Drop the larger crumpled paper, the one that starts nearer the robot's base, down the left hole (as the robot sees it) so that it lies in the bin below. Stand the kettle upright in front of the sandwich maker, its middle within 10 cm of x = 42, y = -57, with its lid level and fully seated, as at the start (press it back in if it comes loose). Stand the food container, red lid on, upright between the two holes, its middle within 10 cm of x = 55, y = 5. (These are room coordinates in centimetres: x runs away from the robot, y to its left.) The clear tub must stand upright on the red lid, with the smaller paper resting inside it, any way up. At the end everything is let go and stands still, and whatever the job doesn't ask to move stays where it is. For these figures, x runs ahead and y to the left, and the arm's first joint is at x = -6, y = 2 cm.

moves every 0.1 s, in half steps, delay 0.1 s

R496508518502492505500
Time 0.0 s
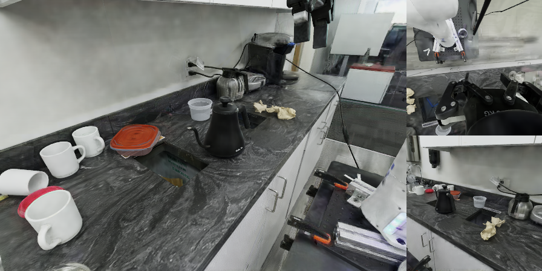C530 R544513338504596471430482430088e651460312

R490516537505486510500
R483526564510474519500
R479534584512468524500
R485530569510472519500
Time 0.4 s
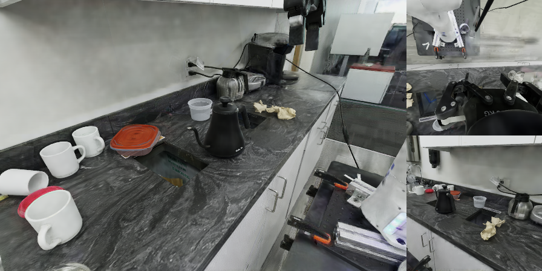C530 R543515343500597474436480425088e651460313

R484532571512470519500
R481532574513468522500
R483526562512472519500
R483530568511470521500
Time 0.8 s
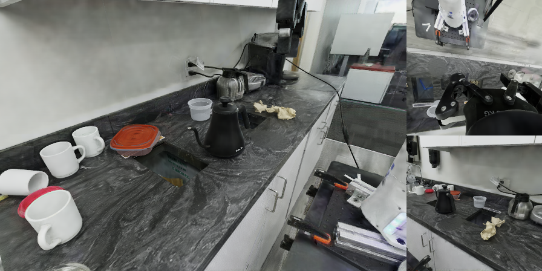C530 R540520354494598479449479416088e652459314

R481532574513466522500
R484528565512470519500
R483530568512468519500
R479532573513466522500
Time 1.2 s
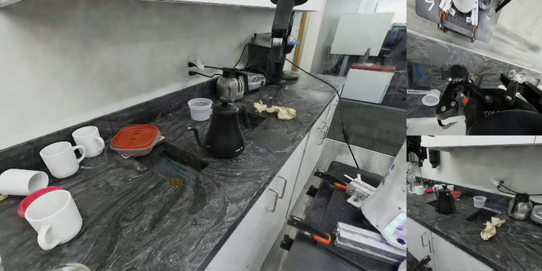C530 R538524364487598483464479409088e652459316

R481528561512472519500
R481532568512470519500
R479534573515466523500
R483528564512470519500
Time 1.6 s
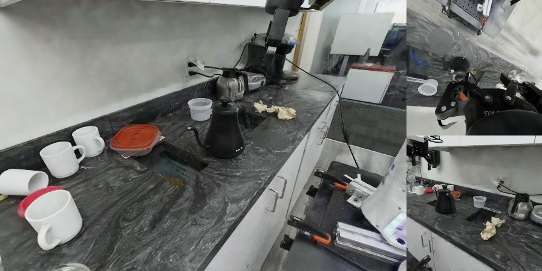C530 R535528373479597485479481404088e651458319

R481532568514468520500
R479534573515466523500
R481528563512472519500
R479532567512470519500
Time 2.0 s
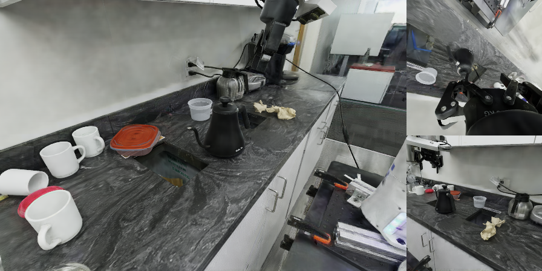C530 R533533383471595487495485401088e650457323

R476534570513468522500
R475530561512470519500
R475532557510472519500
R474528548508476518500
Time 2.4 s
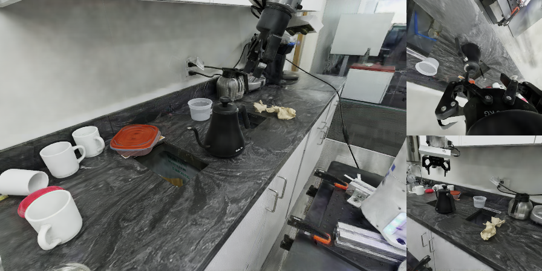C530 R531538393465593489509491401088e648456328

R473526543508478518500
R475522538506480517500
R481516527506486513500
R482514521505488510500
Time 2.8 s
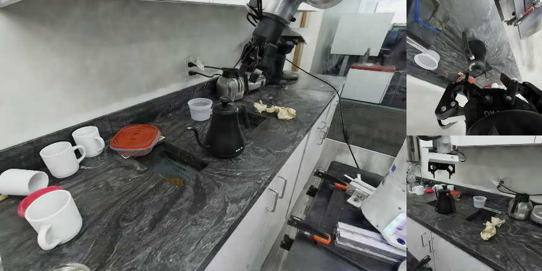C530 R529542399460591488519496402088e645454333

R482510515503492510500
R480512514503492510500
R482512515503492510500
R484514515504492508500
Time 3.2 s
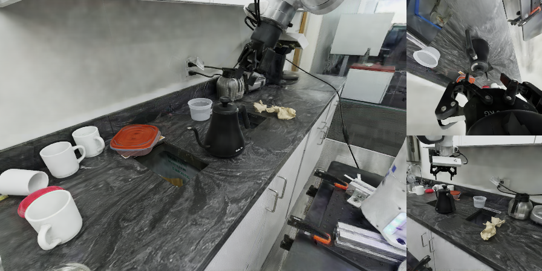C530 R527544401458590488523498403088e643454335

R484514515504492508500
R485510511502494507500
R486504508502496507500
R489500507500498504500
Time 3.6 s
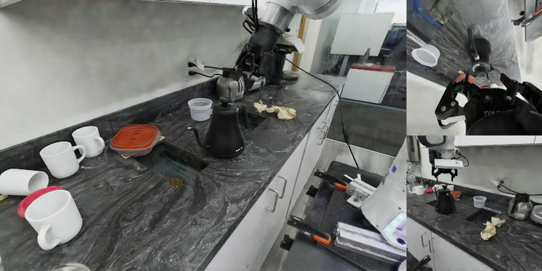C530 R526546402457589487526499403088e642454336

R491496507
R492496505
R492496505
R492496505
R494498504
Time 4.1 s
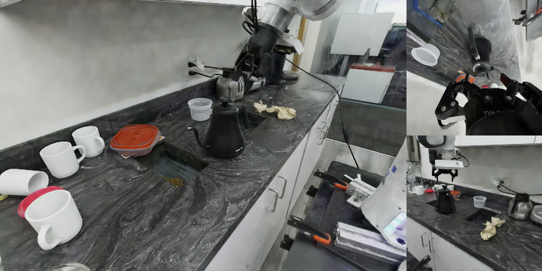C530 R526546403456589487526499404088e642453337

R496498505
R497498503
R497498503
hold
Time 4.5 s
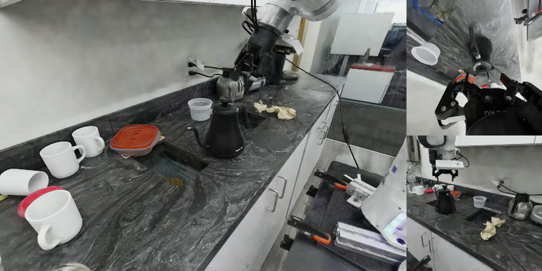C530 R525546403455588487527500404088e641453337

hold
hold
hold
hold
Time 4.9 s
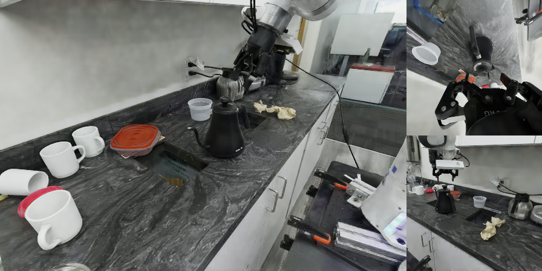C530 R525546404455588487527500404088e641453338

hold
R489520494500498500500
R478542490500494500500
R468562488500494500500
R464578489502492501500
R467578490
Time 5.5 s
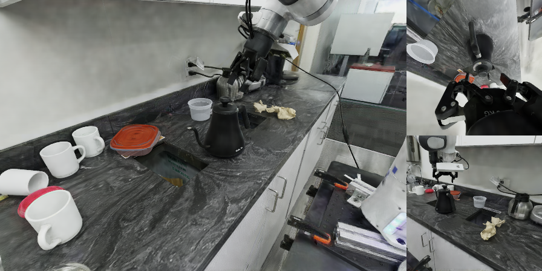C530 R521550402455588486529499404088e637453340

R473572492
R478564492
R479558492
R482554491
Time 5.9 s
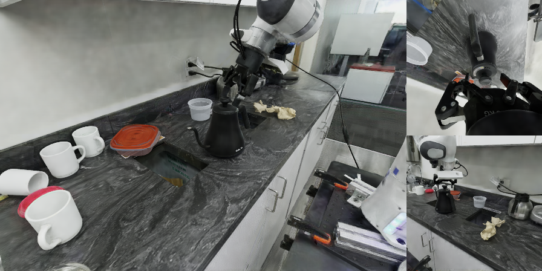C530 R516560401455588485531500405088e628452343

R482552491
R489538494
R497522497
R502510501
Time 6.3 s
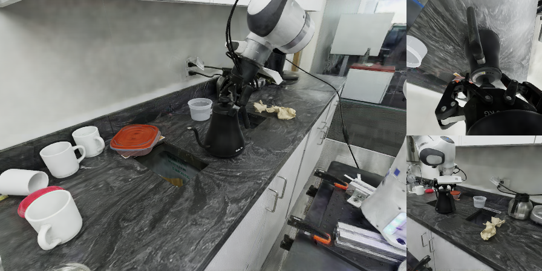C530 R513567399455588485531500405088e622452345

hold
hold
hold
hold
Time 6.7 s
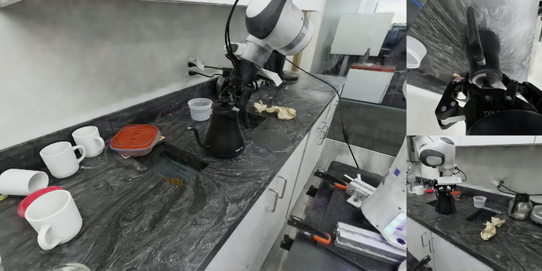C530 R513568400455588485531500405088e621452345

hold
R502498501500500500460
R503498499500500500460
R503498499500500500460
R501500496500500500460
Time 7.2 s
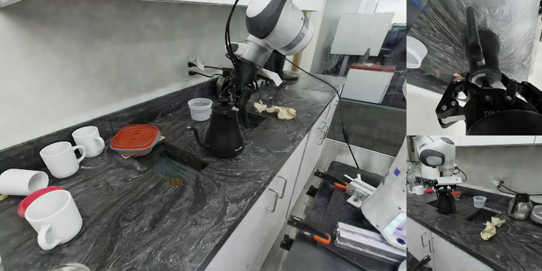C530 R513568400455588486531500405086e621452345

R501500496500500500460
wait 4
R501478496
R501458496
R501444496
R501430498
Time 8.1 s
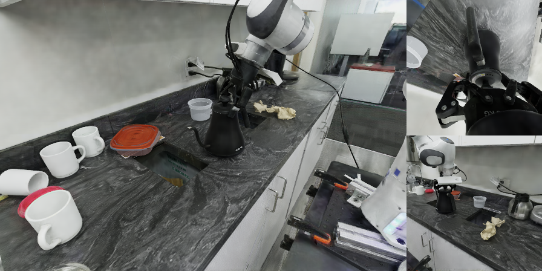C530 R513567400456589486532501405086e622452345

R500436496
R499446497
R497458497
R497468497
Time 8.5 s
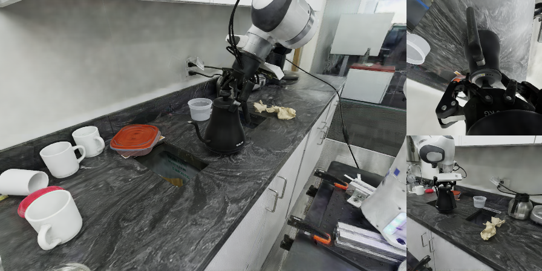C530 R514563400455588486532502405086e625452344

R497472497
R497474497
R496474499
R495478502
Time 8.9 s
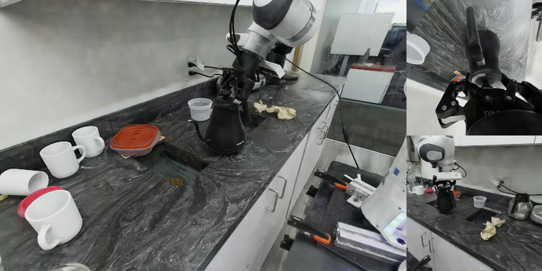C530 R514561399455588486531501405086e627452344

R494486504
R497494503
hold
R499506502
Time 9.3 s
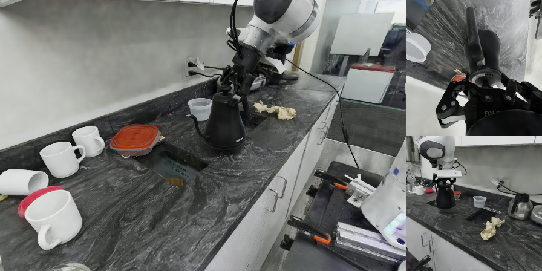C530 R514558399455588485531500405086e628452343

R499506502
R499506502
R499506502
R499506502
R499504502
R497504501
hold
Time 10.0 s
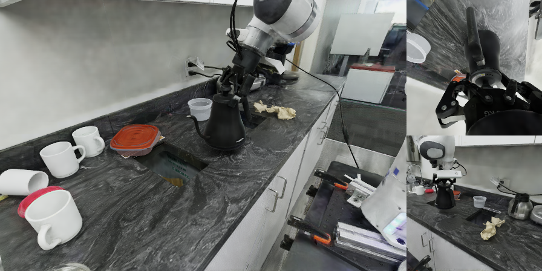C530 R514559399455588485531500405086e628452343

hold
R497498503
R497498501
hold
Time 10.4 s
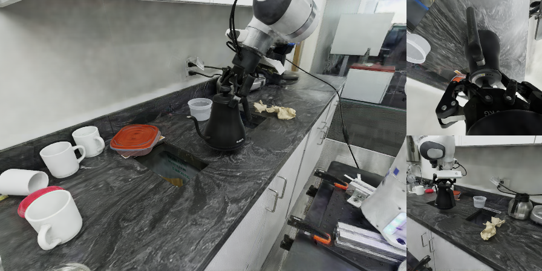C530 R514559399455588485531500405086e627452343

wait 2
R516490521500506500490
R534482540500514500490
R553474563500522500490
R567470572500526500490
R572466572499528502490
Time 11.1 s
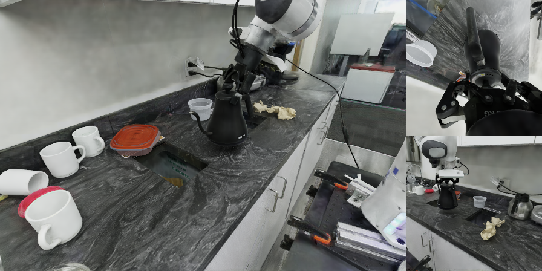C530 R517558406455589489525500403086e628452343

R554472544497520501490
R556474540497520503490
R559476541496522500490
R568476551496524500490
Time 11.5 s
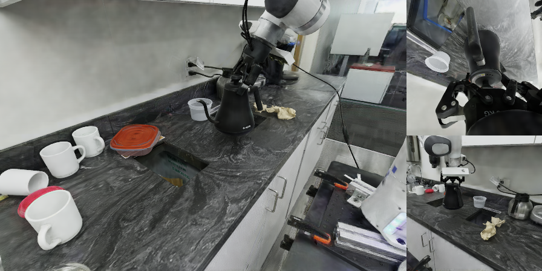C530 R525554416454588495513502401086e632452341

R558480539496520500490
R559480541497520501490
R560478546497522501490
R565478554497524501490
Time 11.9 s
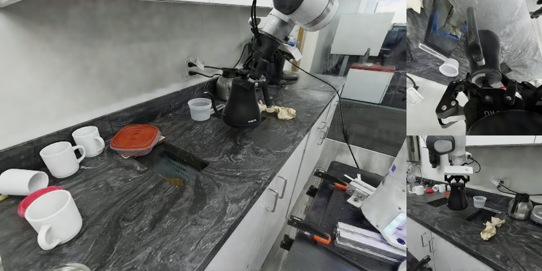C530 R532552424453588500502501400086e635452340

R553480541497520501490
R555480546497520501490
R557482549496522500490
R564480558496524500490
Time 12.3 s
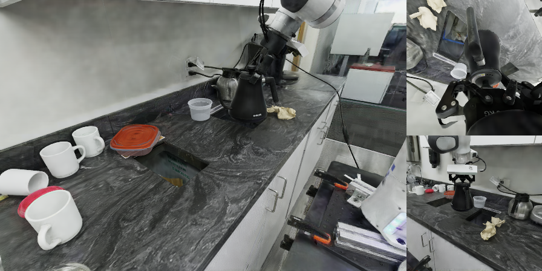C530 R540550433453588505491502400086e636452339

R553484546496520500490
R555486548497520501490
R557488553498522499490
R562490562496524499490
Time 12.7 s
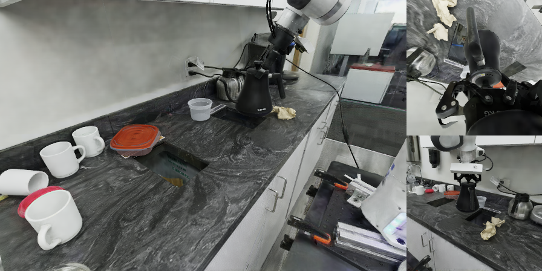C530 R548548441453588510481501402086e637452338

R551492551498520499490
R552494556496520499490
R555498559497522497490
R562498568497526497490
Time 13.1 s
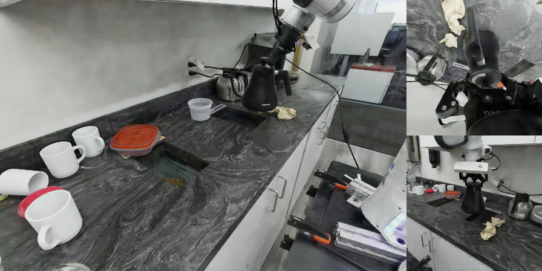C530 R556546449454588515470501404086e637452338

R552500556497520497490
R553500558499522497490
R555500563498524499490
R563500572498526499490
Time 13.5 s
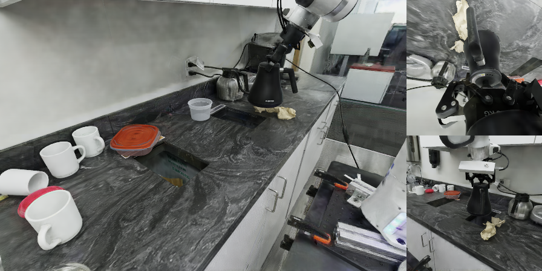C530 R564545457456588519460500408086e635452340

R550500559498522499490
R551502564498522499490
R550504566500524500490
R557504575499528502490
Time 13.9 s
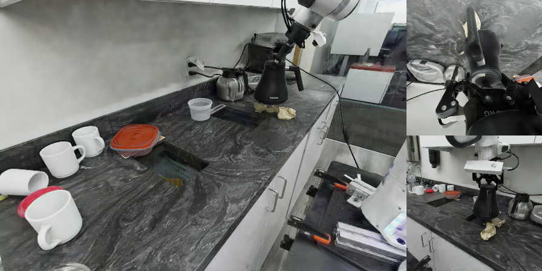C530 R572545466459588523451500413086e632452343

R545504562499522502490
R550506566500524500490
R553506571500524500490
R560508580500528500490
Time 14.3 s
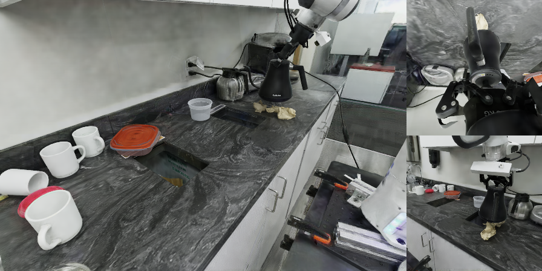C530 R580546474462588527442500418086e628452346

R548506567500522500490
R551510568500524500490
R554510572500524500490
R562512579502528501490
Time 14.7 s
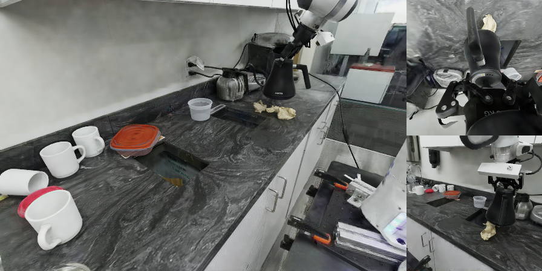C530 R587547483465588531434499425086e623453351

R552510566503522499490
R555514570503522499490
R558514573503524499490
R567516583503526499490
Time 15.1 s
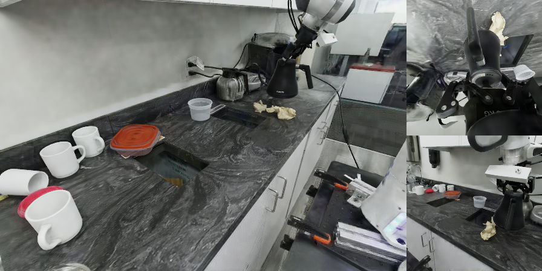C530 R594548491468588534425499433086e618454356

R558514568501520498490
R561518570501520496490
R561520572501520498490
R568522576500524500490
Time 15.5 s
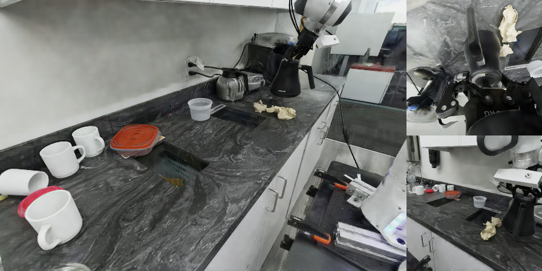C530 R602550500473588538418500442086e612457363

R557516564500518500490
R558520567501520498490
R558524568500520500490
R564528575500524500490
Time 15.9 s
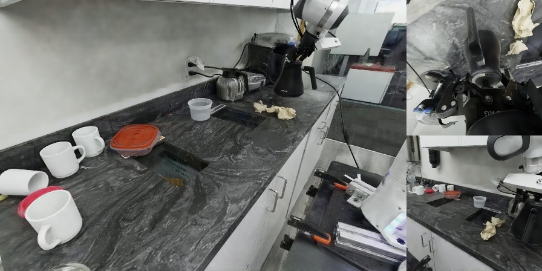C530 R610553509477588541413500450086e607461370

R552524562499520502490
R553528563499520502490
R550530561499520502490
R550528559499520502490
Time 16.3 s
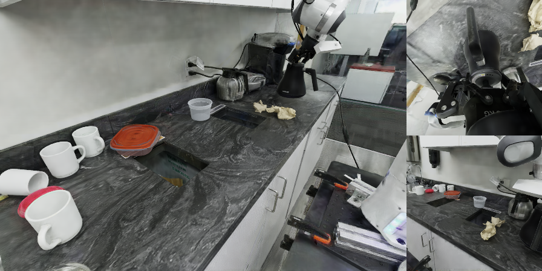C530 R617557517481588543409501459086e604466378

R546524554499518502490
R537526544501514503490
R530526535501512503490
R524524526501510503490
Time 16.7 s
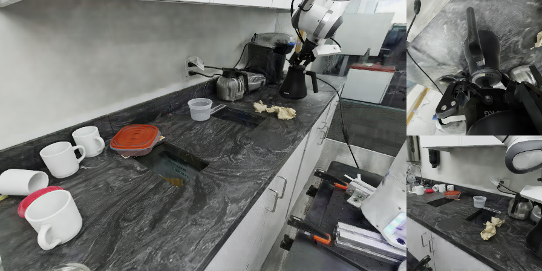C530 R622562523485589543406501465086e603471384

R521520523501508503490
R519516518501508503490
R518514515503506503490
R517514513504506501490
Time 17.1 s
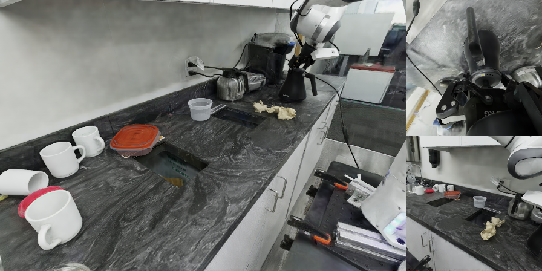C530 R623566525485589543406500467086e602474387

R517514511
R517510511
R518506509
R519506507
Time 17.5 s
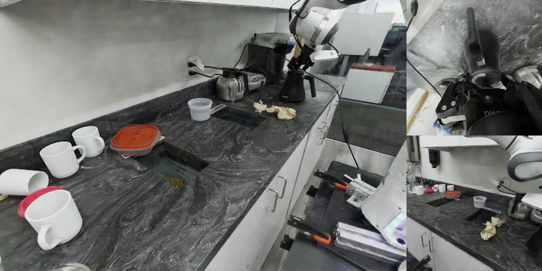C530 R623568525485589543405500468086e602475388

R519506507
R519506507
R519506507
R518506504
R514506503500500500514
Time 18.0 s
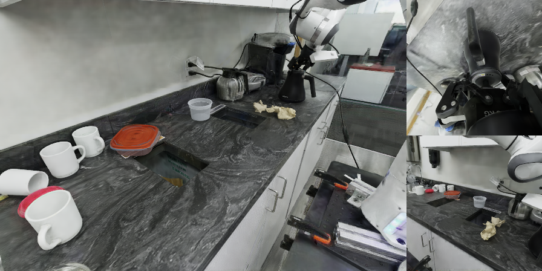C530 R624568526485588544405500469086e602475389

R508506501
R504506500
R499506497
R498510495
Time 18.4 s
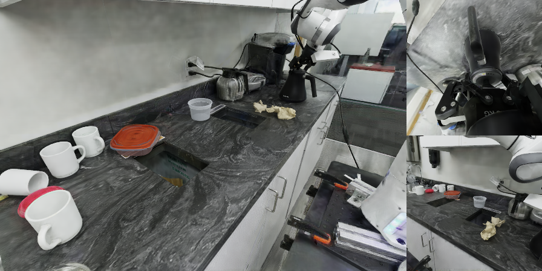C530 R625567527486588545405500470089e603475389

R498510495
R498510495
R498508495
R498504495
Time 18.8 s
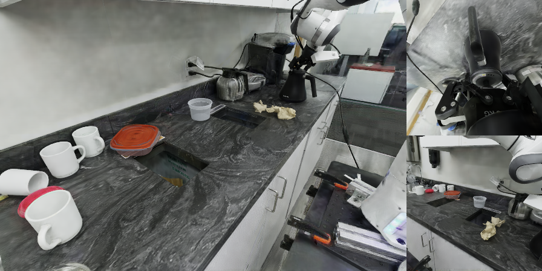C530 R625568527486588545405500469089e603476389

R498500495
R497498497
R499498497
R499496497
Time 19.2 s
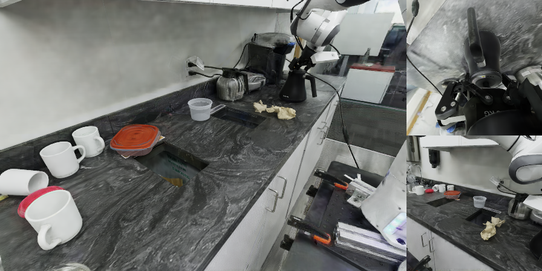C530 R625569526485588544405500469089e603476389

R501496498
R501496498
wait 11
R504478484
R508454473
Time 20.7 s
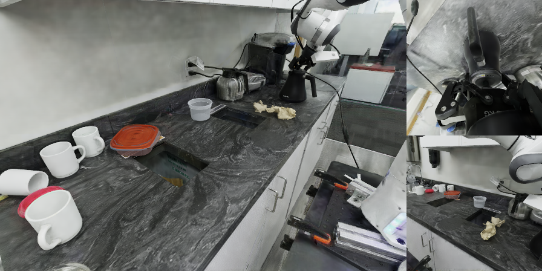C530 R625568526485588544405500469089e603475389

R512426457
R513408443
R503416435498498499500
R491434433496498500500
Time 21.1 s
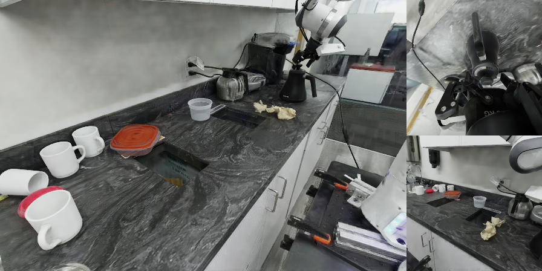C530 R628558523485588545406501467089e605471384

R467470424491488497500
R448498417486480493500
R455510432488482491500
R450518434489478489500
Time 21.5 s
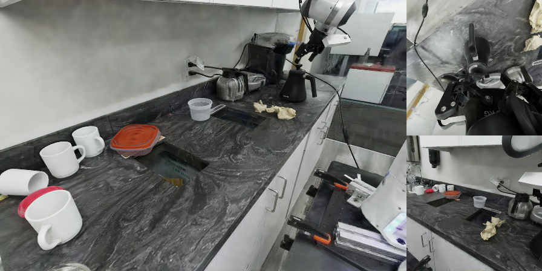C530 R624552514483590541409502459089e607464376

R449522432487474489500
R450520434488474487500
R445522430488470487500
R441522429488468487500
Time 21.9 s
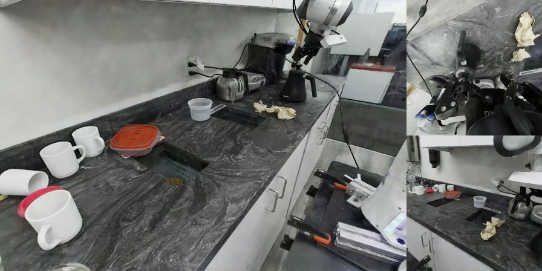C530 R616555506483593533415503448089e608461371

R447522435490470488500
R445524435488468487500
R442526433489466485500
R446524439490468488500
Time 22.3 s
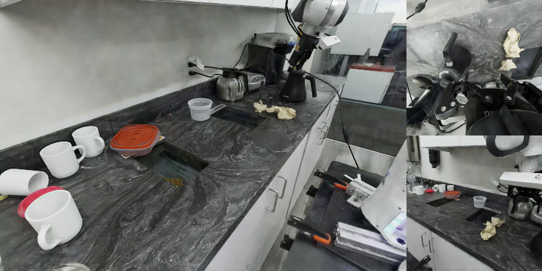C530 R608558497485596524424504435089e608459367

R440526437490468488500
R438528436489466485500
R443526440490470486500
R439528441490468486500
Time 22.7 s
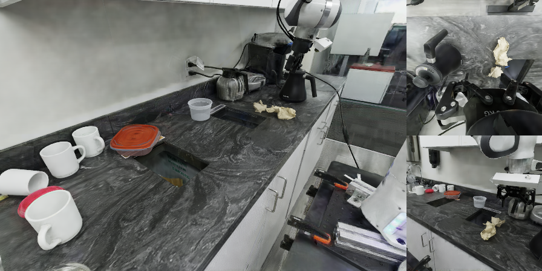C530 R599563488488598515437504423089e608458365

R439532441490466486500
R444530445490468488500
R447532448490470488500
R454530453492474488500
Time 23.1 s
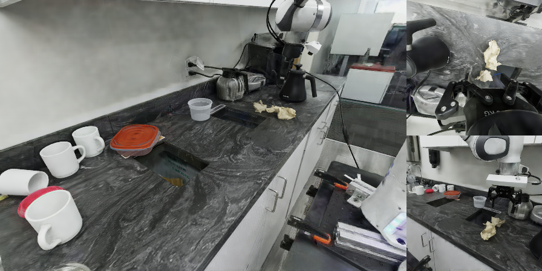C530 R590567479492599507451502413089e607458363

R462528460493478489500
R467526468495482490500
R477520476497486490500
R484520486498488493500
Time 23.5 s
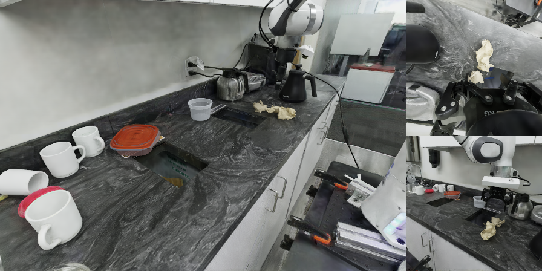C530 R583571473496600502461500408089e605458363

R489520489498492493500
R490522492500492494500
R491522495500494494500
R491524497500494494500
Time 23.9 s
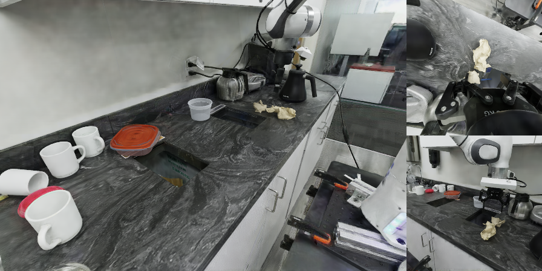C530 R581573470497600500465499406089e604458363

R492524499500494494500
R491524501501496492500
R494518504502498494500
R495514507502498494500
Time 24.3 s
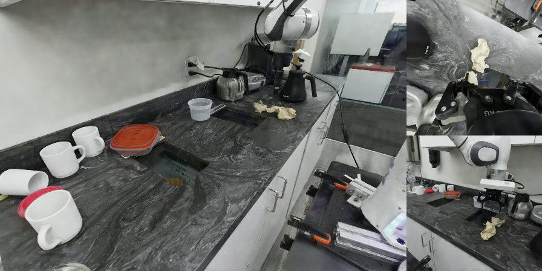C530 R580575469498600499467498406089e604458363

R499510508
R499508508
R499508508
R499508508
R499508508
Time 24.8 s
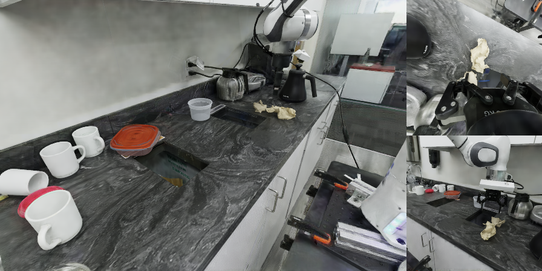C530 R580576469498600498468498405089e603459363

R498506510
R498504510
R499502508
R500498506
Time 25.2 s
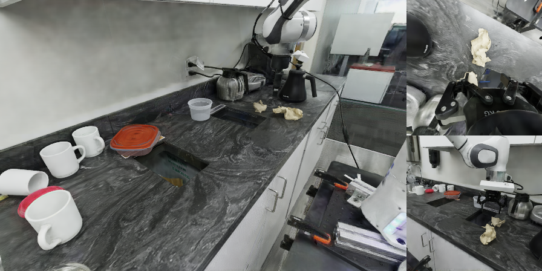C530 R580577469500600499469499405089e602459364

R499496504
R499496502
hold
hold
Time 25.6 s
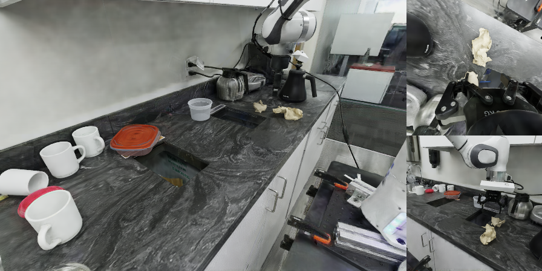C530 R580577470500600500469500405089e602459364

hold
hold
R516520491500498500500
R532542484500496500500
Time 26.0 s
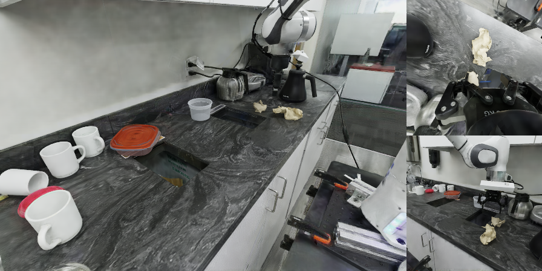C530 R580577470500600500468500405089e602459364

R542568479500494500500
R547588477500492500500
R535572481499492502500
R518574487499492504500
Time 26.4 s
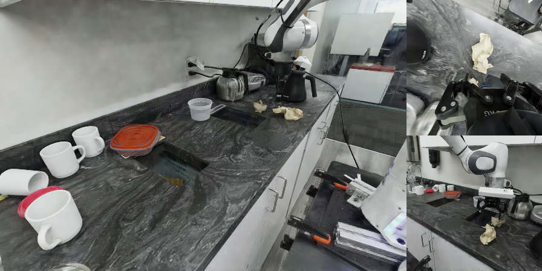C530 R585585468502600500469501405089e601460365

R505576493500494506500
R500576496500494506500
R501576496500496506500
R503556497500496504500
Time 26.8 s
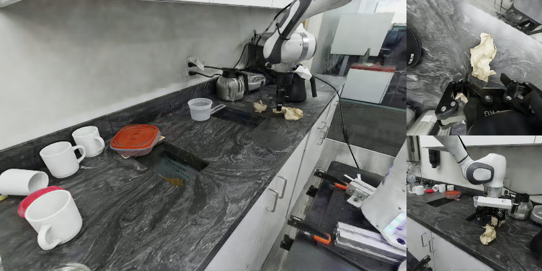C530 R586595467502600500470500405089e598463369

R503534497500496504500
R501514498500496504460
R501504498500496506460
R501500498502496507460
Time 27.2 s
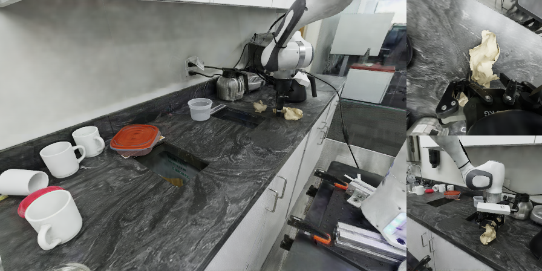C530 R586600467503600500470501405081e595465371

R501500498502496507460
R500502496500496506460
R500502494499498504460
R500502494499498502460
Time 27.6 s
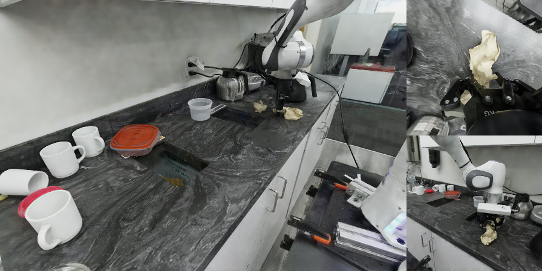C530 R586600468501600500471500404064e595465372

R500502494499500502460
R500502494
R500502494
R500502494
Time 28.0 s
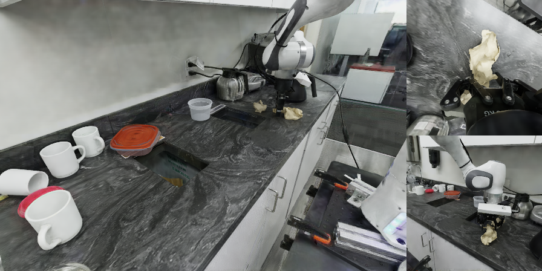C530 R586600468500600500472500404064e596465372

R500502494
R500482494
R500460496
R500436496
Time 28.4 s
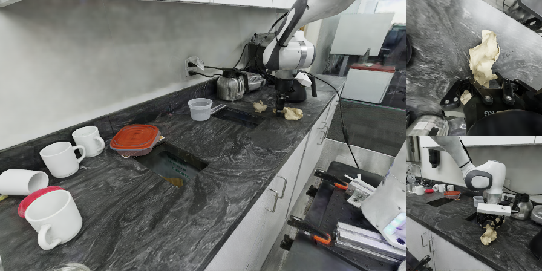C530 R586600467499600500471500404064e597464371

R501414498
R503410499
R504416500
R504440500
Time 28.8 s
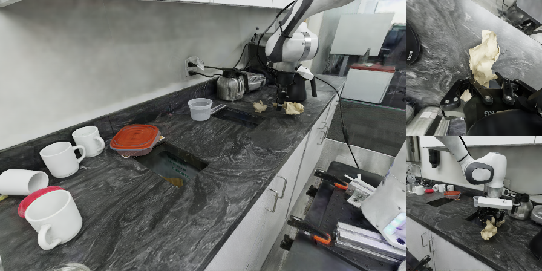C530 R586591467498600500473500404063e600461368

R506462500498504495490
R508480501498504493490
R510488502499504491490
R509490503499504491490
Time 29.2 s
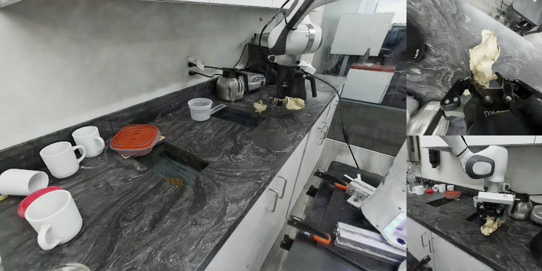C530 R585586466496600500473499404063e603459365

R509488503498504493490
R507490505500504494490
R504490506
R500490506
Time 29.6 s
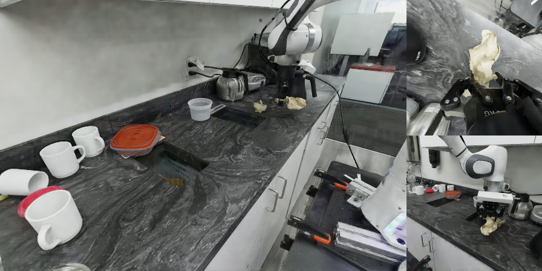C530 R586586466499600500472500404063e603459365

R498494506
R499496504
hold
hold
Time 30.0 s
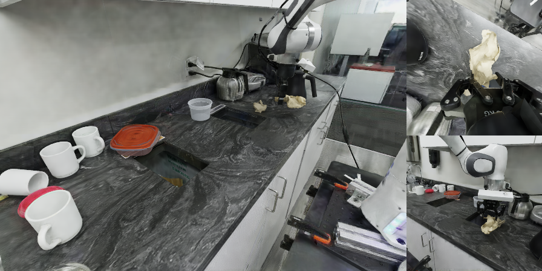C530 R586585467500600500471500404063e603459364

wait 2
R476502485499502502490
R452502467501504503490
R430500453500506504490
R415500441502508507490
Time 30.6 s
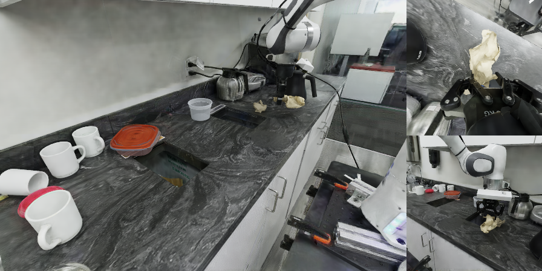C530 R583585465500600500470500405063e603459364

R413500436504508508490
R440500450504506506490
R442500450506506507490
R438502449505508508490
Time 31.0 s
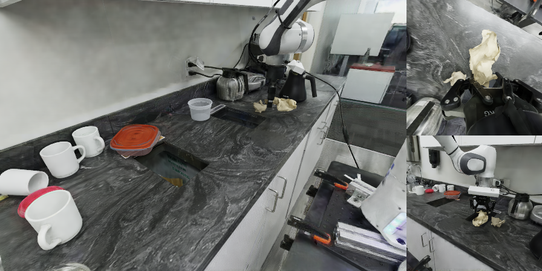C530 R571585458499600500467499406063e603458360

R427502443507508509490
R438502454506506507490
R437502451506506507490
R433502450505506508490
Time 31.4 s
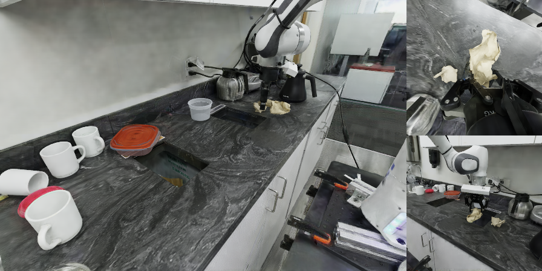C530 R562584451497600501464500407063e604457357

R427502445507508509490
R442502455506506507490
R439502452506506507490
R435502450505508508490
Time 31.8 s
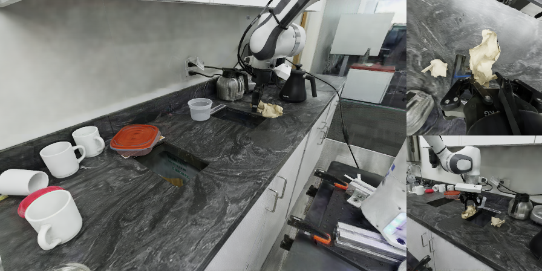C530 R552584445495600502461500408063e604456355

R427502445505508508490
R442504455506506507490
R440504454506506507490
R436504453506508507490
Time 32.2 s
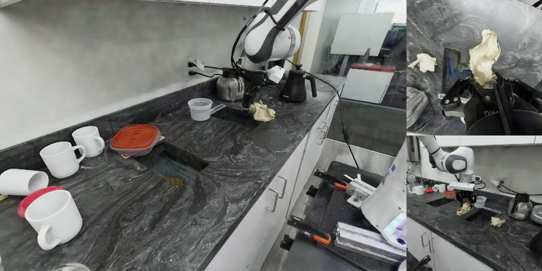C530 R542584438493600504457501410063e603456353

R428504447505508508490
R442504455504506508490
R440504454504506508490
R438504454505508508490
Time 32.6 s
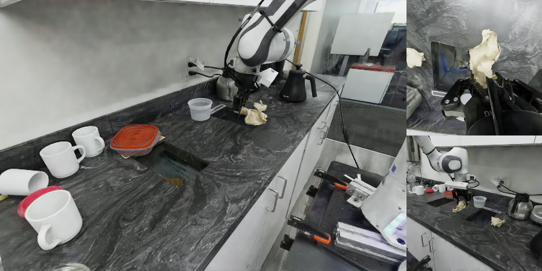C530 R532584432492600505454501411063e602456352

R428506447505508508490
R441508457504506506490
R440510456504506506490
R437510457506508507490
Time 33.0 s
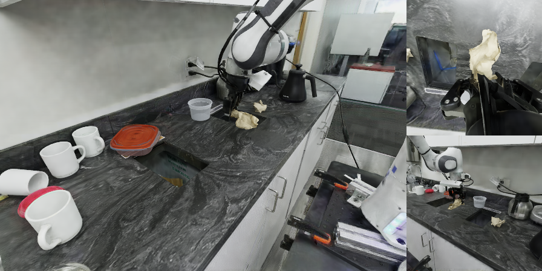C530 R522584425489599506451500413063e600456350

R427512456506508507490
R439514464505506504490
R435516463505506504490
R429516467505508504490
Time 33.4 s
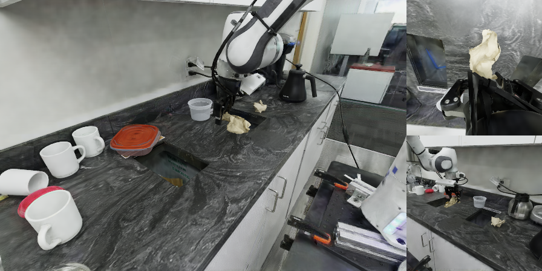C530 R514584417487599508448500414063e598456349

R418514461506508507490
R432514470505506504490
R428516469505506504490
R425518468505508504490
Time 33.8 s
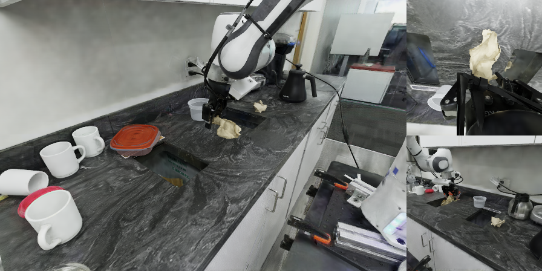C530 R504584411486599510446500416063e595457347

R414518462506508507490
R428518469504506506490
R425520468504506506490
R423520467504508506490
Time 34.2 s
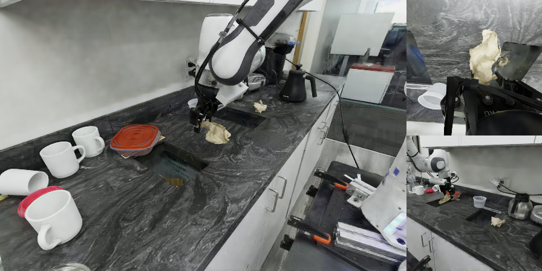C530 R495584404484598511443500418063e590458346

R414520462504508506490
R428520469505506504490
R425524466505506504490
R422526464504506506490
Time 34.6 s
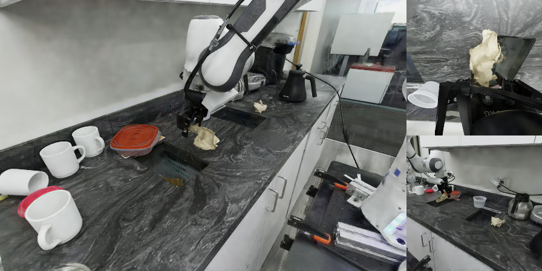C530 R485585398483598513440500420063e585460345

R416528462504506506490
R430526470502506505490
R437530474502506505490
R445532482503504503490
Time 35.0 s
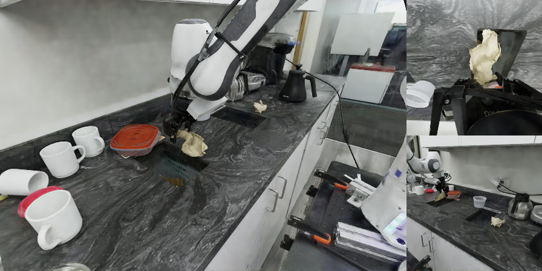C530 R476586392482597515437500422063e580463343

R451532484503504503490
R454532485
R464528489
R472530494
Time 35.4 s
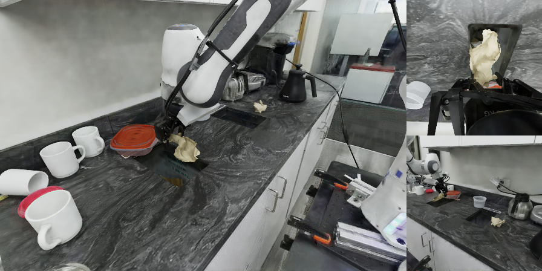C530 R471589389482597516436501423063e576466342

R481530499
R485532501
R487534500
R487536500
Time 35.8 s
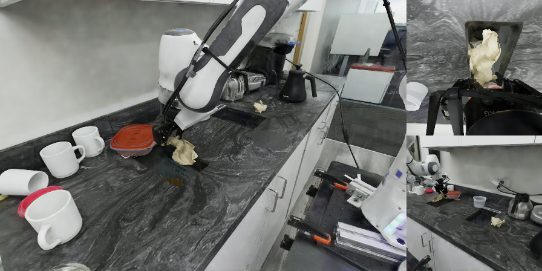C530 R469591389482597516436501424063e574467341

R485534499
R486528497
R486522497
R488516498500500504526
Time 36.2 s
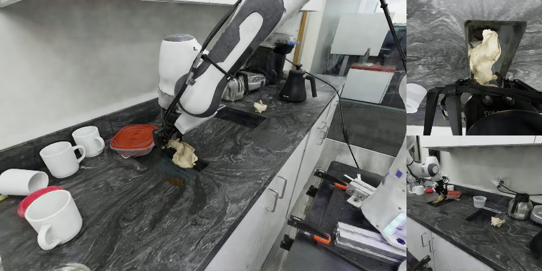C530 R469593389482597517436502423063e572468341

R487514500500500504526
R490514498500500504526
R492514499499500504519
R496512500499500502510
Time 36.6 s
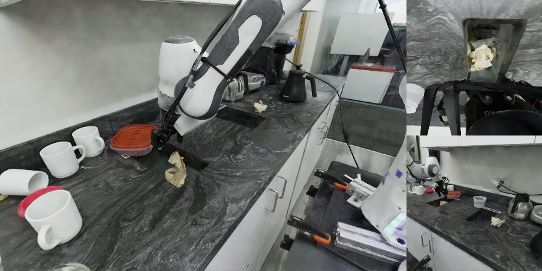C530 R468594389481597517436501423083e572469341

R497506501
hold
hold
hold
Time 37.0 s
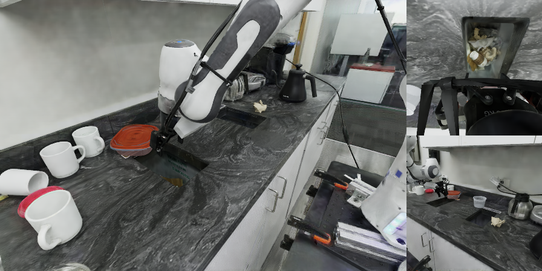C530 R468596389480597517436501423089e571469342

hold
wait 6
R503476499
R503452499497502501500
R505442504493506506500
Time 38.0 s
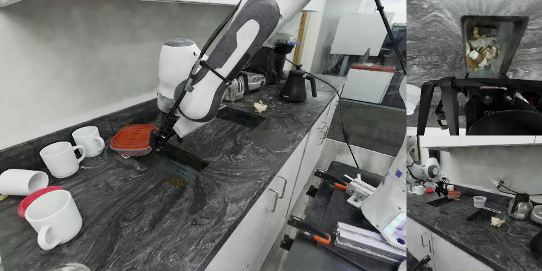C530 R467595389480596517436500424089e571469342

R510440508487512512500
R514446514480518520460
R520454516476522525460
R523460517475524531460
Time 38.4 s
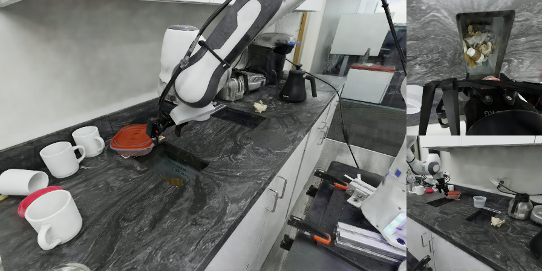C530 R465587391473596512429489430081e575466344

R523464517475524533468
R524466515477526534478
R524466515477526534487
R522468517477526532500
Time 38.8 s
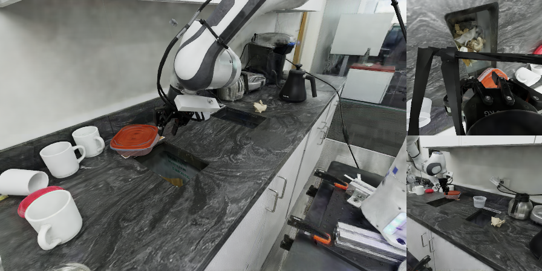C530 R465582394458591504423467445045e580464348

R522468517479528533500
R521470518479528533500
R519472518482530532500
R518474520482530532500
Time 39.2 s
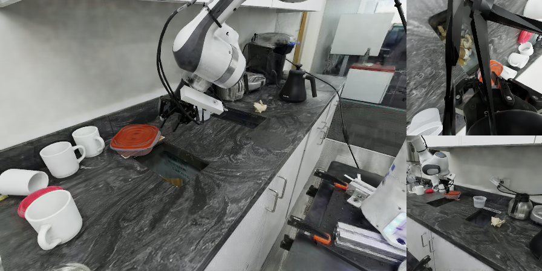C530 R466577397442582499424446465044e584462351

R516474521482530530500
R511474523484532532500
R505474527484532532500
R501478526486532531500
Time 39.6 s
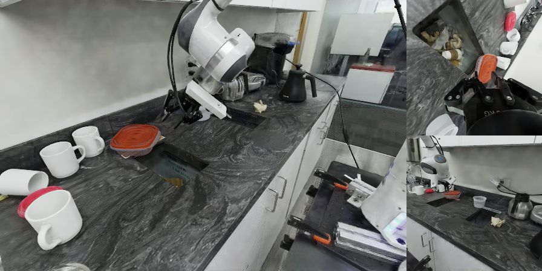C530 R467574399429571501430430487044e586462353

R497482525486532531500
R494492521490524526500
R494502521495518519500
R497506520498512512500
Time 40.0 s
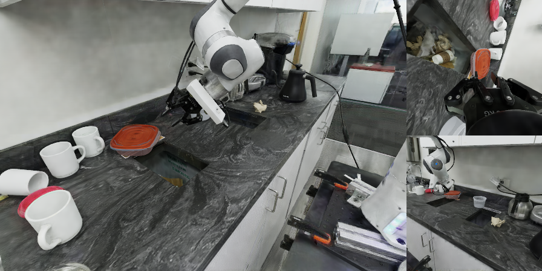C530 R466572401420559508441419505044e587462354

R500510517500506504500
R500510511
R501510509
R501510509
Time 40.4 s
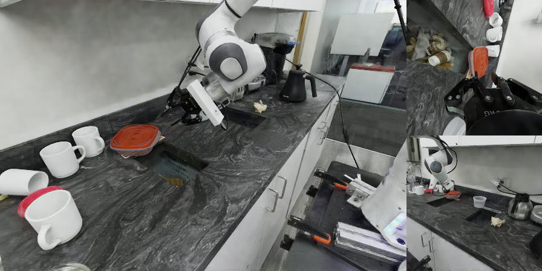C530 R466572403418556510445417509044e587462355

R502510507
R502510507
R500508504
R499504502
hold
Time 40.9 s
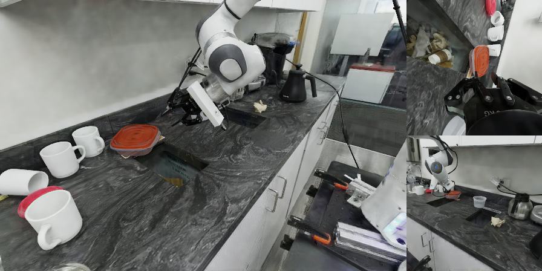C530 R466573404418556511444417508044e586462355

hold
hold
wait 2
R493524502502500507500
R483548504501498513500
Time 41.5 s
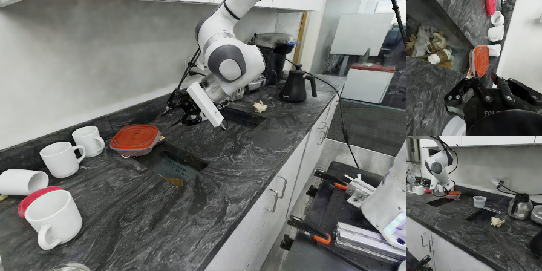C530 R466573404418556511444417508044e586463356

R471574508503494520500
R465594513503494520500
R472576511501494515500
R467558509501496509500
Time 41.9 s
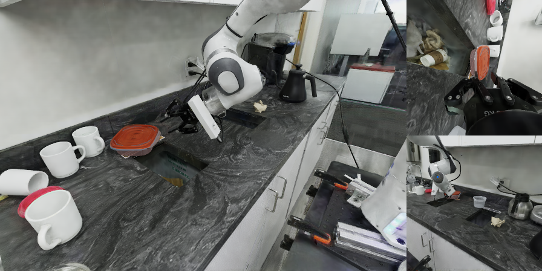C530 R462582405413548510453412505044e581466359

R457538505502498507500
R447522504
R444518502
R444518502
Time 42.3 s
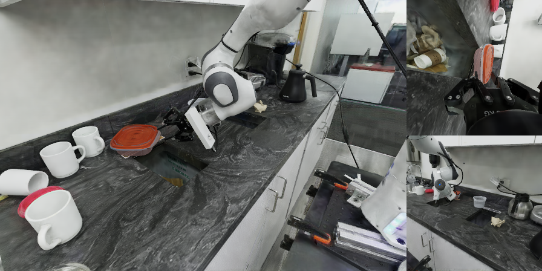C530 R457588406411544509456410504044e576472363

R445518505
R462516505
R477514504
R490510503
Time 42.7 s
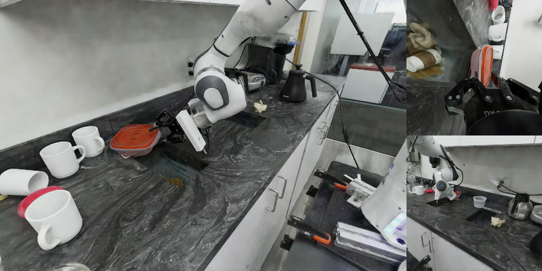C530 R450589406410543509457410504044e572476364

R497506503
R499504502499500497460
R502504501499500497460
R501504498499500497460
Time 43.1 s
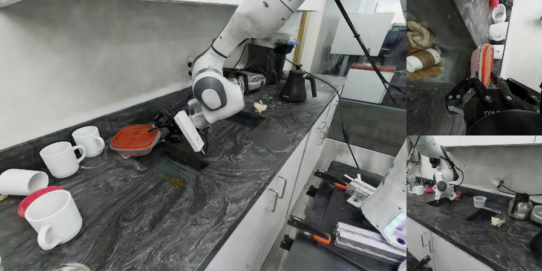C530 R449590407410543509457410504036e571477365

R501504498499500497470
R499502497498500499479
R499500497498500499488
R499500497498500499488
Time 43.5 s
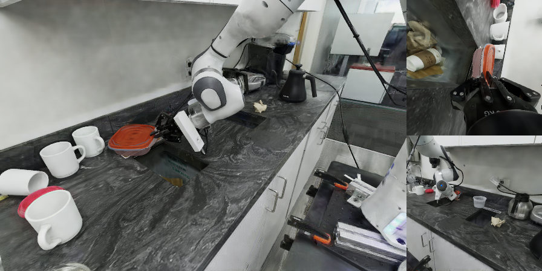C530 R449590407411544509456410503013e571477365

R501500498498500499488
hold
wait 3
R501478498
R501454498
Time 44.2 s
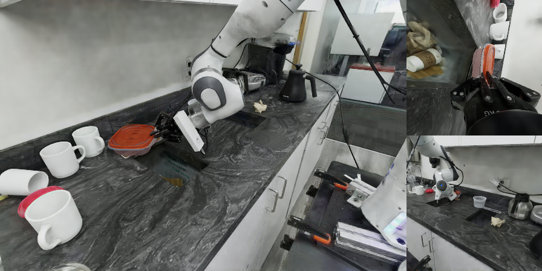C530 R449590407411544509456410504013e571477364

R501438498
R501424496
R504436495
R507456494
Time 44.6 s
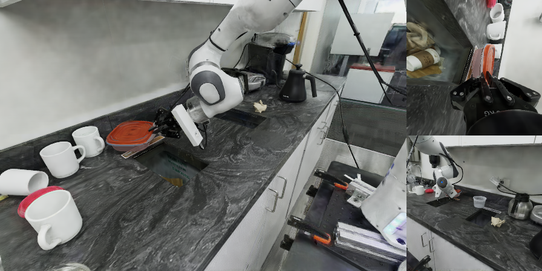C530 R448585407411545509455411505013e572475363

R509474493
R509486493
R510490491
R510490491
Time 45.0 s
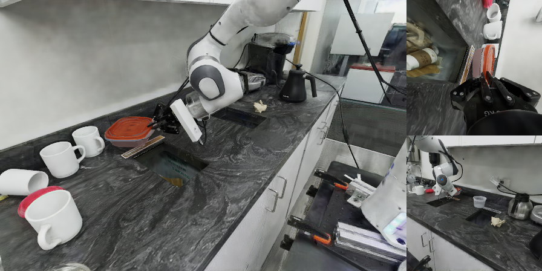C530 R448582407411545510456410505013e573474362

R510490491
R509490493
R506490496
R503492497
R502496501
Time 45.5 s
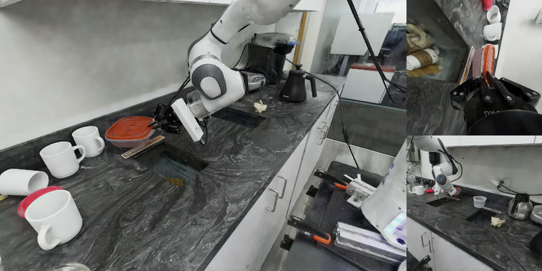C530 R449581406411545509455411504013e574473362

hold
hold
R497500503
R497500503
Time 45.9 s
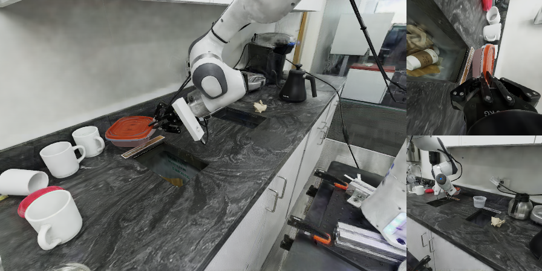C530 R450580406411545509455411504013e575472362

hold
hold
hold
hold
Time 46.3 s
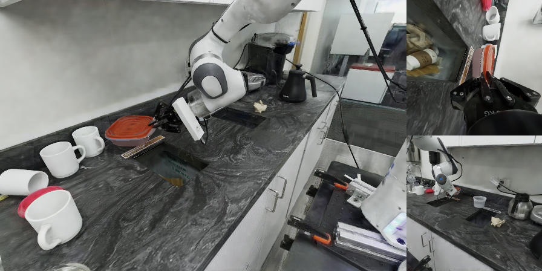C530 R449580406411544509456410504013e575472362

hold
R526504505
R554504510
R582502516
R601494516
R608486515
R583482507
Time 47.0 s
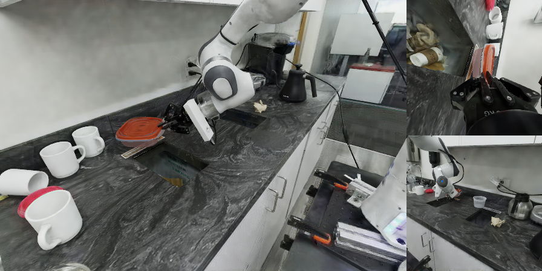C530 R459583409411545508456410505013e578470363

R581482507
R585484506
R596486510
R579486510
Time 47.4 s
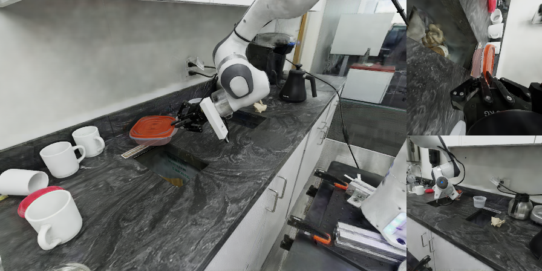C530 R470582410411545508456411504013e585465361

R583484512
R586484511
R596484512
R577484512
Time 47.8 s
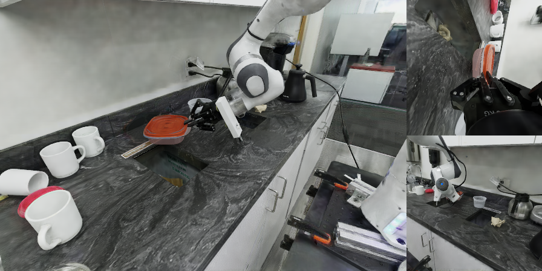C530 R482583412411545508455411504013e590462360

R581484513
R583484512
R595486514
R576484513
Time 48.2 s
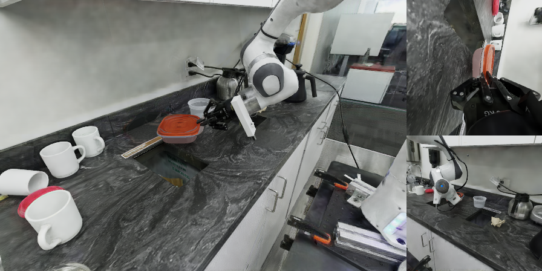C530 R494583414411545508455411504013e595459358

R578484514
R580486515
R592488517
R573486516
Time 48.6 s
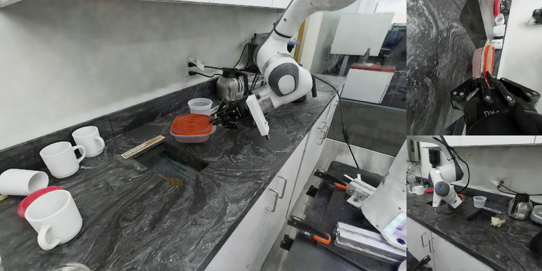C530 R505583416411545508455411504013e600457357

R577490518
R574492515
R574494515
R563494515
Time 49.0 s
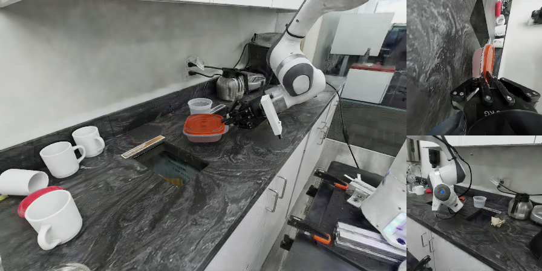C530 R516585417411545507455411505013e604456357

R550500514
R537504514
R529508513
R525510514
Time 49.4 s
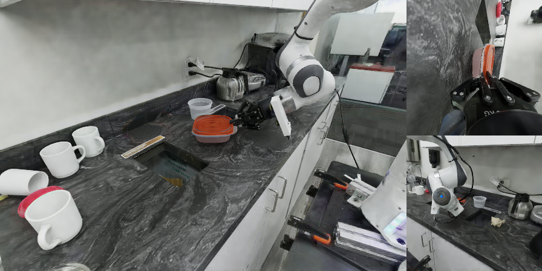C530 R524586418411545507455411507013e606456357

R516508514506500502490
R511510515506500502490
R507514515508500501490
R504518517508500501490
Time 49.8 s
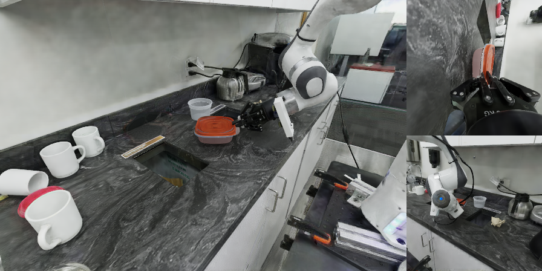C530 R526587418411544507456410507013e606456358

R504522517508500501490
R503520520508502501490
R504514523508502501490
R504510525508502501490
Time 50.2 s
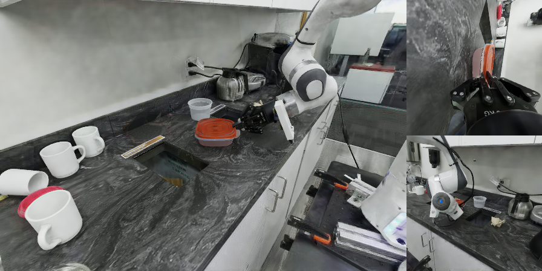C530 R526589417410544506456410507013e605457359

R504510525506504500490
R504510525507504498490
R504508525507504498490
R502508524507504498490
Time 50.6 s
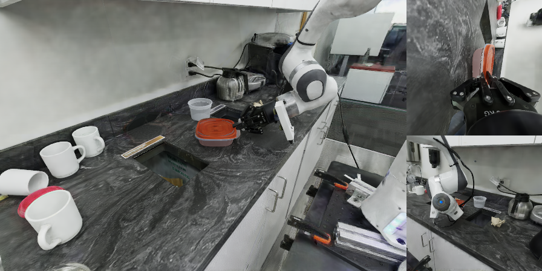C530 R526590417410544506457410506013e605457360

R499508519504502500532
R497506509503502499532
R497504503500500500530
R494500498500500500521
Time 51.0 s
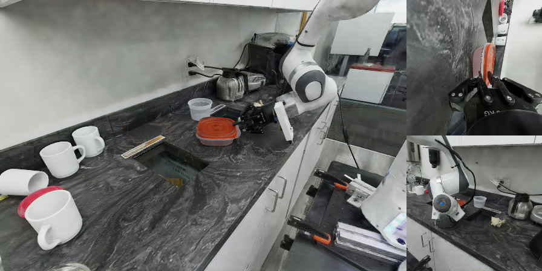C530 R527591420411544509456410505027e604458361

R495496496500500500512
R497494497
R501494498
R503496499
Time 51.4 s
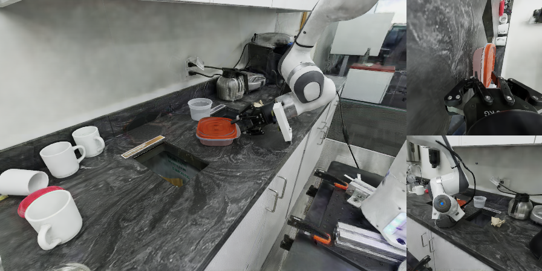C530 R526591420411544509456410505044e604458362

R504496501
R503496499
R503496499
R501496498
R501496498
R501496498
R501498496
R503500497
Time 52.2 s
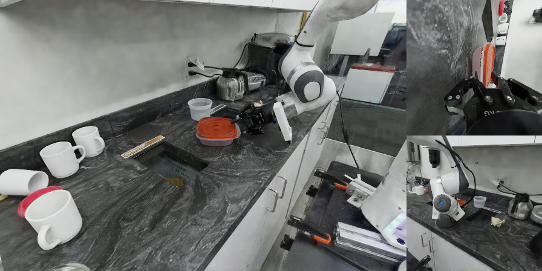C530 R526591420410544509457410504044e604458362

R503500497
R502500494
R502500494
R501500496
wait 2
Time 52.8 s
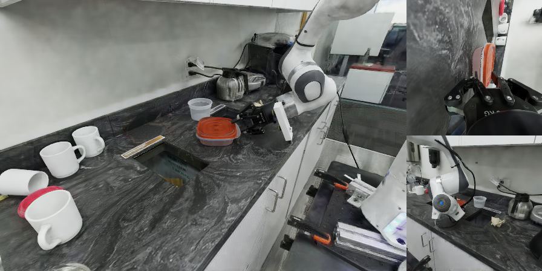C530 R526591420411544509456410504044e605458361

hold
R522488498
R544478495
R562468495501498498500
R570460501
R556456515508496495500
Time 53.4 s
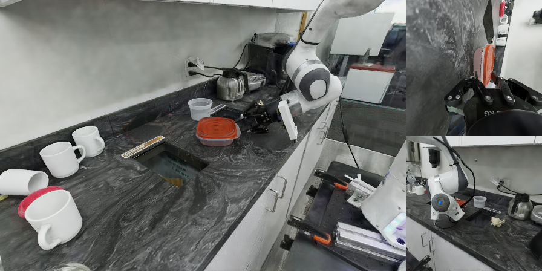C530 R531589419411545509455411503044e607456359

R541456528515492489500
R519456546524486481500
R505458560530484477500
R494460574533482474500
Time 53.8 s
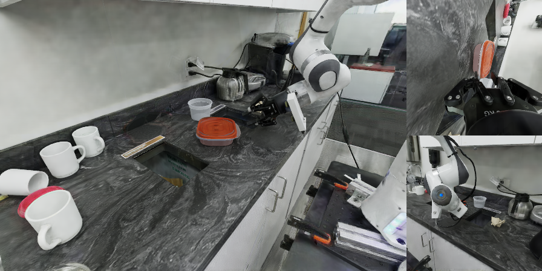C530 R537583423414550510450414494044e613454353

R483464579536480473500
R473470579536478471500
R467476582537478469500
R462480584539478470500
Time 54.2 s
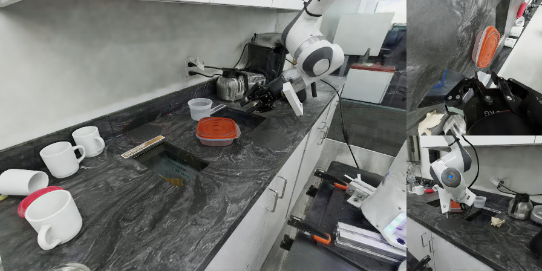C530 R537576434420559513440424474044e614453350

R460486585539476470500
R456494588540476468500
R455502592540476468500
R449506596540476468500
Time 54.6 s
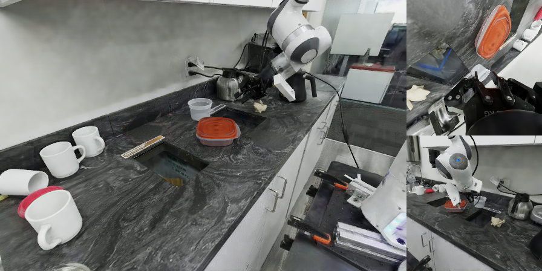C530 R532570445428567519433440455044e611453351

R447510597540474468500
R441514600540474466500
R440516599538476467500
R450522577528482476500
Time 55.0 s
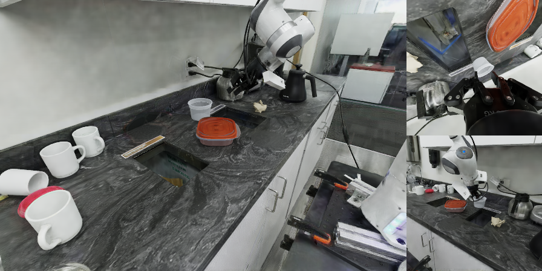C530 R526567456436572526431461439044e606455355

R453526570525484479500
R459528564522486481500
R462528563520486482500
R462526556517486483500
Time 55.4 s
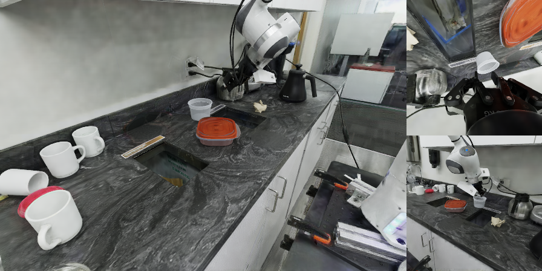C530 R521567464441575532432476431044e600458360

R471526545513488488500
R473530537510490491500
R477532532507492492500
R477532532507492492500
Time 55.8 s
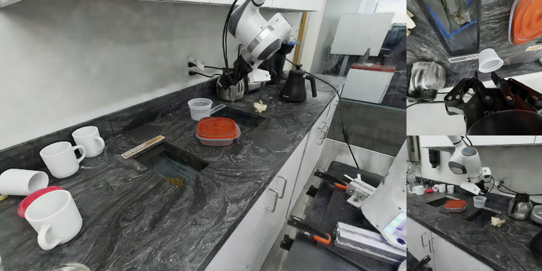C530 R517567469444575534433483427044e597460362

R478532530507492492500
R476532530507492492500
R476532530505492491500
R479532526505494491500
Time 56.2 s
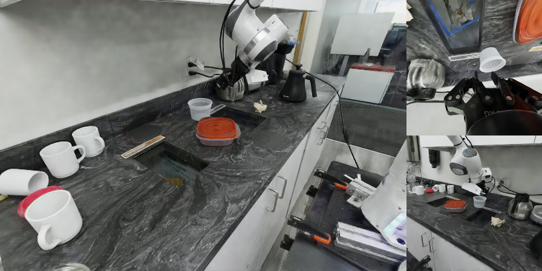C530 R515568471444575535434486426044e595462364

R483530523505494493500
R487528519502496494500
R490526515501496496500
R490524515
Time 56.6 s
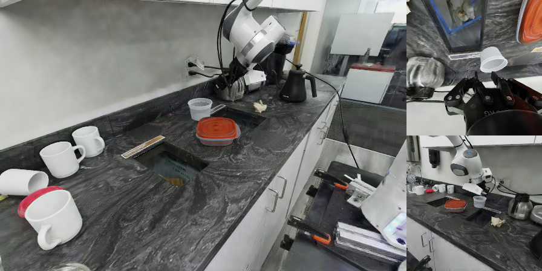C530 R514569472445575536434488425044e594463365

R491524514
R493522514
R494518511
R497510507
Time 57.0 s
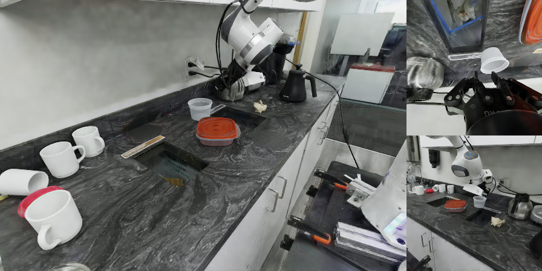C530 R513572473446576536435489425044e592464367

R500502504
R502496501
R503492499
R503494497
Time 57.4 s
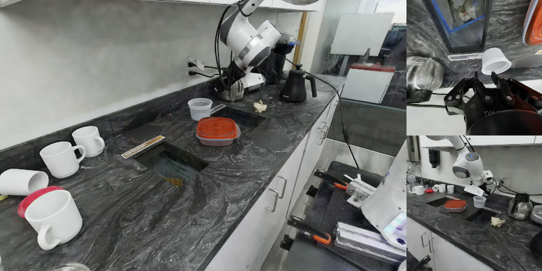C530 R513573475446576536436490424044e591465368

R502496494
R502496494
R502496494
R502496494
R502496494
R502498494
R504498495
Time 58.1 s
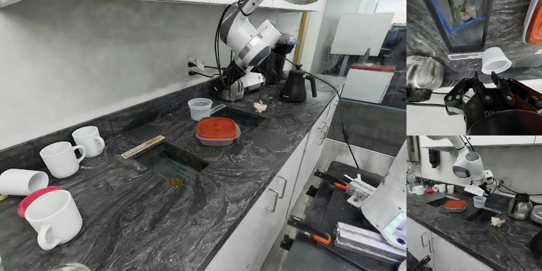C530 R513572475446576536436490424044e591465368

R505500493
R505502493
R504502495
R501502496
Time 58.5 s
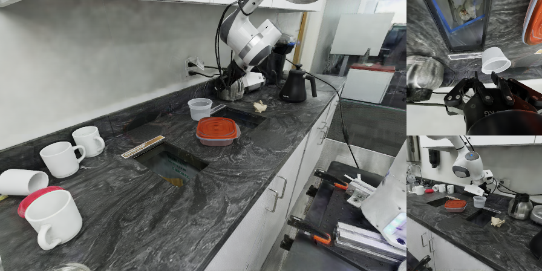C530 R513572474446576536436490424044e592465368

hold
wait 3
R485516505
R471534510
R459552519
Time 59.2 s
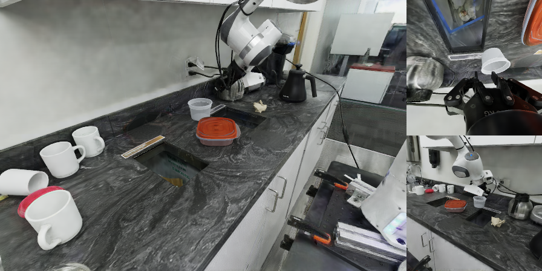C530 R513573474446576535436490424044e591465368

R448566532
R445572546
R444574554
R449570556
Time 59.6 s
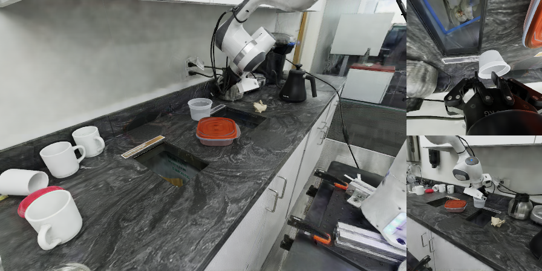C530 R507580473445577533437488423044e588468371

R454562555
R465544547
R475528540
R482516532504502501460
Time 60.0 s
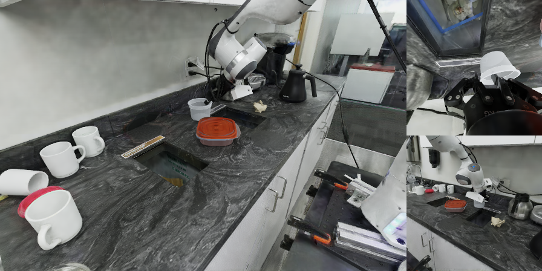C530 R503587477446577533437488424044e583475376

R486508527504502501460
R489506524504502501460
R490508520504502501470
R494510517504502500479
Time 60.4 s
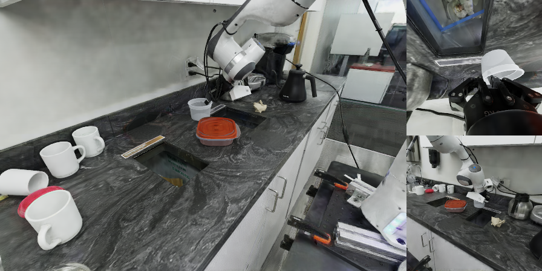C530 R502587479445577534436488424017e582476377

R495510513503502499489
R497508507503502499495
R499510502501500498495
R501510498501500498495
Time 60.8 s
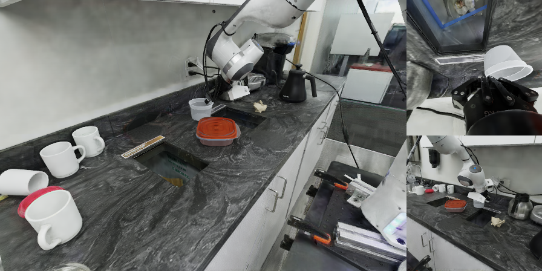C530 R501587481445576535436489424006e581477378

R502510494
R504510495
R504510495
R504510495
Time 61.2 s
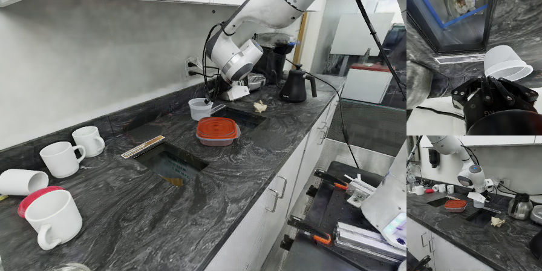C530 R500587481445576536436490424006e581478378

R504492495
R504474495
R504454495
R504434495
R505424493
R504418489
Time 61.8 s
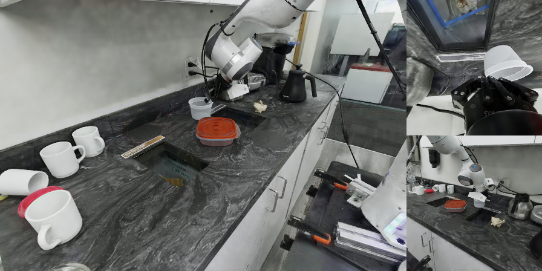C530 R500585482447576537436492423006e581477378

R504432482494502504495
R508450478492500504495
R511464476490500503495
R513470477491500501495
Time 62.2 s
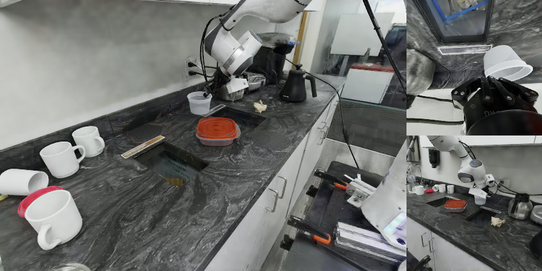C530 R499580483446575538436493424006e581475376

R512472479493500502495
R510470478493500502495
R508470479495500502495
R506474485
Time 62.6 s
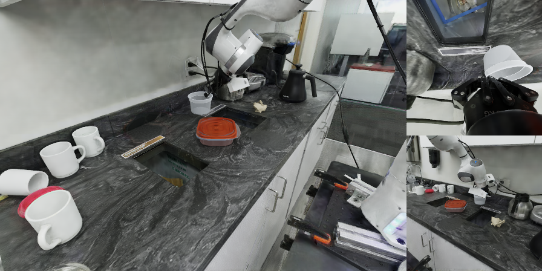C530 R500579482446576536436491424006e582474375

R503482491
R501494496
hold
R499506504
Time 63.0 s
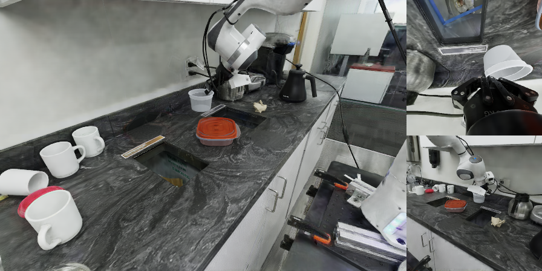C530 R501575480446576535436489424006e584471372

R498506506
R495504507
R495504507
R495504507
R495504507
R495504507
R495502509
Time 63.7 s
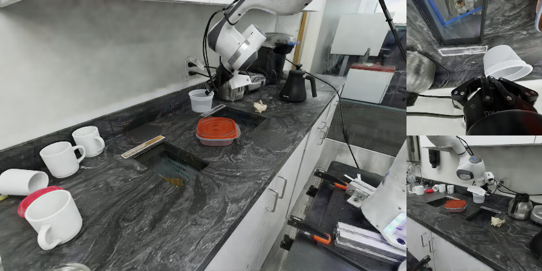C530 R501576480446577535436489424006e584471373

R495500509
R495498507
R498498506
R499498504
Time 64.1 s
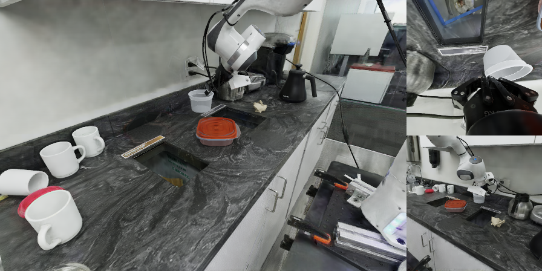C530 R501576480446576535436489424006e584472373

hold
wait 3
R510488478500498500495
R519474456500496500495
R528464429500492500495
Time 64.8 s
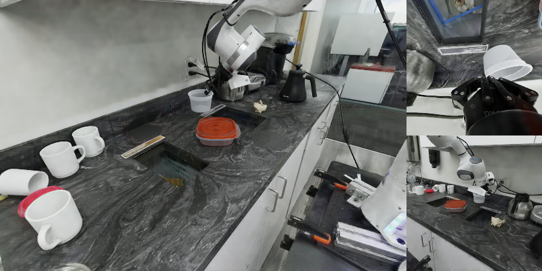C530 R501576480446576535436490424006e584472373

R536454404500488500495
R541450391500486500495
R542452381500484500495
R545456374499482502495
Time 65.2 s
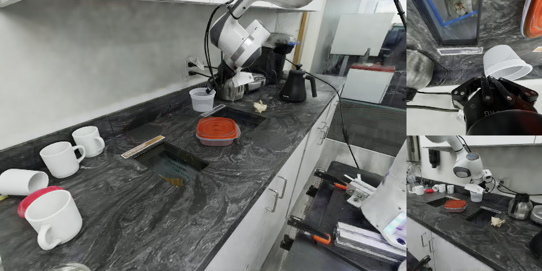C530 R503571473445576533439490421006e588467368

R546462372497482501495
R547472368497482501495
R545478367497480501495
R542484364497478501495
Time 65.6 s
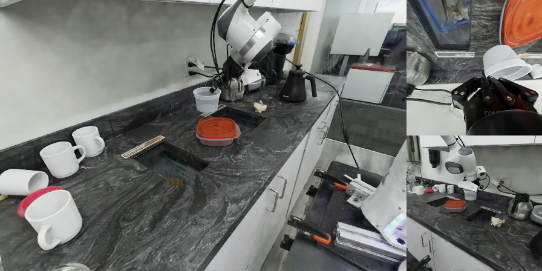C530 R507567459443576530445491417006e595460360

R540494370497478503495
R537502379497480503495
R534506393497482503495
R528504414499486504495
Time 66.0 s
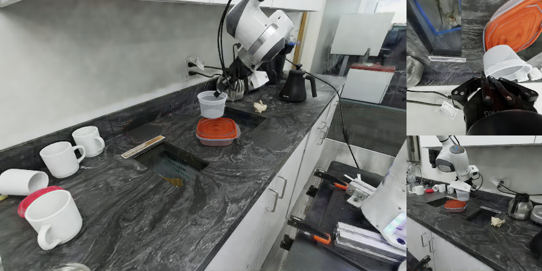C530 R511567445441577524452490413006e601456353

R521510433499490504495
R515516448499492504495
R512518457499492504495
R510518463499494502495
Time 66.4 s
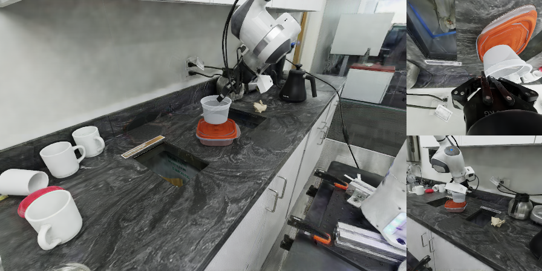C530 R513570438440577522455490411006e604455350

R507516470499494502495
R505518474
R504520478
R503522480
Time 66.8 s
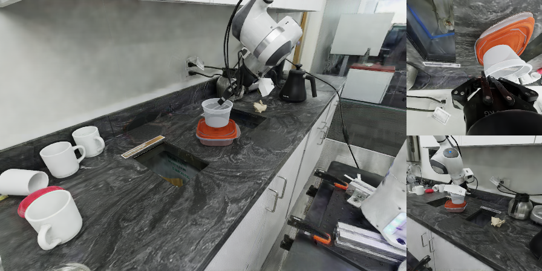C530 R514572436440577521456490411006e603455350

R503520482
R500514483
R499506485
R499506485
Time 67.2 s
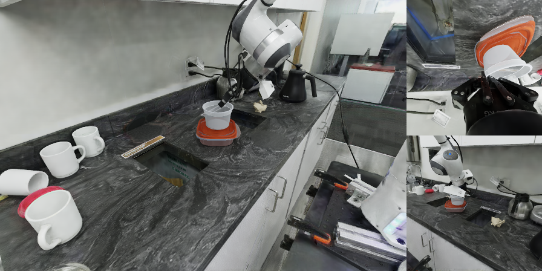C530 R514574436440577521456490411006e603455351

R499506485
R499506485
R499506485
R500506487499498502531
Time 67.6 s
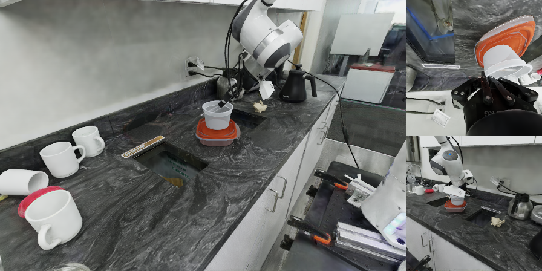C530 R514574435439576521457490410006e603455351

R502506488500498500531
R505506491498500499529
R504500500500500500519
R502494505499502502510
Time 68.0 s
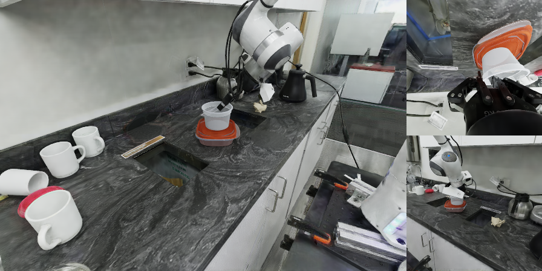C530 R514576433439577520458490410031e603455351

R502492507
R500492506
R500492506
R499492504
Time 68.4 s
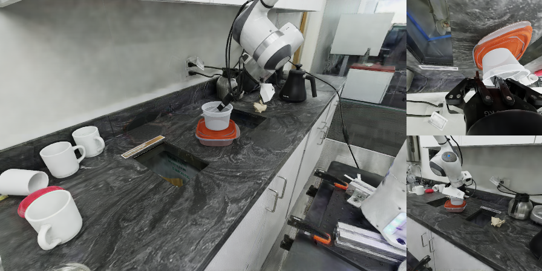C530 R514576433439577520458490410037e603455351

R499492504
R497492503
R497494501
R497496501
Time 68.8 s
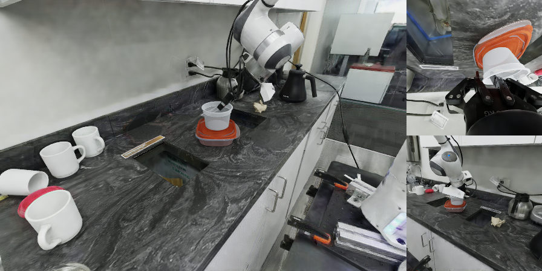C530 R514575434438576520458489410037e603455351

hold
hold
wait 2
R510478497
R517454496
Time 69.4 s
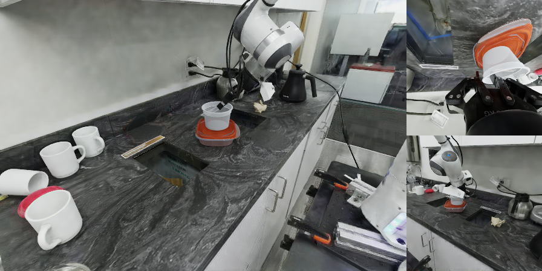C530 R514574434438576520457489410037e604455350

R527440497499502497500
R536438494499504497500
R552456502494514493500
R563474513490522492500
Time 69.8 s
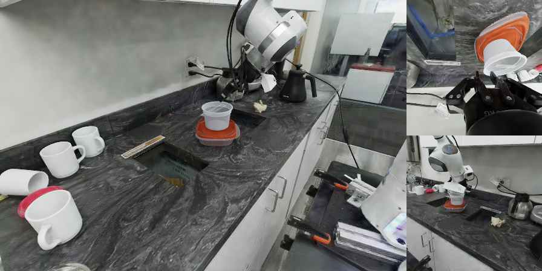C530 R516566436439576522455489411037e607453347

R576492531485532488540
R581502545484540486540
R583510552483544483540
R580512555485548484540
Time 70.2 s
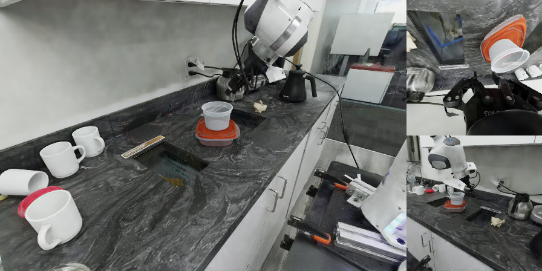C530 R525563442446580524441484421054e612452345

R577514557485548484531
R573516557487550484521
R569518560487550484513
R566524559487548484500
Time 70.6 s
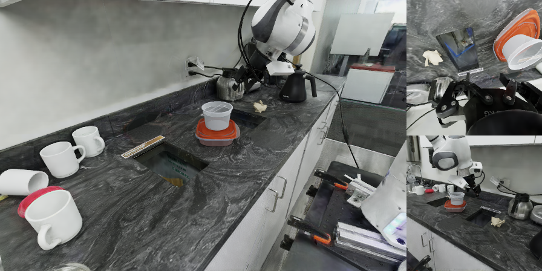C530 R537564451459586529422483440087e613452346

R561526559484548486500
R555526563484548486500
R553526569482548485500
R554526572484548486500
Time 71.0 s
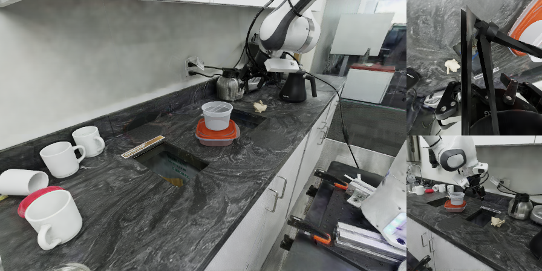C530 R547566459473591531408485463089e613453349

R554528573484548486500
R553530575484548486500
R553534575485548484500
R549534574485546484500
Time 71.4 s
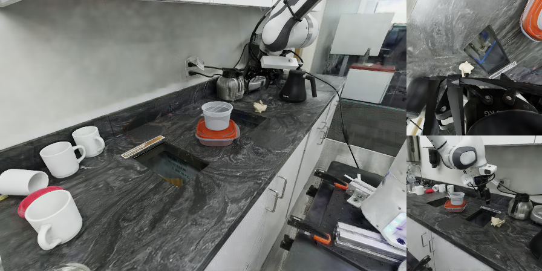C530 R557569468486595529401489488089e611455355

R533530559490532488500
R525530552492528488500
R521530546492524488500
R521528542493522489500
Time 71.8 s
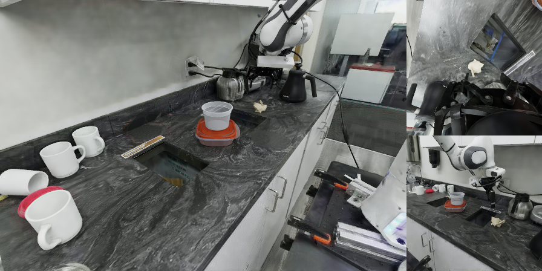C530 R564572476495597525401493508089e609457362

R519526539493518489500
R510520529497512490500
R508522524496508492500
R503522520498506493500
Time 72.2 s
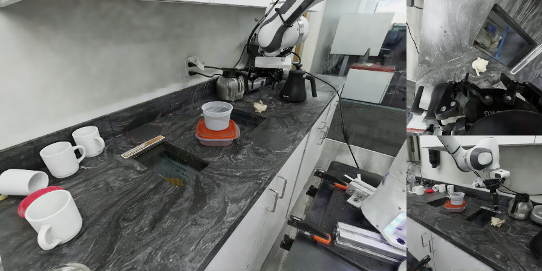C530 R567574480500598522402496517089e607459367

R504522518498506493500
R506524519498506493500
R506524517498506493500
R506524517498504493500
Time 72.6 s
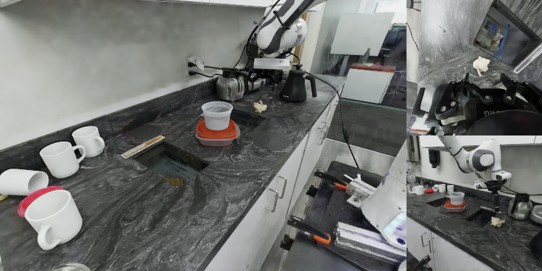C530 R568576482501598521402497521089e606460369

R503518514498502493500
R500514513498500493500
R497510509498500493500
R497508507500500494500
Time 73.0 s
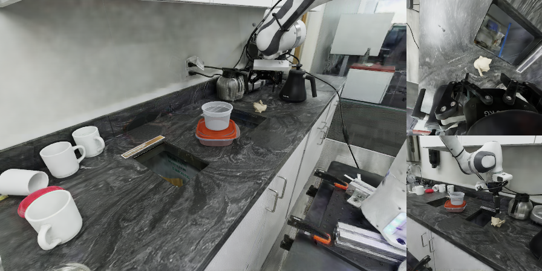C530 R569578483502598520403497523089e605461370

R497510507500500494500
R498510506500498494500
R496510505
R495506502
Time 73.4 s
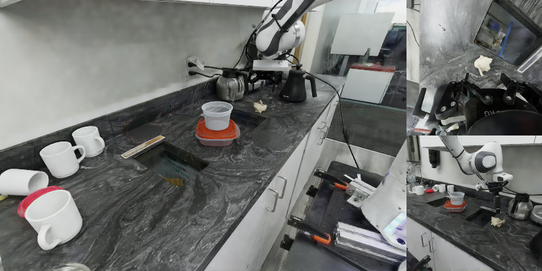C530 R569578483504598520403499523089e605462371

R496502500
hold
hold
hold
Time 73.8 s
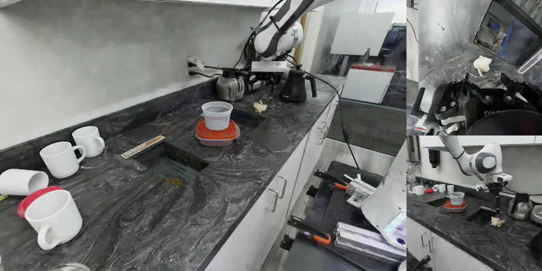C530 R568579484505598520403500523089e604462372

hold
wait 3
R501522503
R502546505
R502570511
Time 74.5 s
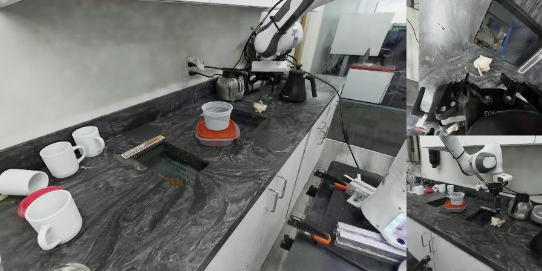C530 R569579484505598520403501523089e604463372

R500588517
R499594521
R499592525
R499580525
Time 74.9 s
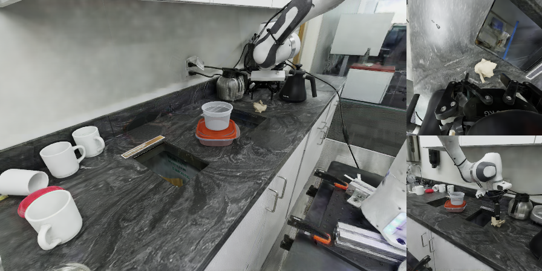C530 R570590484506598519403502522089e601466377

R498568527
R495544524502502505500
R495524519502502505500
R496510518504502506460
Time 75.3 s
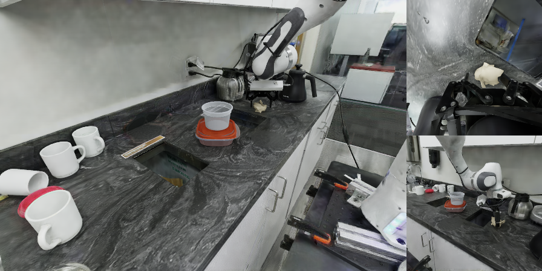C530 R570600486507598519402503522089e599471382

R494504515504502506460
R496504511504502506460
R496504511502502505460
R497506507502502505460
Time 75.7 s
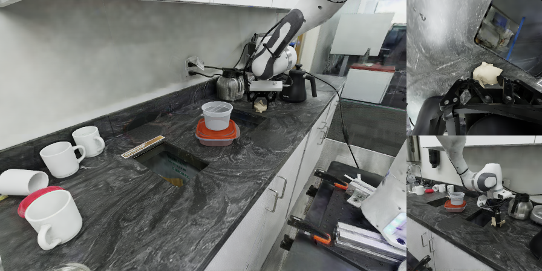C530 R570600487507598520402502522062e598471382

R497508503500502504460
R496510499499500502460
R495508496499498502460
R495508496499498502460
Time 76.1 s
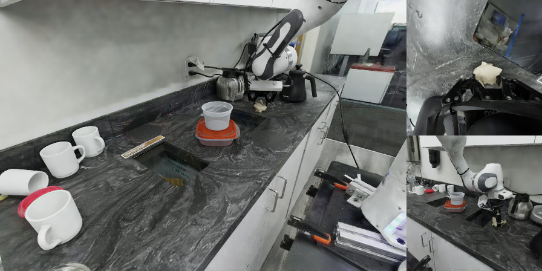C530 R570600488505598521403500524056e599471383

R495508496
R497508497
R498506495
R498506495
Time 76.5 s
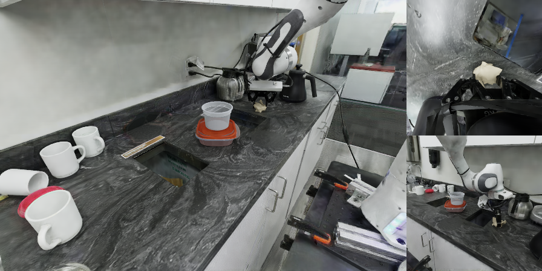C530 R570600488505598521403500524056e599471383

R498486495
R498466495
R498440495
R500416496
R504404495
R507402492
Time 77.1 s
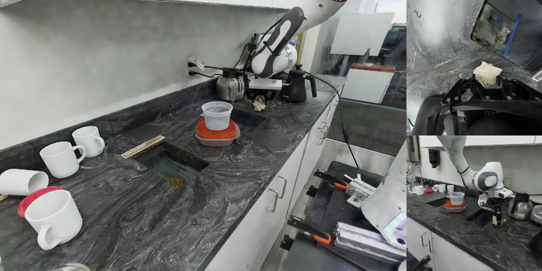C530 R568597489504598521403499523056e599470382

R508424490
R509446488
R509464488
R509472488
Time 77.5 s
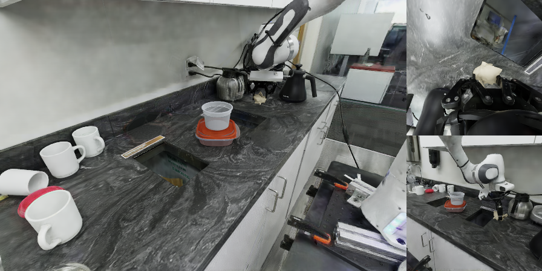C530 R568589489503598522403498523056e601467379

R509472488
R508472490
R507476494
R505486498
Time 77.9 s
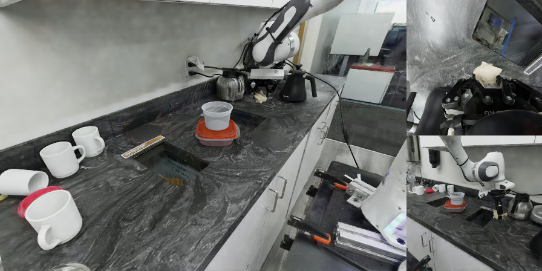C530 R569587488504598520403499523056e602467378

R503496497
R503504499
R503508499
R503508499
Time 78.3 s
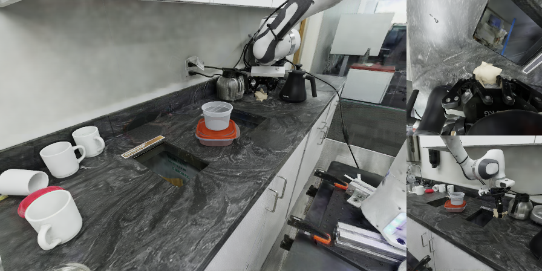C530 R569585488504598520403500523056e602466376

R502506501
R501504503
R499504504
R499502504
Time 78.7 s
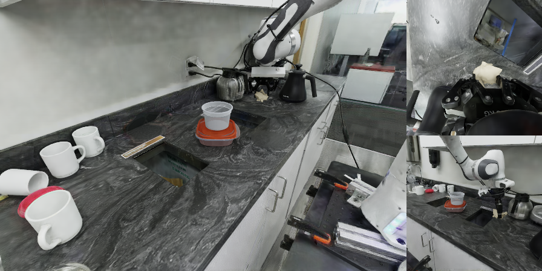C530 R570585487505598520403500523056e602466376

R499502504
R499502504
R482488485504500500490
R466474466507500498490
R451460448511500498490
R447448431514502497490
R450440424516504497490
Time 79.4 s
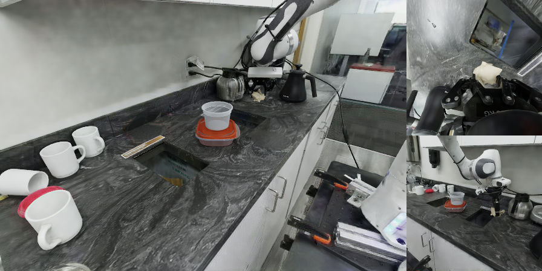C530 R564584484505597522402500521056e601464374

R471452440511504498490
R473454441511504500490
R473454441513504499490
R463452433514506497490
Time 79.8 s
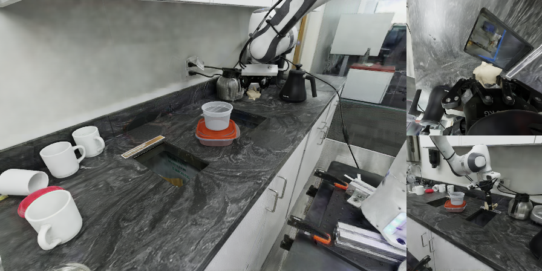C530 R556578475506596527402500521056e602460366

R470460444511504498490
R467458441511504498490
R467458439513504499490
R461454432514506497490
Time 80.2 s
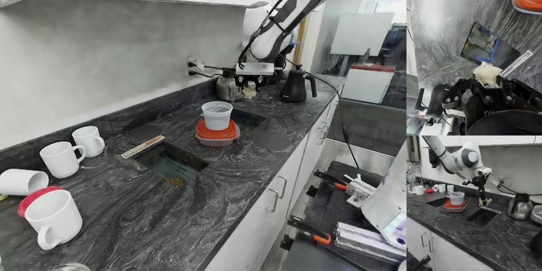C530 R549573468506594532402499521056e603457360

R470462442511506498490
R469460439512506496490
R468458437512506496490
R460456430513506494490
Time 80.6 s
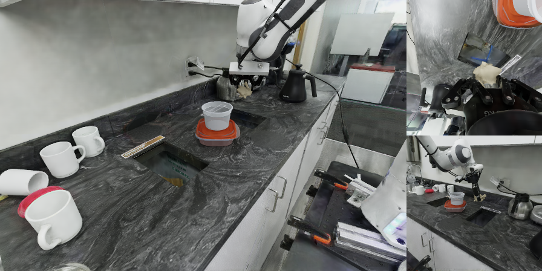C530 R542569460506593537402498521056e605455355

R470462444510504495490
R466462442512504496490
R466462442515504495490
R458462435517506496490
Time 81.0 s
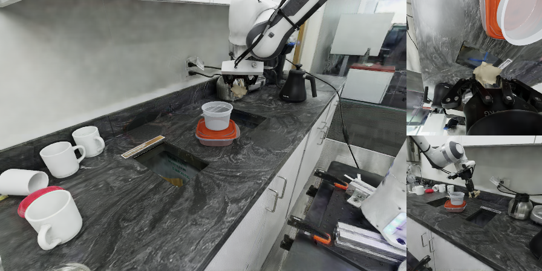C530 R534565451507591541402499520056e606454351

R469468446515506495490
R467468445515506495490
R465468444515506495490
R457466439517506496490
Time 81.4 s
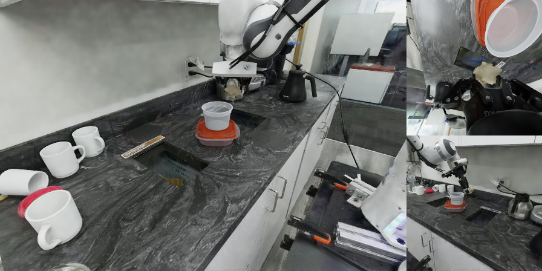C530 R527562442509589545402499521056e607454348

R464470453514504497490
R460472453517504496490
R457474454518506496490
R448474451519506494490
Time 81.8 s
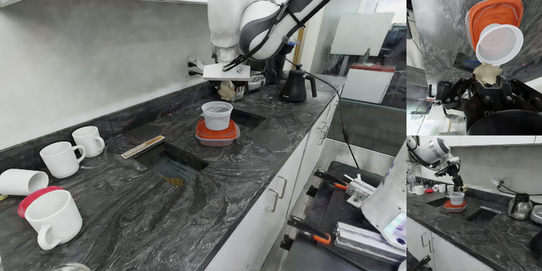C530 R520560433510586549402500520056e606453345

R447488453518506496490
R448502461518506496490
R465528485514506497490
R478544502511506498490
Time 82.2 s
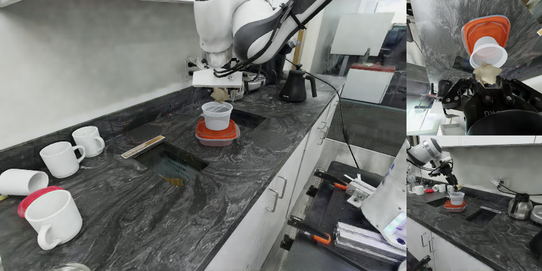C530 R514560423512583554402500520056e604454344

R488536515509506499490
R489534517506504500490
R486528516506502502490
R484526515507502505490
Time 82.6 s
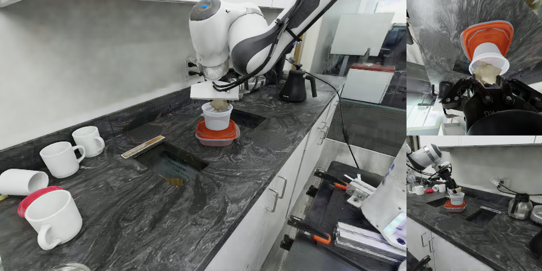C530 R513567422514582555402502522056e600455346

R486520516507502505490
R487518517507502505490
R490516515505502504490
R490514515505502504490
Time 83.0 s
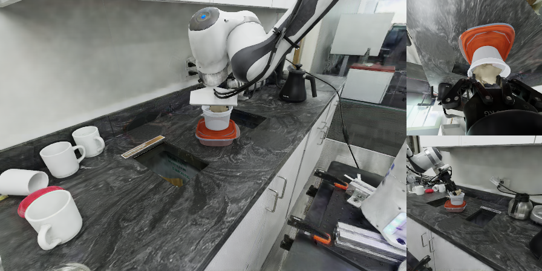C530 R513571422514582555402502522056e597456347

R490514515505502504490
R490514515507502505490
R492512516507502505490
R492506516507502505490
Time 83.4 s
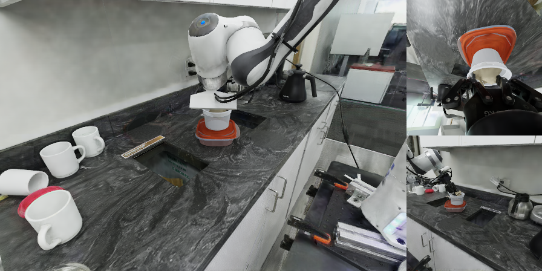C530 R513574422514582555402502522056e596457348

R492502516505502504490
R492496516505502504490
R492494516505502504490
R490494515505502504514
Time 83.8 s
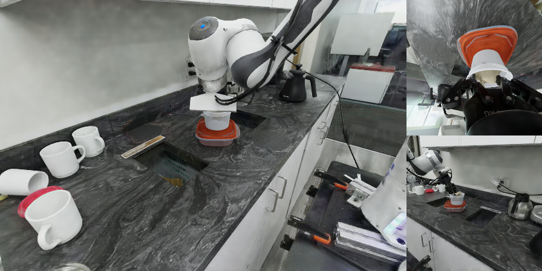C530 R513575422515582555402503522056e595457349

R490494515505502504509
R491496514505502504509
R492498510
R494500504
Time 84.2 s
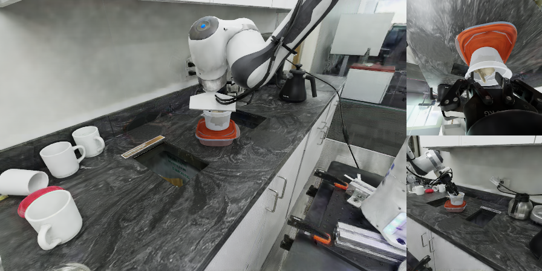C530 R512575424514581557403501523064e595457349

R496500499
R497500497
hold
hold
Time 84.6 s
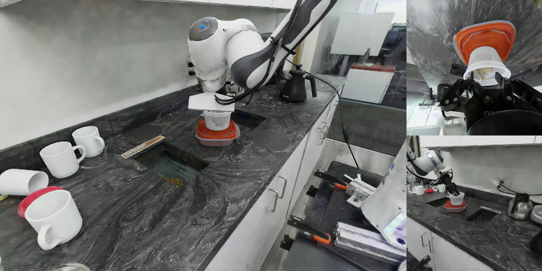C530 R511575424513581557403500523064e595457349

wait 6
R503478499
R503456499
R506434496
R514418490
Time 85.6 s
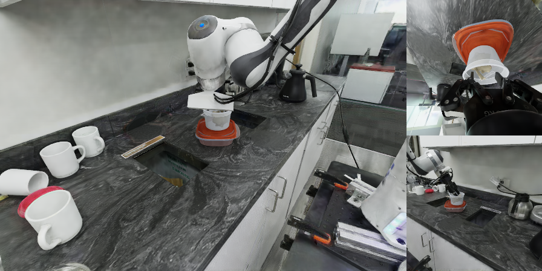C530 R511573425513581558403499523064e595457349

R534414472497498497524
R553418456495498496524
R565434447495498496521
R568452444495498496512
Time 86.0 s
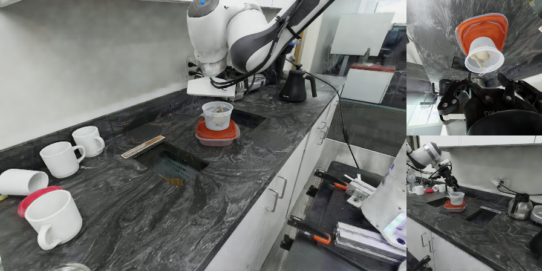C530 R512561424513580559403498524081e601454345

R565468447495498496500
R557478451493498497500
R550486457493498497500
R542488462493498497500
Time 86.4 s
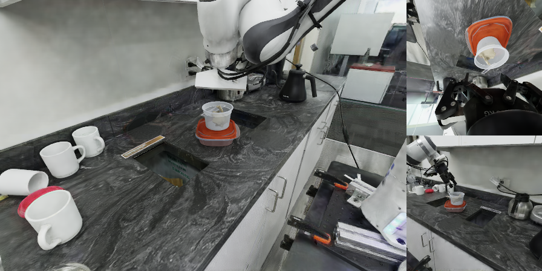C530 R518556419513580559403498524089e609452340

R539490465493498495500
R534490466493498495500
R533490468495498496500
R532490467495498496500
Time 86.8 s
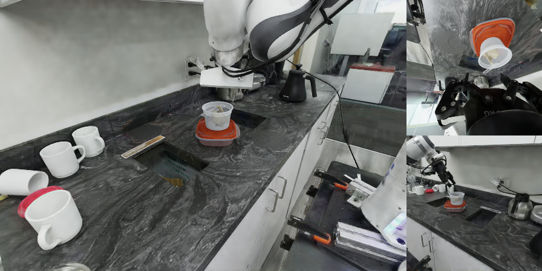C530 R521554417513580559403498524089e612452337

R528492470494498498500
R525496473493498497500
R521498478493498497500
R518500479493498497500
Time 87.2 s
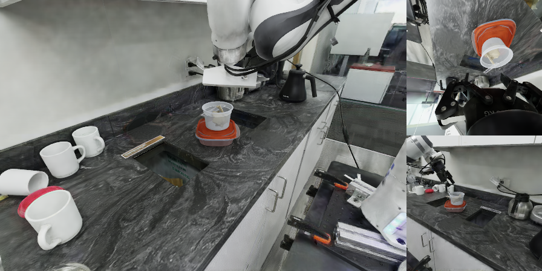C530 R523553416513579559403498524089e615451336

R518500481493498497500
R518502481493498495500
R514500484495498496500
R511498489
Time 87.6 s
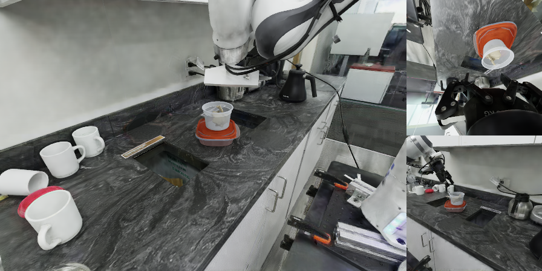C530 R524553414514580558403499524089e616451335

R506498496
hold
hold
hold
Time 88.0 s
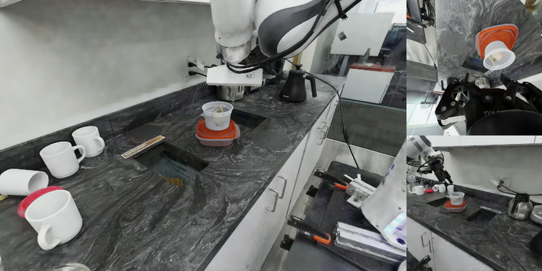C530 R525553413514581557403500523089e617451334

hold
R497502501
R497502501
hold
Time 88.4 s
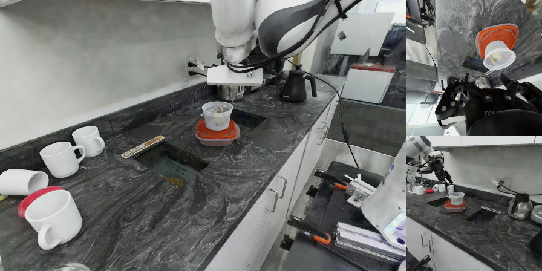C530 R525553413514581557403500523089e617451334

hold
hold
hold
hold
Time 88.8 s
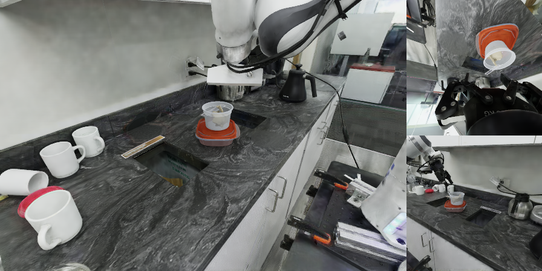C530 R525553413514581557403500523089e617451334

hold
hold
hold
hold
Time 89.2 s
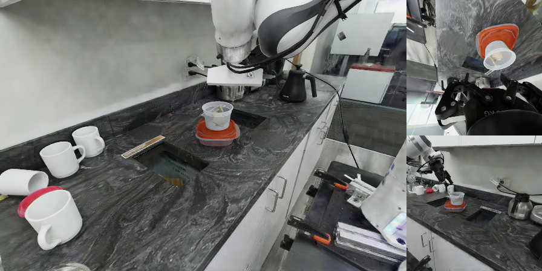C530 R525553413514581557403501523089e617451334

done
